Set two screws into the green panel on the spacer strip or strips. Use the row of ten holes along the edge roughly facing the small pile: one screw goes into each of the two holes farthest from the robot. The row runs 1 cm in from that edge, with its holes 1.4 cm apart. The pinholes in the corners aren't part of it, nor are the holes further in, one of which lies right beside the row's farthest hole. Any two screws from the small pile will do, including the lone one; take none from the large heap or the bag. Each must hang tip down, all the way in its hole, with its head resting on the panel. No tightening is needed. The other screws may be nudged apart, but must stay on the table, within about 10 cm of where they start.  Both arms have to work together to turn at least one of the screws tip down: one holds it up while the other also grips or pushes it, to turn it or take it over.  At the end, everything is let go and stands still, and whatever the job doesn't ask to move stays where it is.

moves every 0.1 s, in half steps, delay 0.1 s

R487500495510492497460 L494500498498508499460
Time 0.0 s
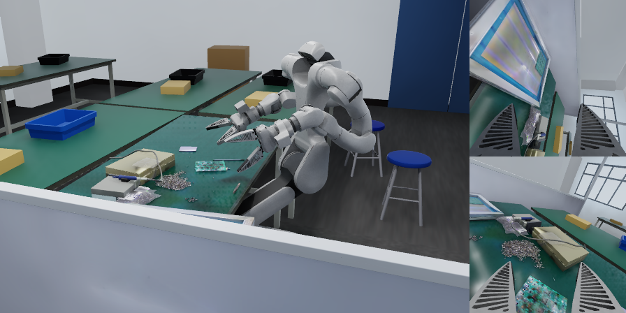C521 R474666757414540468455471585118e632626791 L500646630412537468466407487119e643653691

R476498489517486496460 L489500496497516497460
R457490479527476495460 L477496498493526495460e509512364
R445488471534468494460 L471492498489534494460e513498330
R434480460542462497460 L469498492488538491460
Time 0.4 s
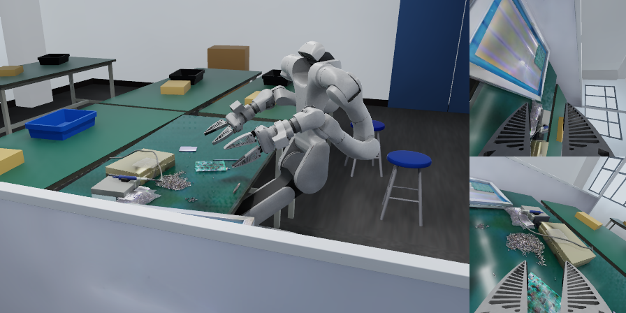C521 R469669753423552463440462570043e610640803 L497646629409539482462408495044e644653672

R430476454546460498466 L463498490486542492474
R432478449547458501481 L462502492486544492491e492444339
R432480449549456501493 L463504490486542492500e490426346
R438484449549458501500e259448527 L464512493483542494500
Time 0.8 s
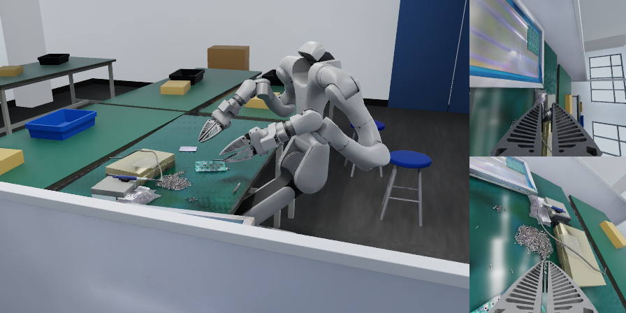C521 R460669743436566460423450540005e566651822 L491646629409542504459410511017e643647645

R439482451548460503500e287432497 L465514495483542494500
R445484441547458501500e292400490 L468518499485542494500e459406388
R435472446547460505500e300370480 L470520499484542496500e453392392
R444474440548458503500e314356462 L479534505483542494500
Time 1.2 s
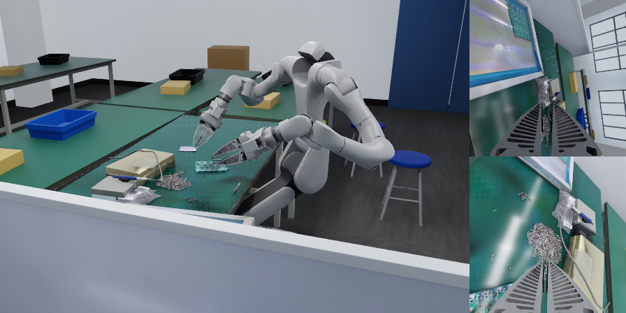C521 R455673730452581466415448495005e524637823 L483651629416547528463413533017e633630620

R444474434551452502500e322344439 L482534508485542494500
R445474426556446500500e329328416 L486528510484542496500
R448476418560440499500e336316391 L487526506484542496500e410434449
R449474408563436498500e350312366 L488524508484540496500e405442458
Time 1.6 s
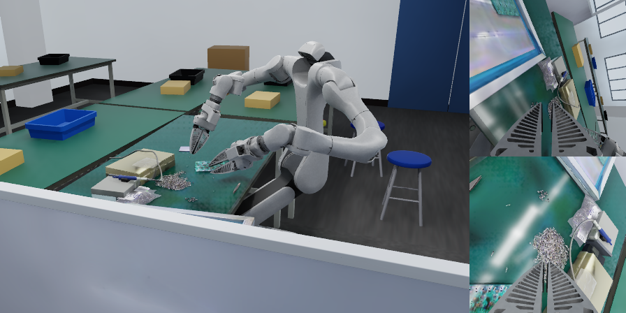C521 R454676721462589474417455468005e504621815 L482660634429553546470418548017e621618609

R451474402563432496500e369310344 L490522505482540497500
R451472398562430495500e396320328 L491522514484540498500
R455470393555432497500e429342321 L489520524487540499500
R466470387540438496500e467386332 L491530535492540499500e412414478
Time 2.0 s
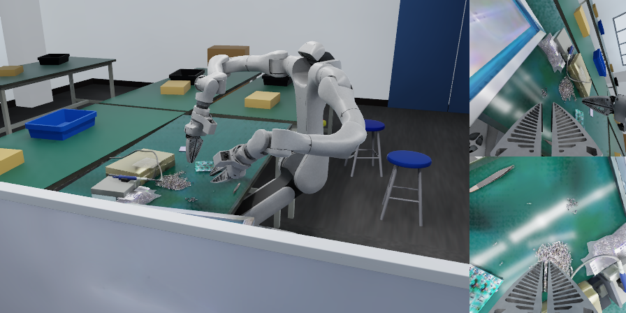C521 R450680704478598499439486422005e485597788 L482672641450562560484425564017e599610602

R491494394531444490500 L496538528490538498500e412418484
R506518400526444488500 L494542532496532500500e425458495
R514530401524442488500 L484534537505522504500e441492503
R519544400516440491500e542514366 L482534549516508508500
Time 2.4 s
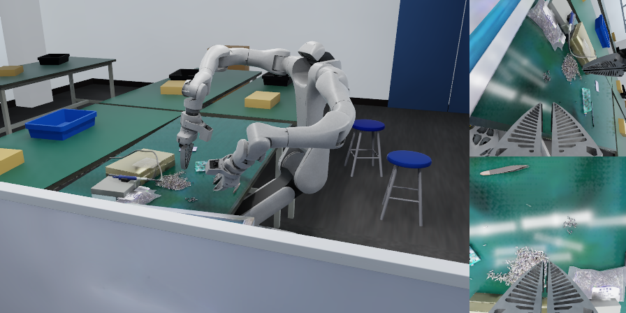C521 R450683686485598512473507404005e485587760 L484684648466564568496426567017e587603601

R519550394508438495500 L483538549522496508500
R521560410497442501500 L494540538521492506500
R516570429490446509500 L496532528519492505500
R509558460488460510500e491490518 L496520516513494505500e502506501
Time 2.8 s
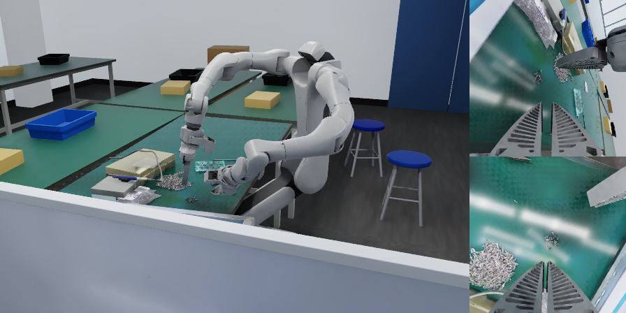C521 R451693667479598504513506401005e490591745 L481688656459551576499417556017e585607602

R505544481488474508500e485480529 L497514507507496503500e498496499
R493518491490484509500 L489494494
R491510496493492508500 L491492496
R492504499497496503500
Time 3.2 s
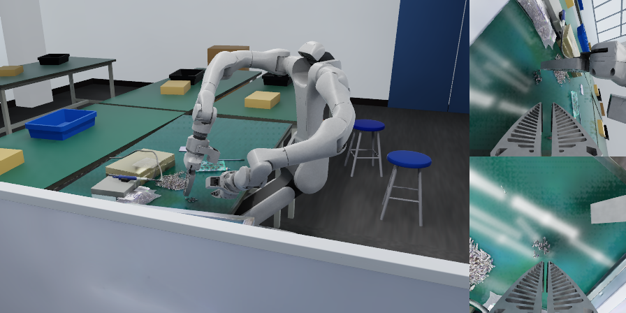C521 R453700664474596494526501404005e488590748 L481691658458549577499415553017e585608602

R494500500
R496498500
hold
hold
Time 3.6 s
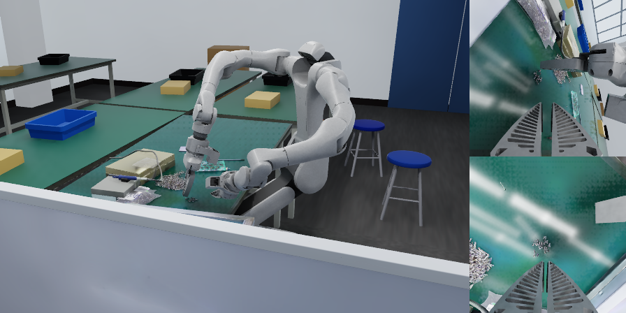C521 R452700664474596493527501404005e488589749 L481691658458548577499415553017e585608602

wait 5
R499506502
R499510502
R501516503
R503520503
R502516501
R500512500
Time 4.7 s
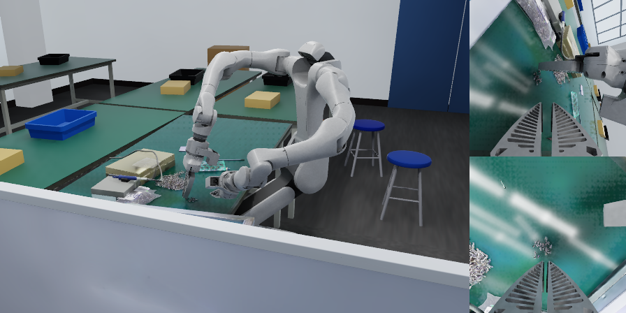C521 R452702665474596493527501404005e488590749 L481691657458548577499415553017e585608602

R503512499
R504514500
R504514500
R504512500
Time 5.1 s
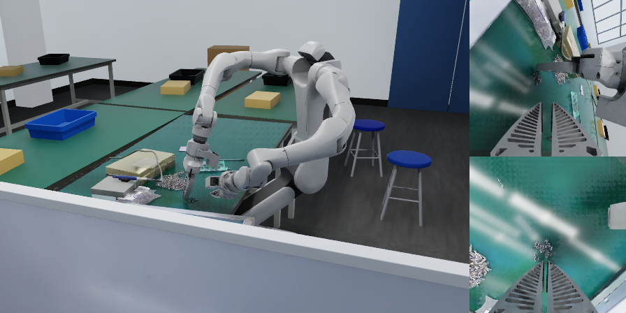C521 R452705665474596493527501404005e488591749 L481691657458548577499415553017e585608602

R506510500
R507508498
R506508500
R504506500
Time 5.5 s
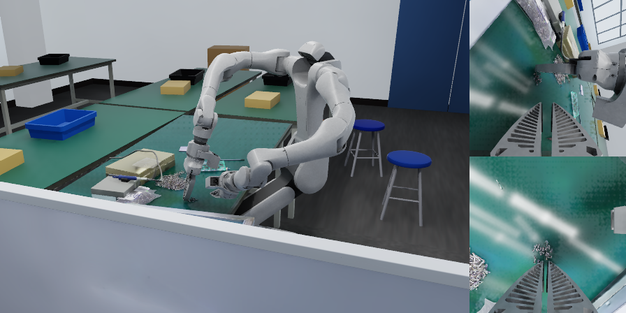C521 R452705665474596493527501404005e488592749 L481691657458548577499415553017e585608602

R504506500
R503504499
R503504499
R503504499
R503504499
hold
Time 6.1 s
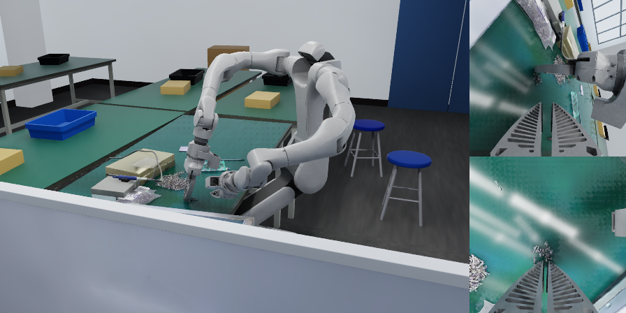C521 R453706665474596493527501404005e488592749 L481691657458548577499415553017e585608602

hold
hold
hold
hold
R500498500
R500500500
hold
hold
hold
hold
hold
hold
hold
hold
hold
R502500501
hold
hold
R499500502
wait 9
R498498499
hold
R498500499
hold
hold
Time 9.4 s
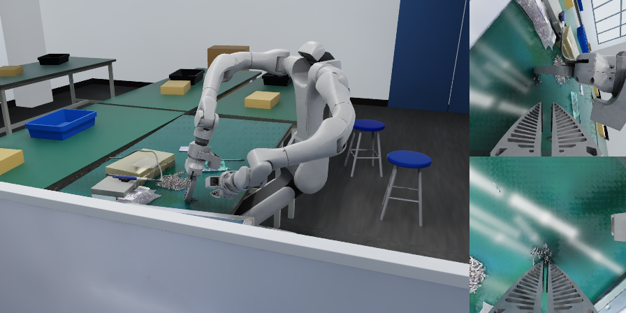C521 R453706665474596493527500404005e488592749 L481691657458548577499415553017e585608602

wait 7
R502498501
R502500501
R502502501
hold
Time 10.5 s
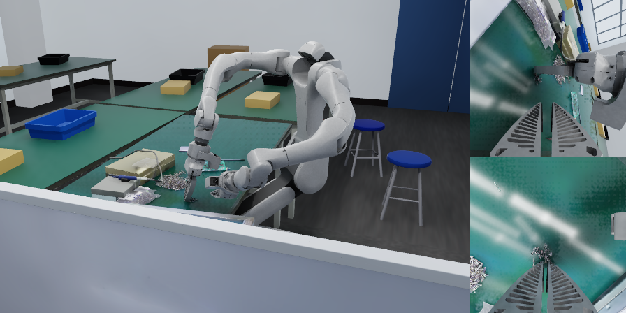C521 R453706665474596493527501404005e488592749 L481690657458548577499415553017e585608602

hold
hold
hold
hold
hold
hold
hold
R498498499
hold
hold
R498500499
hold
hold
hold
hold
hold
hold
hold
hold
hold
R498498499
hold
R498500499
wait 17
R494494498
R490490498
R494492498
R501496498
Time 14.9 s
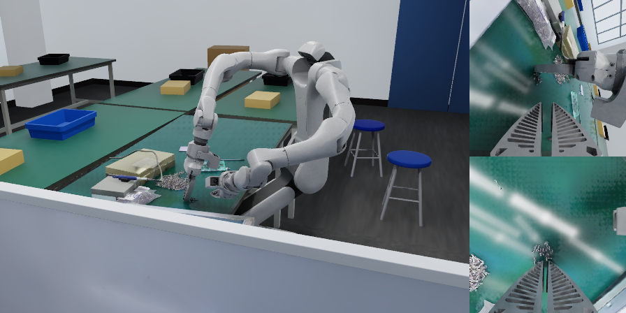C521 R452706665474596493527501404005e488592749 L481690657458548577499415553017e585608602

R503500499
R505502498
R507502498
R507502498
R504502500
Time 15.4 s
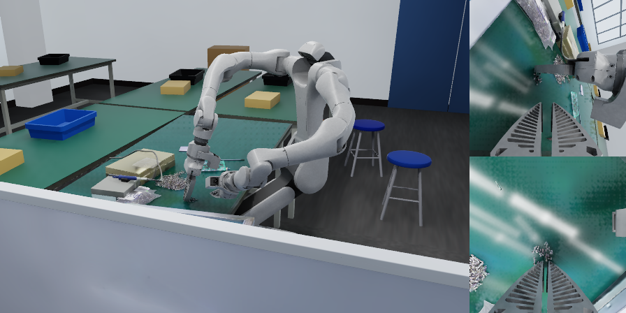C521 R453706665474596493527501404005e488592749 L481690657458548577499415553017e585608602

hold
hold
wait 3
R494496498
R491490496
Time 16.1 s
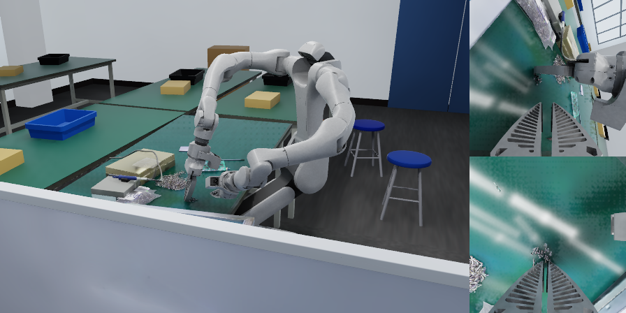C521 R453706665474596493527501404005e488592749 L481690657458548577499415553017e585608602

R494492498
R503498499
R505500498
R507502498
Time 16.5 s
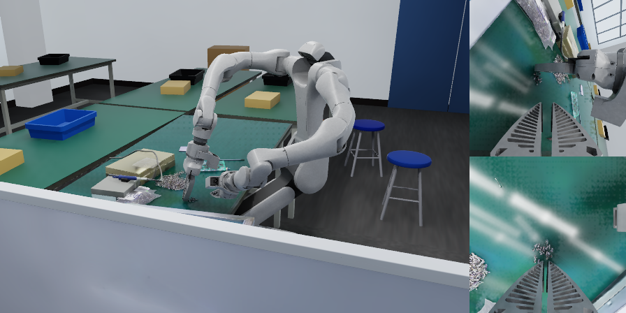C521 R452706665474596493527501404005e488592749 L481690657458548577499415553017e585608602

R509504499
R507504498
R504502500
R504502500
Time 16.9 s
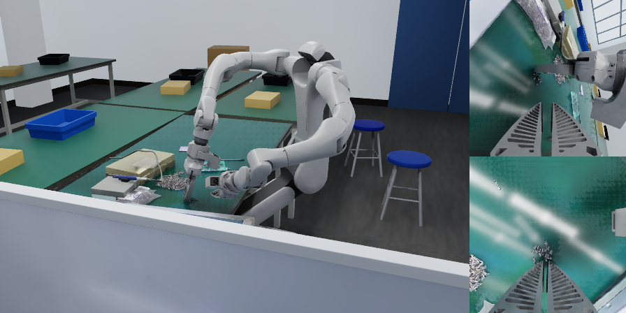C521 R453706665474596493527501404005e488592749 L481690657458548577499415553017e585608602

hold
hold
hold
hold
R500502500500500500495
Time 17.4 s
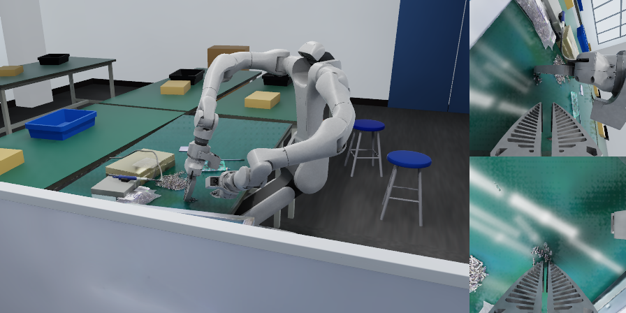C521 R453706665474596493527501404005e488592749 L481690657458548577499415553017e585608602

R500500500500500500495
hold
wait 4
R497492497499500502500
R494486493497500503500
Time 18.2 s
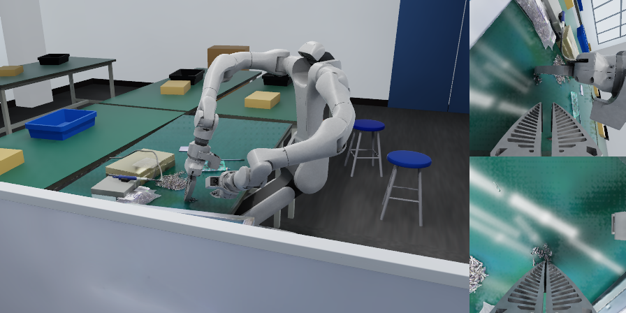C521 R453706665474596493527501404000e488592750 L481690657458548577499415553017e585608602

R498472506488496498500 L492502522
R501462520481492493500 L482504542
R503458555470488489500 L469504576
R509460583461484485500 L461506597
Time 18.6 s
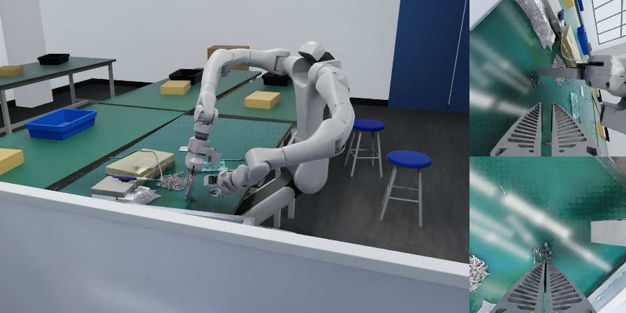C521 R455701668479595479534487407000e485587766 L477691664457549576498415553017e583611604

R514466599457484484500 L457508608
R518472599457484484500e529512701 L457508608
R516482583465488485500e538526655 L464506589
R514492570473492486500 L474508569
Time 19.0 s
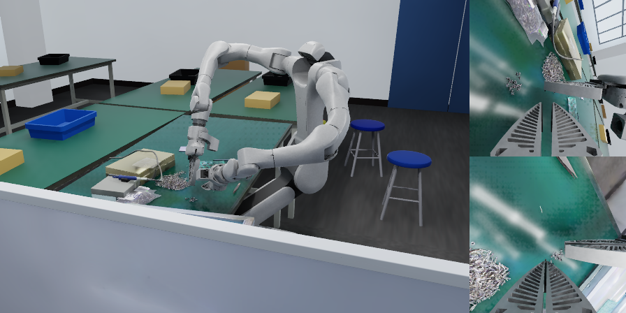C521 R458696683491588453542461418000e485584796 L469693681457549576498415553017e579616606

R511498538486496492500 L484508543
R504502519 L489506530
R506502502 L493504512
R504502501 L498504506
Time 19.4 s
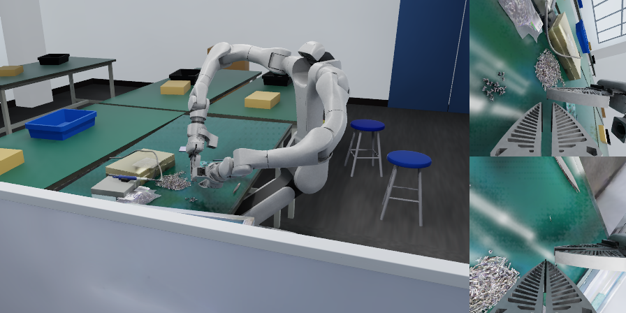C521 R459695690496583445542452423000e489586808 L466694689458548577499415553017e575620609

R504502501
R503502503
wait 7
L496504505
L494506511
L491504512
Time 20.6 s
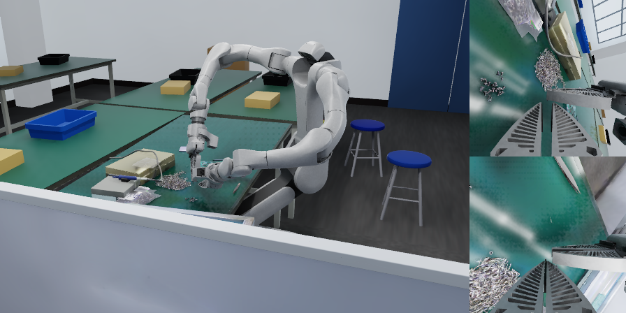C521 R459695690496584445542452423000e489587808 L466695691458548577499415553017e575620610

L493504508
L494504504
L494502504
L493502506
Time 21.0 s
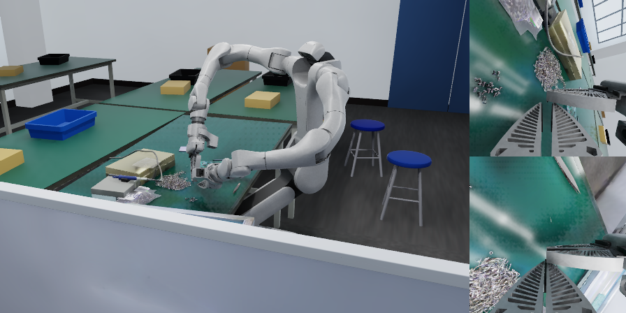C521 R459695690496584445542452423000e489587808 L465696692458548577499415552017e574621610

L494502504
L495502502
L496500500
L496500500
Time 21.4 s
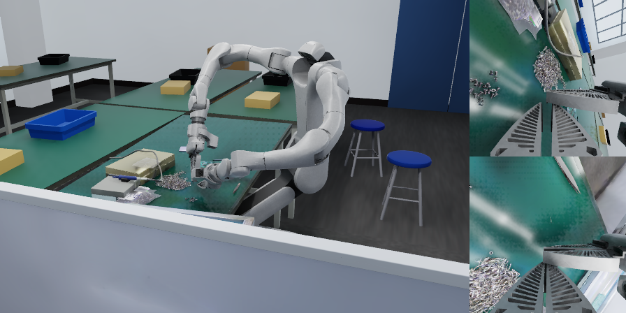C521 R459695690496584445542452423000e489587808 L464697694458548577499415552017e573622611

hold
hold
hold
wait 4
L500500500501498498483
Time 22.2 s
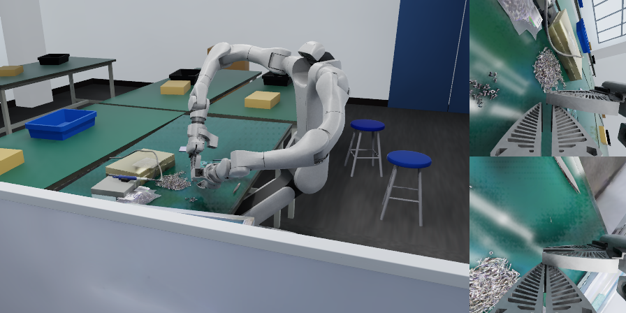C521 R459695690496584445542452423000e489587808 L464697694458548577499415553017e573622611

L500500500501498498483
hold
hold
hold
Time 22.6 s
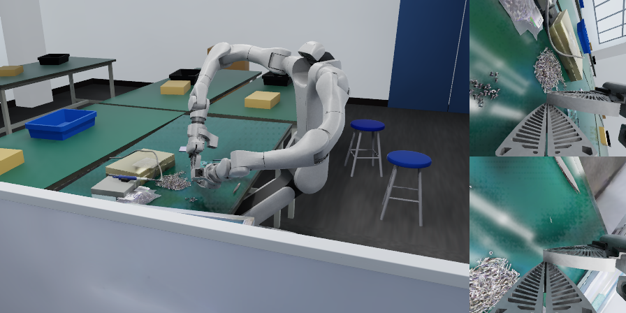C521 R459695690496583445542452423000e489587808 L464697693457548576498415553000e573622611

hold
R500500500500500500518
R500500500500500500518
R500500500500500500513
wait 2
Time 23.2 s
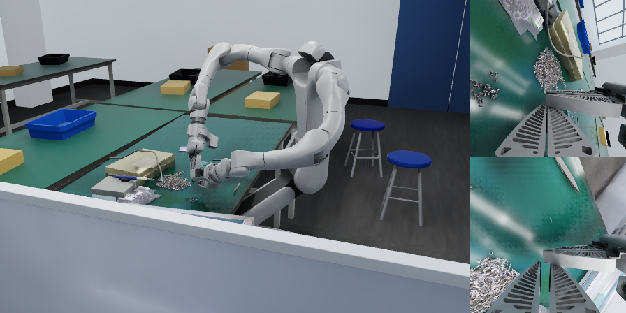C521 R459695690496583445542452423016e489587808 L464697694457548576498415552000e573622611

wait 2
R497490503
R493480508
R495478509 L500500500488512519500
R496480509 L500500500480524537500
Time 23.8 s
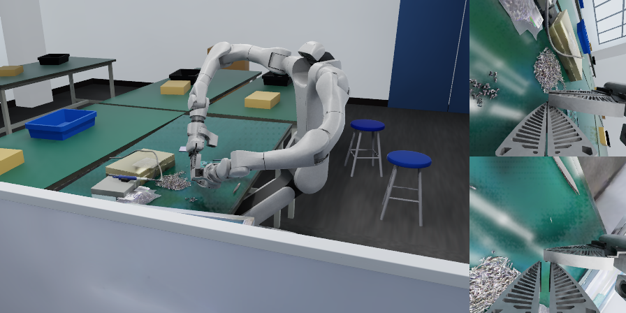C521 R459694691496584445542452423016e490586809 L464697693457548576501416554000e573622611

R503480514 L501496503468538561500
R506478517 L500496500458548576500
R513482518 L499490502452554587500
R515486516 L497488503452556589500
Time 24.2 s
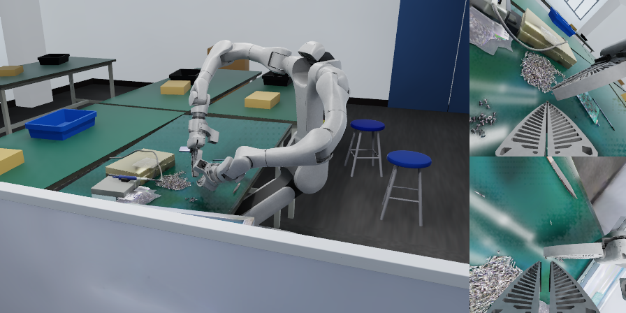C521 R461691694497584445542451423016e491585812 L464698693457549576551443565000e575620609

R513494511 L499488504454556587500
R509498505 L499490504456554584500
R501504498 L499494502464542566500
R494506493 L502496501475532550500e502512505
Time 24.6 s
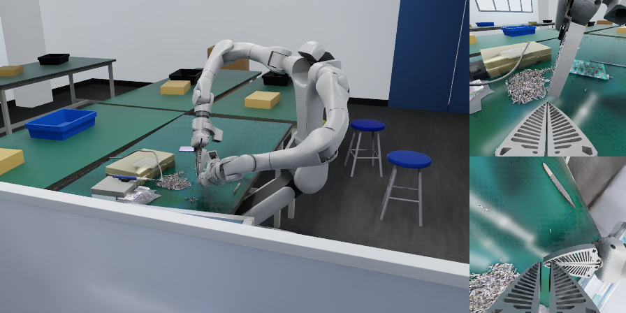C521 R465690696497584445542451423016e493584815 L464697694457549576589507546000e576620609

R492504493 L500498500486516527500e502512505
R493502495 L504504506498506506500
R493498497 L503506503
R493498497
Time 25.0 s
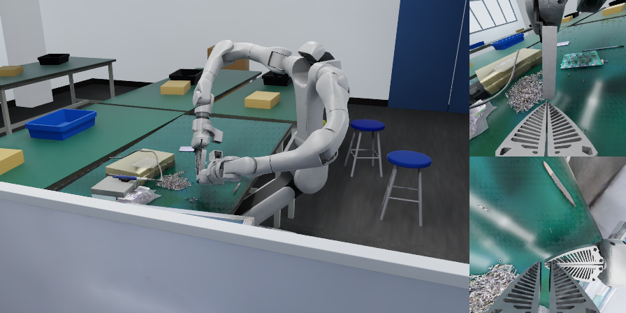C521 R465692696497584445542452423016e493585815 L464697693457548577590525535000e576621609

R493496495
R493496495
R497498497
R496498499
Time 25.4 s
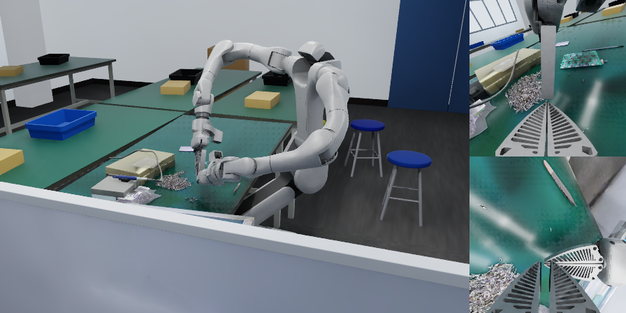C521 R464692696496584445542452423016e493585815 L464697694457548577590525535000e576622609

hold
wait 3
R500502496
R499506491
R498508489
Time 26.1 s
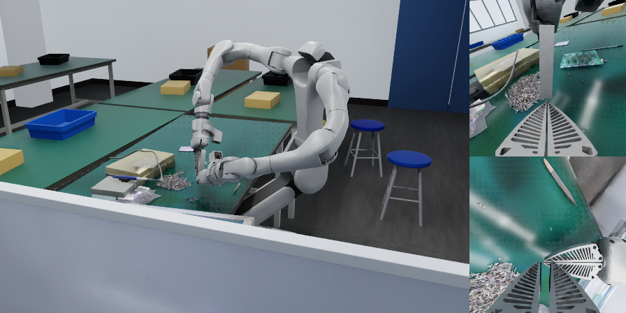C521 R464692695496584445542452423016e492585814 L464697693457548577590525535000e576622610

R498506493
R500506494
R500508494
R502508494
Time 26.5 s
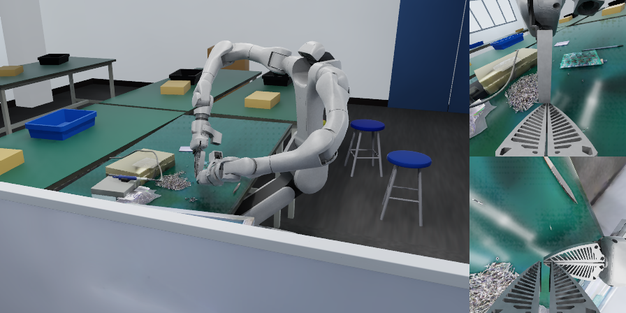C521 R463693694496584445542452423016e492585813 L464697693457548577590525535000e576622610

R501506496
hold
hold
hold
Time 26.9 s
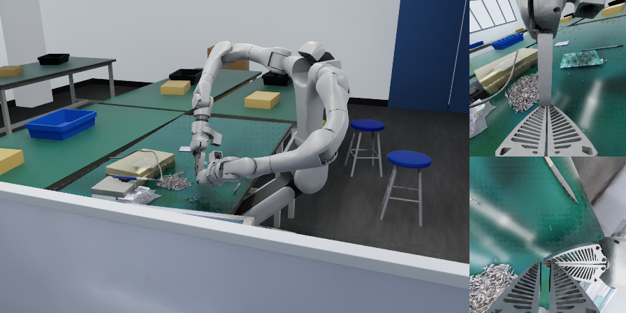C521 R463694693496584445542452423016e491586812 L464697693457548577590525535000e576622610

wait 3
R500500500500500500483
R500500500500500500483
hold
hold
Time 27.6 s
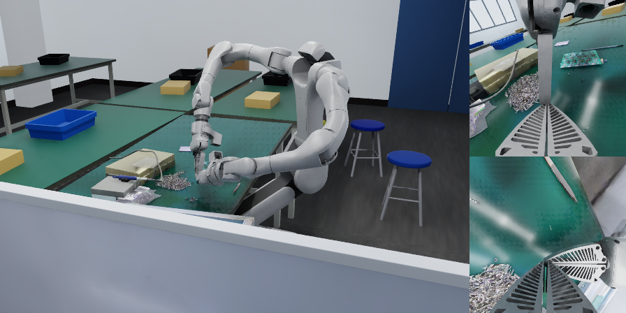C521 R463694693496584445542452423003e491586812 L464697693457548577590525535000e576622610

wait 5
L500498500500498500518
L502498501500500500518
L502500501500500500515
hold
hold
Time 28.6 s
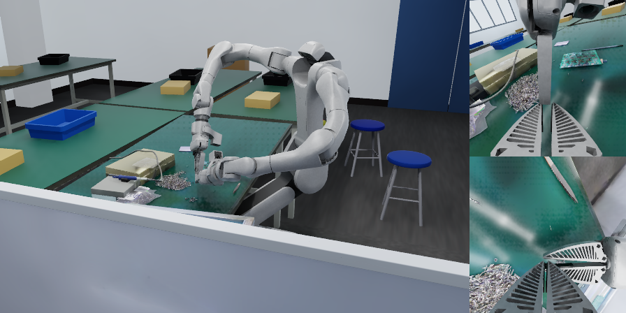C521 R463694693496584445542452423003e491586812 L464697693457548576590525534017e577621609

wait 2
L506496489
L510492480
R499502521506498500497 L515488467509488482500
R497502542513496501497 L519488460520478465500
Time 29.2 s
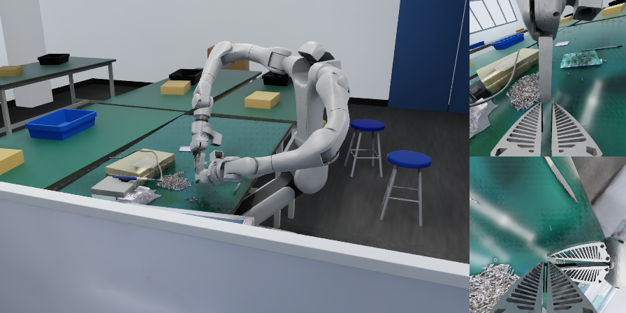C521 R463694694496584446542452423003e491585812 L465695691457547577590520538017e579619608

R495506575520492499497 L532494437532462439500
R494506594524490498497 L541498419541452419500
R488508611530490501497 L547504409543448409500
R488508617532488501497e507490511 L547502409545448410500
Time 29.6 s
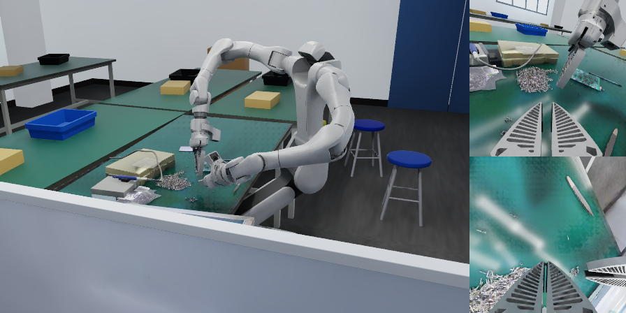C521 R463696708500591458546463420003e492582813 L471691680457546577575471559017e584614605

R487510619530488499497e503496508 L544502406544448412500
R490514622530488499497 L542502405541448413500
R492518619530488499497 L535500424533458429500
R490514605529488498497 L528500442526470448500e496498500
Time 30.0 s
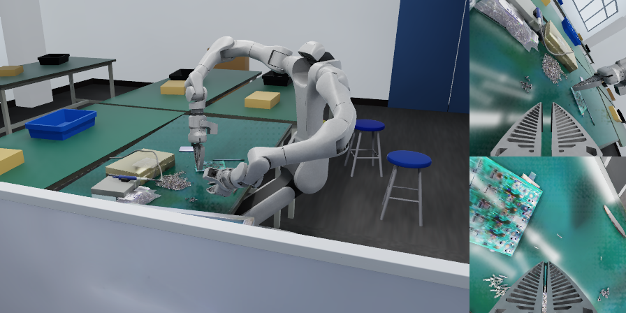C521 R462699734504598480553481418003e492580813 L479690661457548577512419557017e586609602

R490518582522490498497 L516502470512484473500e497502501
R492522561518492498497e495512492 L510506495504496491500
R498522533509496499497e497518497 L506504502
R504524517 L504502501
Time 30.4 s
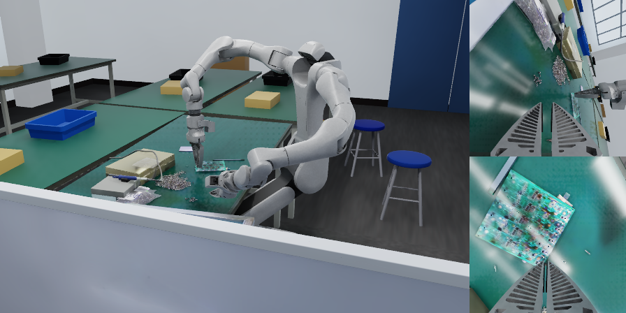C521 R460702745506599491557490419003e491580812 L480690657457549576499415553017e586608602

R503514510 L504502501
R500506504 L504502501
R499502504 L504500501
R499502504
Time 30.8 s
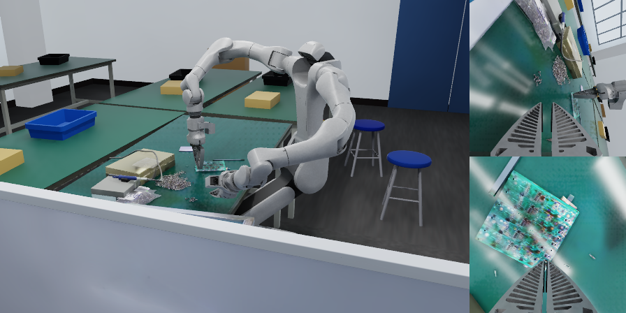C521 R460703746506599492557490419003e491581812 L480690657457549576499415553017e586608602

R499502504
R499502504
hold
hold
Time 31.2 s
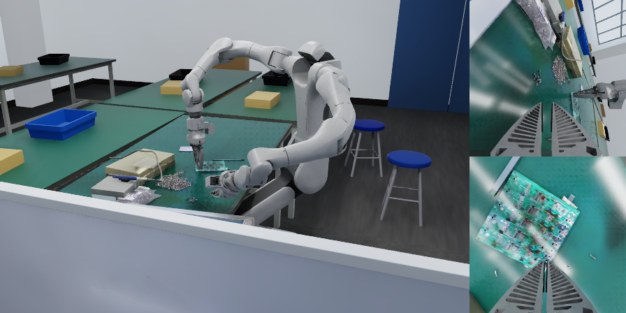C521 R460704746506600492558490419003e491582812 L481690658457549576498415553017e586608602

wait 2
R500504500
R501506498
R501506498
R500504500
R498504499
hold
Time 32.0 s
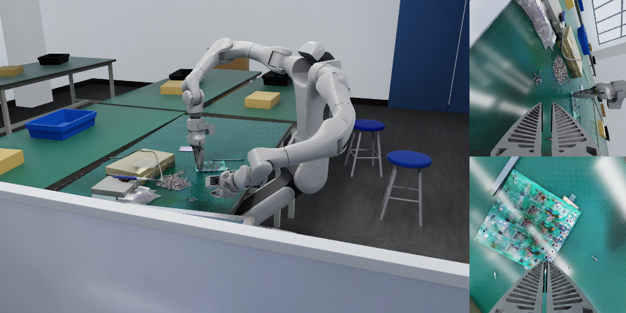C521 R461705746506600492557490419003e491582812 L481690658457549576498415553017e586608602

R498502499
R499502497
hold
hold
R500502500
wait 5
R498500499
hold
hold
hold
hold
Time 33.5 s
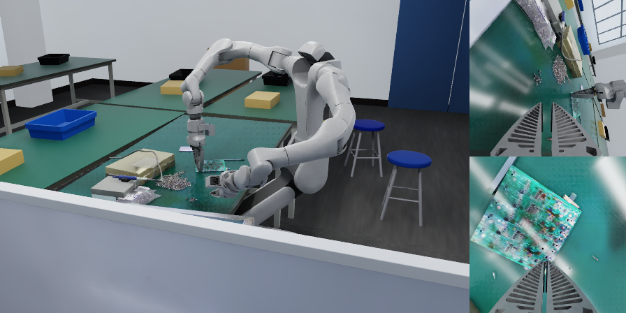C521 R460706746506600492557490419003e491582811 L481690658457549576498415553017e586608602

hold
hold
hold
R501500498500500500514
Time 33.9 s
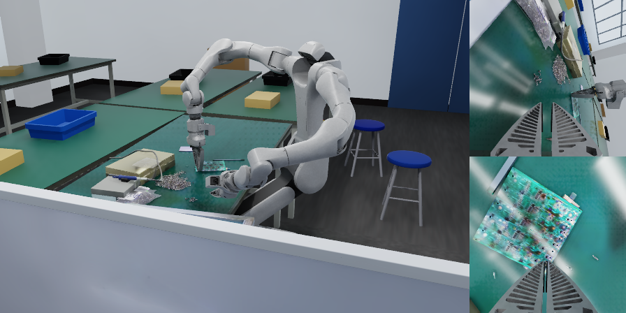C521 R460706746506600492557490419003e491582811 L481690658457549576498415553017e586608602

R501500498500500500505
hold
hold
hold
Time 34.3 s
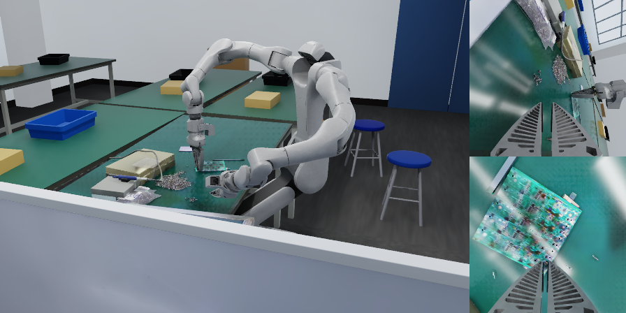C521 R460706746506600492558490419007e491582811 L481690658457549576498415553017e586608602

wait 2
R500492500
R500482500
R499468487514506508500
R498460476529512515500
R492462441532518523500
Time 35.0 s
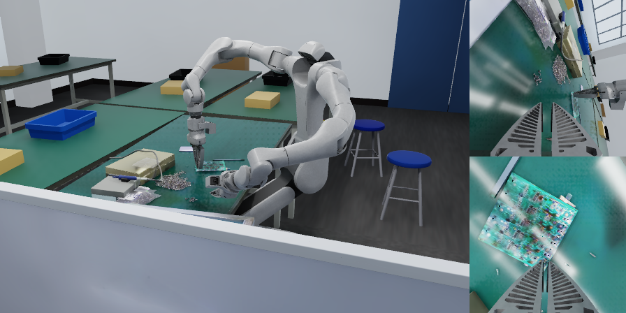C521 R460701744501600502553501415007e488579804 L481690658457549576498415553017e586608602

R488466419531524527500
R489476398525526529500
R491482388523526530500
R494494386515528527500
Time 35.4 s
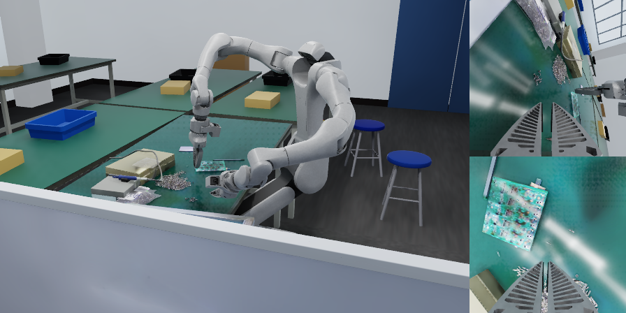C521 R457695725484596522533526409007e484574781 L481690658457549576498415553017e586608602

R495498383509528527500
R497504383502528524500e522514369
R500508382493526523500e531512379
R490508381487526523500
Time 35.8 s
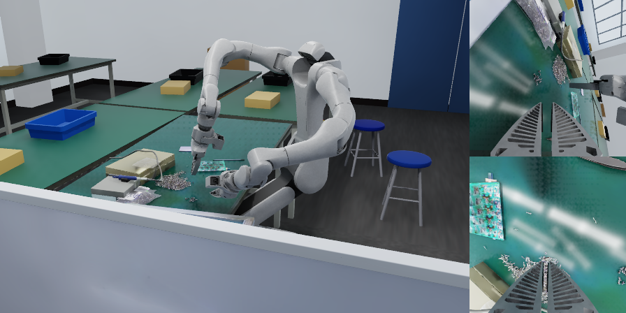C521 R456694705474592528512532406007e485578758 L481690658457549576498415553017e586608602

R493514382482528519500
R498524392475528514500
R501530402470526510500e523526457
R500536432469522503500e505512491
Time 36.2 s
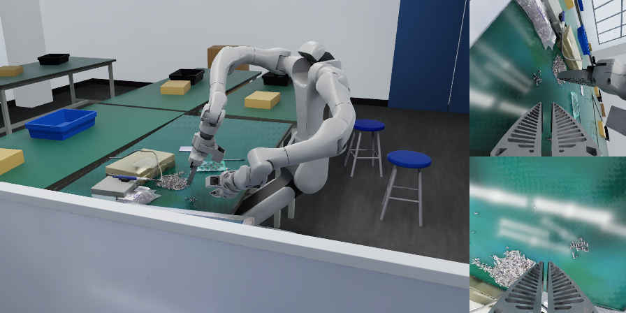C521 R454698679467593517488514402007e490584744 L481690658457549576498415553017e586608602

R495536457468516501500
R499530487482510497500
R499518502494504498500
R499508502
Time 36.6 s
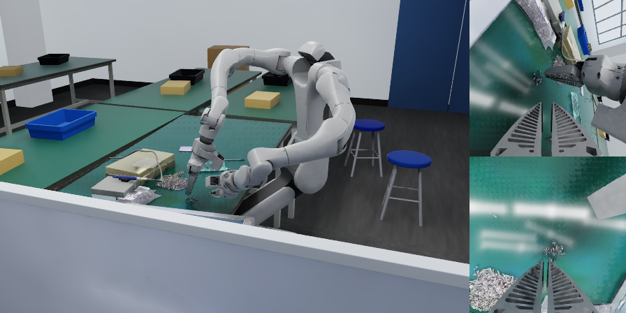C521 R454703674468594507481501402007e490586745 L481690658457549576498415553017e586608602

R499504502
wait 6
R502504501
R502508501
R504510501
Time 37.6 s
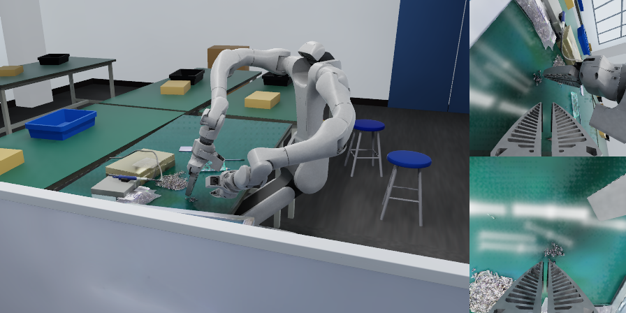C521 R454704673468595506481500402007e490587745 L481690658457549576498415553017e586608602

R504510501
R504508500
R505508498
R503506499
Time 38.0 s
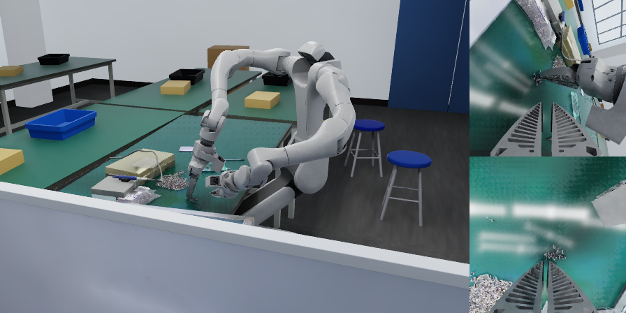C521 R455706673468595506481500402007e490588745 L481690658457549576498415553017e586608602

R503504499
hold
R501502498
Re504492491
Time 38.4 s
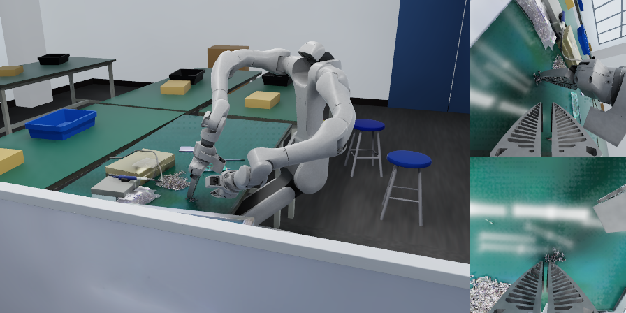C521 R455706673468595506481500402007e490588745 L481690658457549576498415553017e586608602

Re503492493
hold
hold
hold
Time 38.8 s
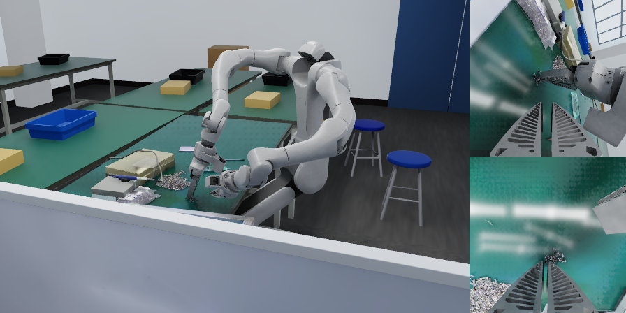C521 R456706673468595507480500402007e490587744 L481690658457549576498415553017e586608602

R500500500500500500495
R500500500500500500495
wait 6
R497494497
R494486493
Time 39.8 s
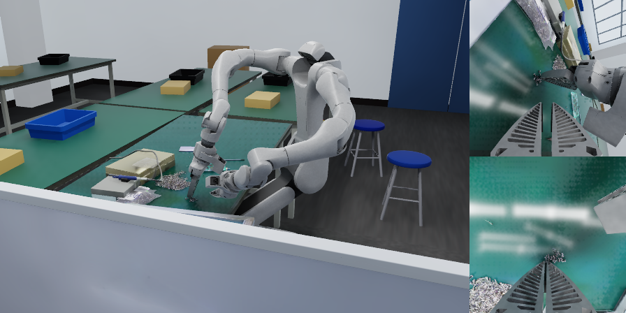C521 R455706673468595506480500402000e490587745 L481690658457549576498415553017e586608602

R496478499493490497500
R501472503488480493500
R500464522478468490500 L490502520
R498460533470458489500 L482504542503498499500
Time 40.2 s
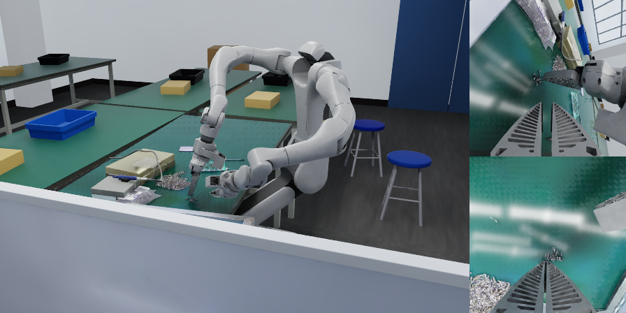C521 R456703673472596494494492401000e487581756 L480691658457549576498416554017e585609603

R501464554466452489500 L467504575503498497500
R505466560461450490500 L458506595e470524512
R510472559462454492500e510494666 L452504606503498499500e464528516
R507476554463458495500e521514643 L447502602503498499500
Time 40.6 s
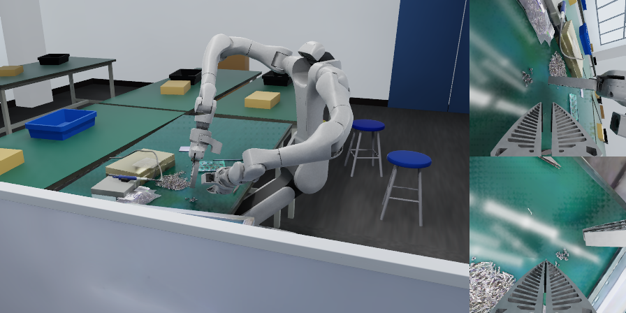C521 R458697683486591462528466410000e484574785 L474693675458549576494415552017e581614605

R506486545470468495500 L456502584
R503490537477478498500 L466502568504500500500
R495492519489488500500 L476504542
R495496509 L480506525
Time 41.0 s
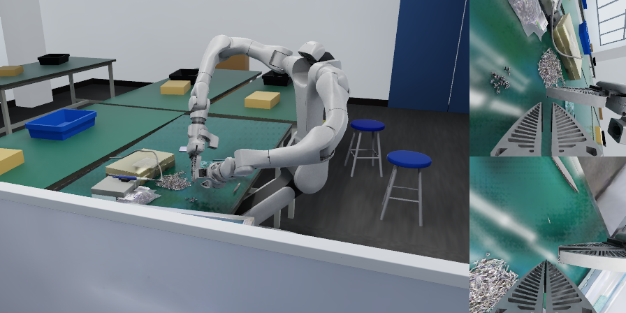C521 R460696690497584446541452423000e487576801 L468694689459548577494414550017e576618608

R496496500 L486504508
R498496499 L491502501
R498496499 L493502497
L495502496
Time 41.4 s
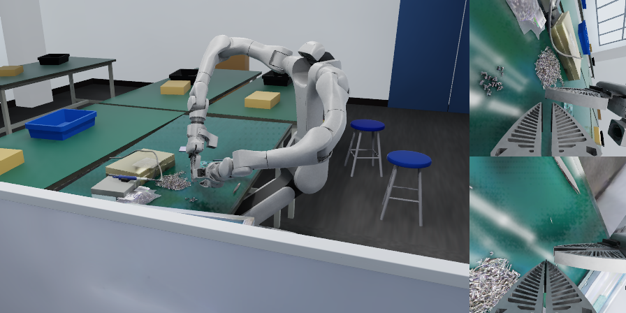C521 R459696690497584446542452423000e487576802 L467694691459548577494414550017e575619609

L495502496
L497502497
hold
hold
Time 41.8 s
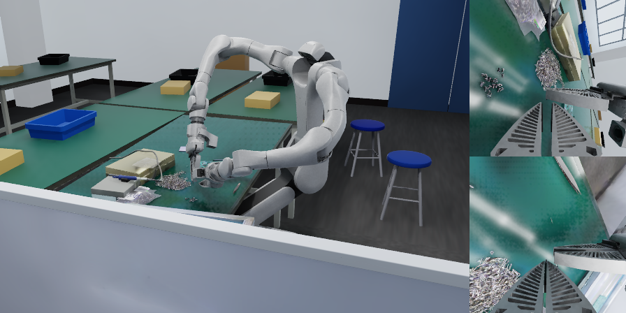C521 R459696690497584446542452423000e487576802 L466694690458548577494414550017e574619609

hold
L494504504495504507500
L492506510493506512500
L492498514496506511500
L495498513
L495500513
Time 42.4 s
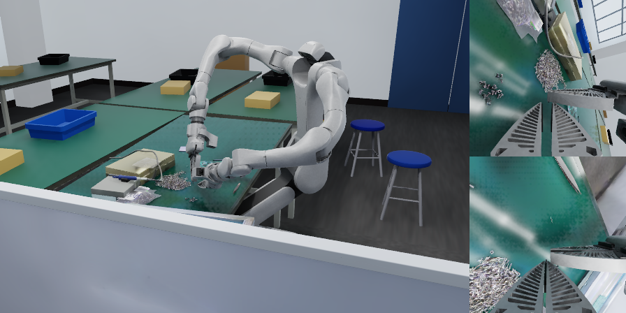C521 R459695690497584446542452423000e487576802 L465696691457549576500416554017e574620609

L496500511
L496502509
L497504507
L498502506
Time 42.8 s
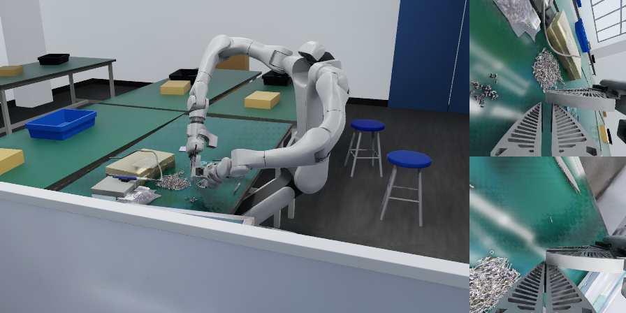C521 R459695690497584446542452423000e487576802 L464696693457548577501415553017e573620610

L498502506
L499502504
hold
hold
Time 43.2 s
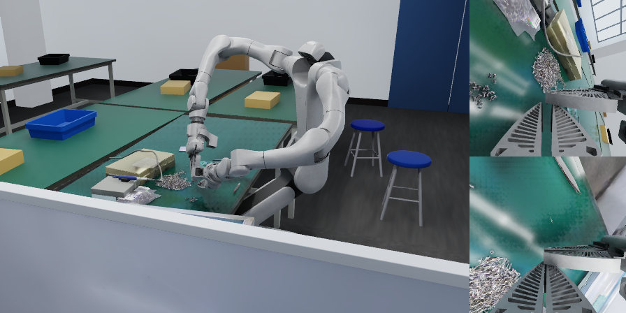C521 R459695690497584446542452423000e487576802 L464696693457548577501416553017e573621610

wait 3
L500500500500500500483
L500500500500500500483
hold
hold
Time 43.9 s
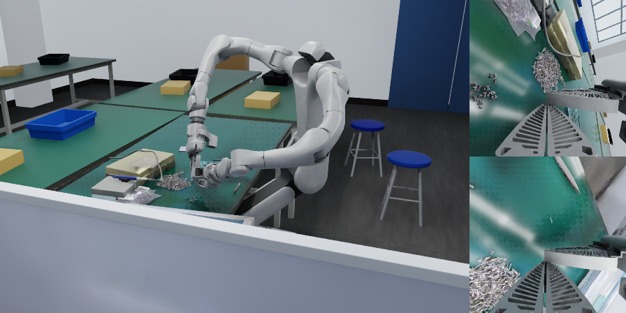C521 R459695690497584446542452423000e487576802 L464696693457548577501416554000e573621610

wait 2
R500500500500500500518
R500500500500500500518
R500500500500500500513
hold
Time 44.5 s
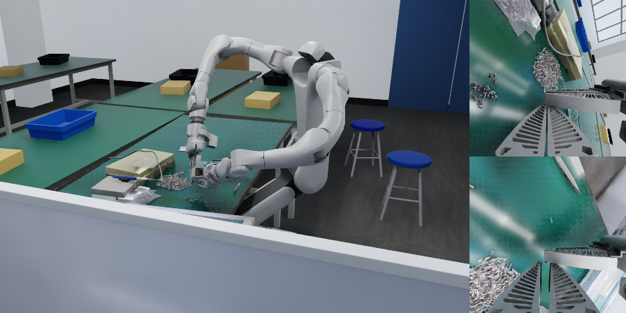C521 R459695690497584446542452423015e487576802 L464697693458548577501416554000e573621610

hold
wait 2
R496492505
R492482510
R494480511 L500500500491510518500
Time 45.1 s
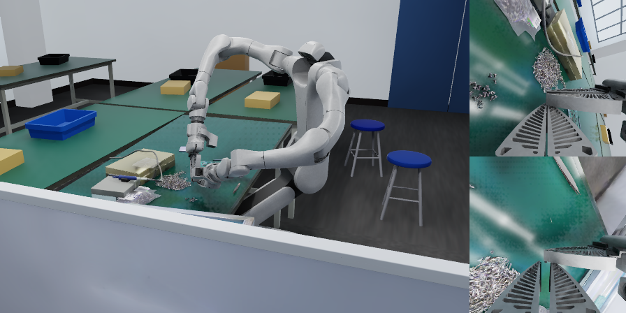C521 R459694690497584446542452423016e487575802 L464697693458548577501416554000e573621610

R498482512 L500500500480522535500
R504484517 L502498501467536558500
R507482522 L500496500459548574500
R513486522 L499492502454552583500
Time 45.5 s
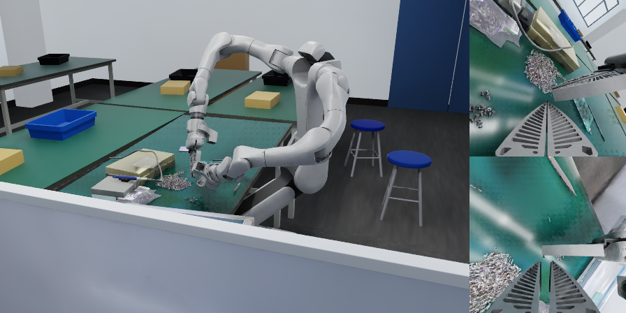C521 R460690693497584446542452423016e489573805 L464698694458549577544437564000e574620609

R516490521 L496490500452552587500
R514498514 L499488502455554586500
R509502510 L502492501456552582500
R503508503 L500494500464540566500e507514505
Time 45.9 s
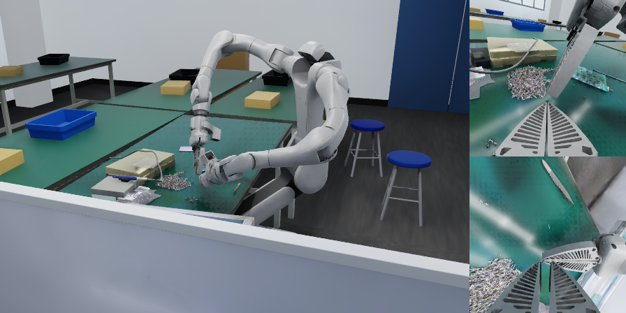C521 R463689695498584446542452423016e490572809 L464697694457549576585492553000e576619608

R497512497 L500496500475532550500e504514506
R494510498e499512502 L505504504489516524500
R496506500e500510504 L503502503498504506500
R497504503
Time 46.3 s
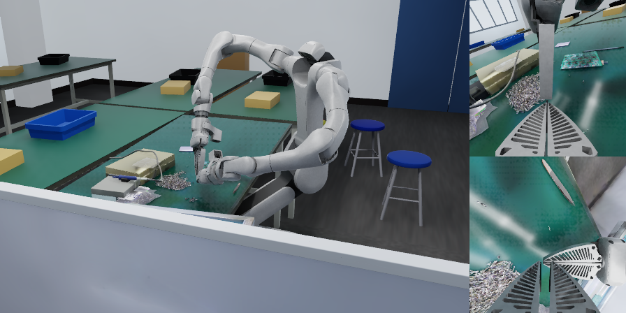C521 R464690695497584446542452423016e490573809 L464696693457548577590524535000e576621609

R499504504
R497504503
R497504501
R499502502
hold
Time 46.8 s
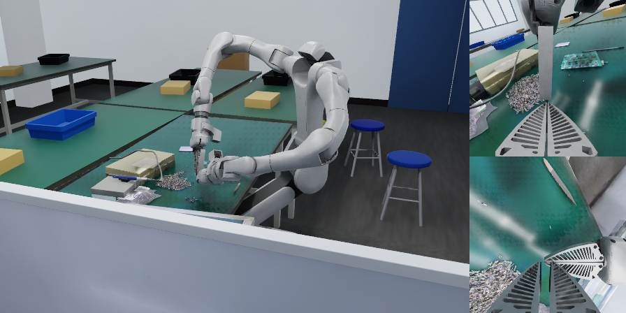C521 R463691695497584446542452423016e490574809 L464696694457548577590525535000e576621609

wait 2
R499502497
R498506493
R498508493
R498508493
R497506490
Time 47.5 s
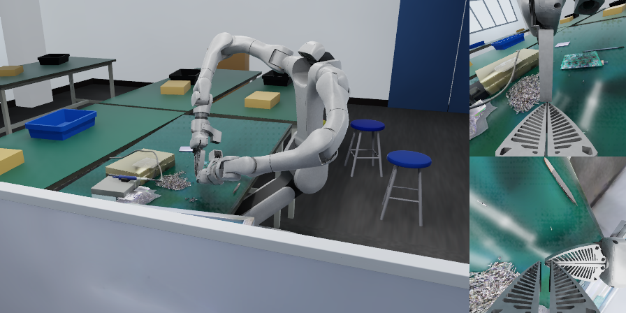C521 R463692695497584446542452423016e490574808 L464696694457548577590525535000e576621609

R497504490
R498504493
R498500493
R498498493
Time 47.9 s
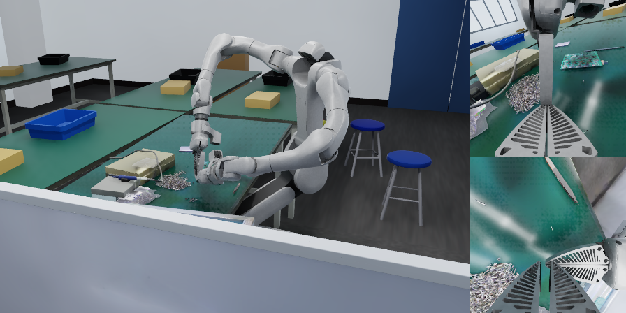C521 R463693694497585447542453423016e489575807 L464696694457548576590525535000e576621609

R498498495
R498498495
R498498495
R499498497
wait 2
R498500499500502500483
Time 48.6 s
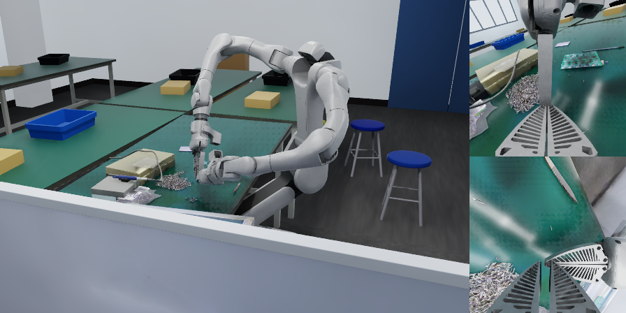C521 R463693694497584446542452423016e489575807 L464696694457548576590525535000e576621609

R498500499500502500483
hold
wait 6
L500500500500500500518
L500500500500500500518
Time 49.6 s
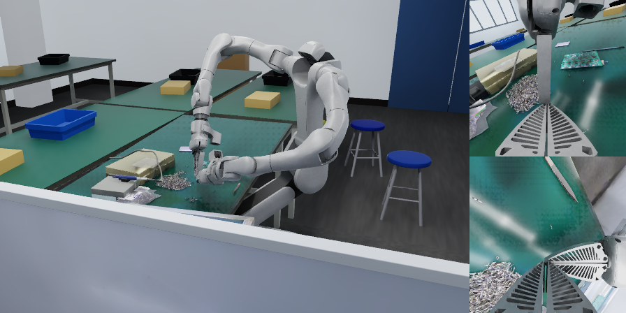C521 R463693694496584446542452423003e489575807 L464696694457548576590525535003e576621609

L500500500500500500515
hold
hold
hold
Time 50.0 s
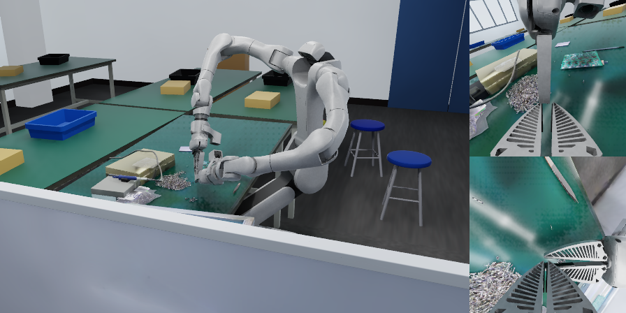C521 R463693694496584446542452423003e489575807 L464696694457548576590525535017e576620609

hold
L504496489
L510492478
R499502521506504500497 L515482471
R495504541512508502497 L518472468
R487504568522506504497 L519468467
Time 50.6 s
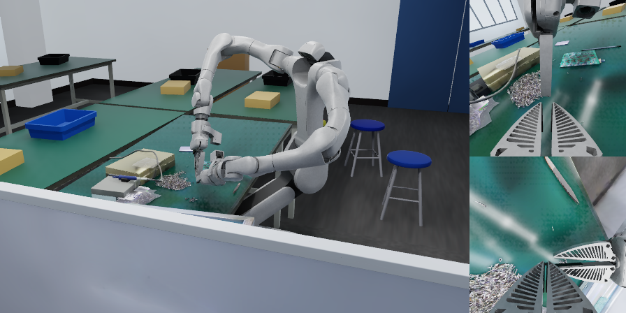C521 R463694698495586450540456420003e490573808 L467695688457549576590524535017e579618607

R485504586529504502497 L519468467
R483504601536498501497 L512480481
R482506609538494502497 L505490493
R481508613538488502497e498488489 L501492503
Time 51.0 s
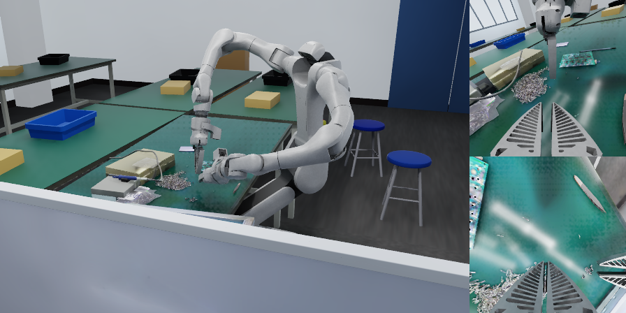C521 R460696717494596472540476411003e490569807 L469692683457549576590524535017e582615605

R483512613539486500497e493496485 L500492504
R484516605535482498497 L499492504
R486520599535480498497 L499492504
R489524581528478500497 L499494502
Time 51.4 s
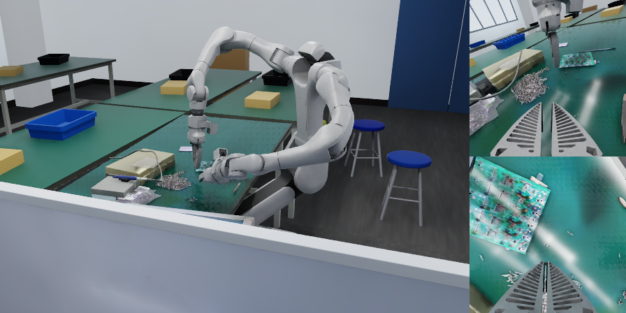C521 R458699737497600495549497413003e489567803 L469691684457549576590524535017e583615605

R491524558522478500497
R498524533511488498497
R499522515504496500497
R499514508
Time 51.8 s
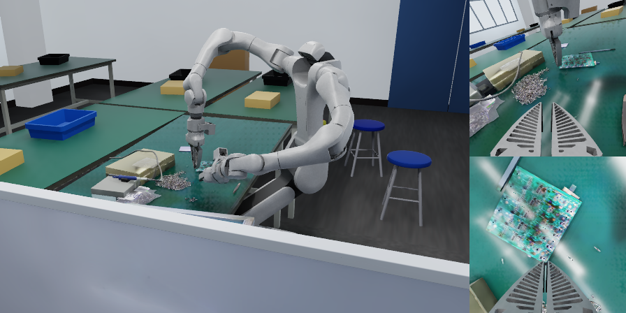C521 R457702744497600503557504418003e487568799 L469691684457548576590524535017e583615605

R497506507
R496502505
R496502505
R496502505
R496502505
R497500503
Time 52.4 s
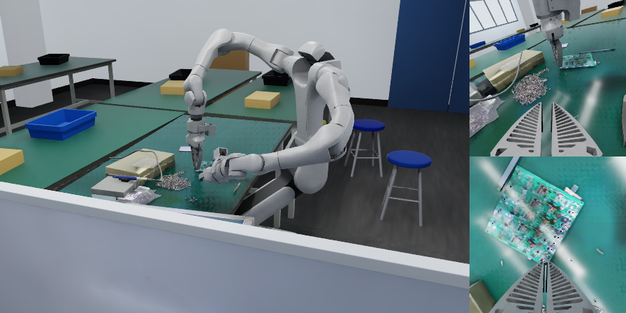C521 R457704745497600504557505418003e487568799 L469691684457548576590525535017e583615605

hold
hold
R499504502
R499508502
R502508501
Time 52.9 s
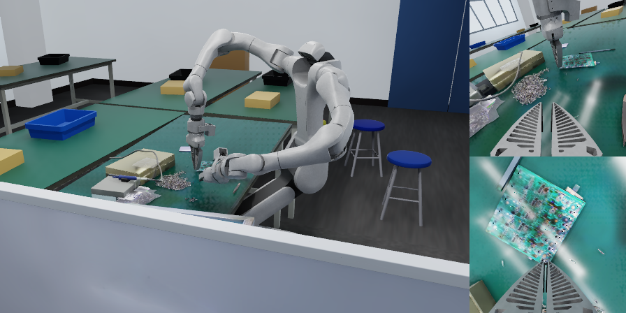C521 R457704745497600504557505418003e487568799 L469691684457548576590525535017e583615605

R502506501
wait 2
R500504500
R500504500
R500504500
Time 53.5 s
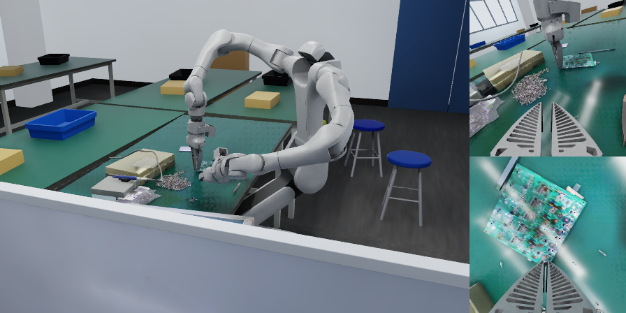C521 R457705745497600504557505418003e487569799 L469691684457548576590525535017e583615605

R499502502
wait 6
R498502499
R497502501
hold
hold
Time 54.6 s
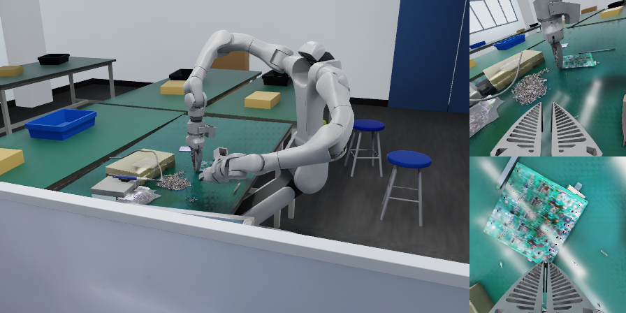C521 R456706745497600504557505418003e487569799 L469691684457548576590525535017e583615605

hold
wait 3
R500498500500500500514
R500498500500500500505
hold
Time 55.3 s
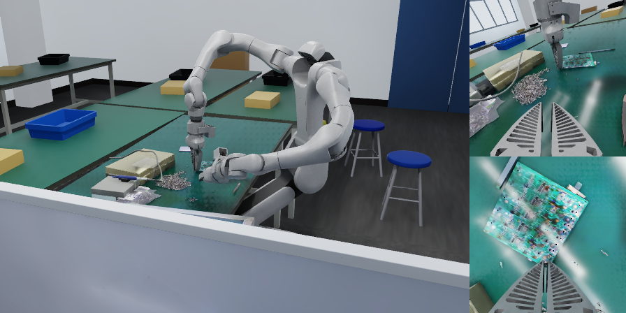C521 R456706745497600504557505418010e487569799 L469691684457548576590525535017e583615605

hold
hold
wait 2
R502490501
R502482501
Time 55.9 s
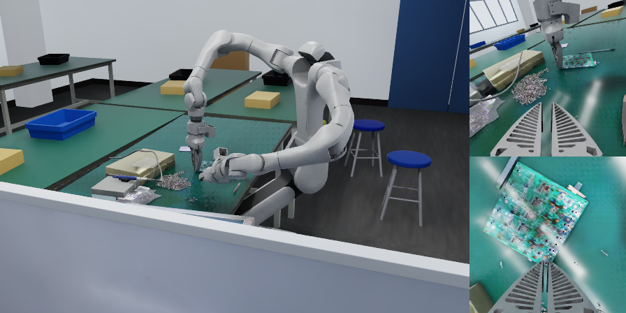C521 R456705745497600504557505418007e487569799 L469691684457548576590525535017e583615605

R499474502502500501511
R500472504500500500511
R493466519500500500507
R488462532
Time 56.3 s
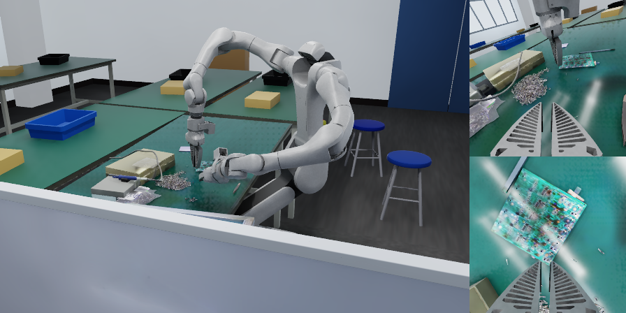C521 R456700747497600505558506418016e488566800 L469691684457548576590525535017e583615605

R486470531
R486480525
R493490512
R496496505
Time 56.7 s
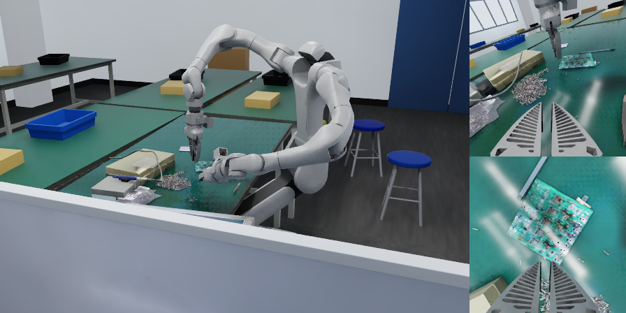C521 R454696752497600505558506418016e490564804 L469691684457548576590525535017e583615605

hold
hold
hold
hold
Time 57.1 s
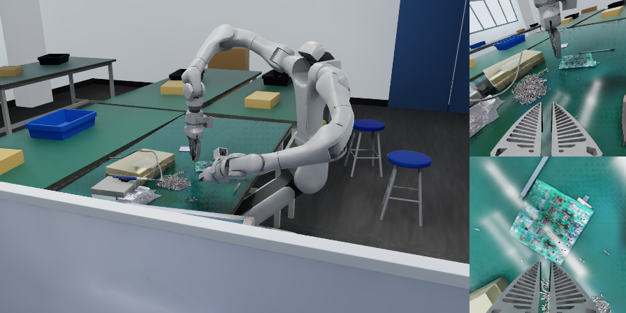C521 R454696752497600505558506418016e490564804 L469691684457548576590525535017e583615605

hold
hold
hold
hold
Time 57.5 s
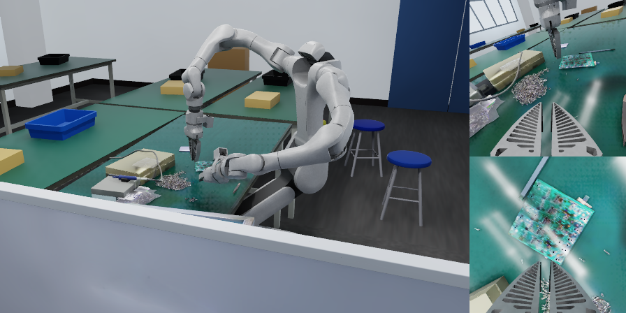C521 R454696752497600504558506418016e490564804 L469691684457548576590525535017e583615605

hold
hold
hold
hold
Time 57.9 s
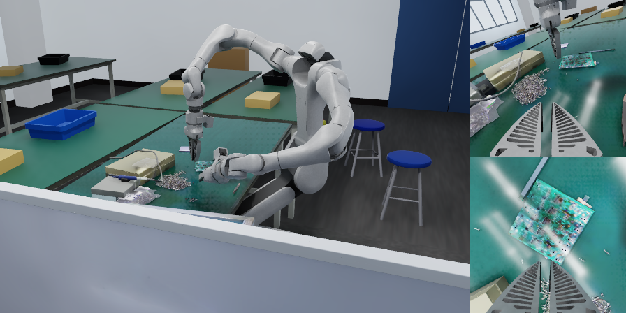C521 R454696752497600504558506418016e490564804 L469691684457548576590525535017e583615605

done
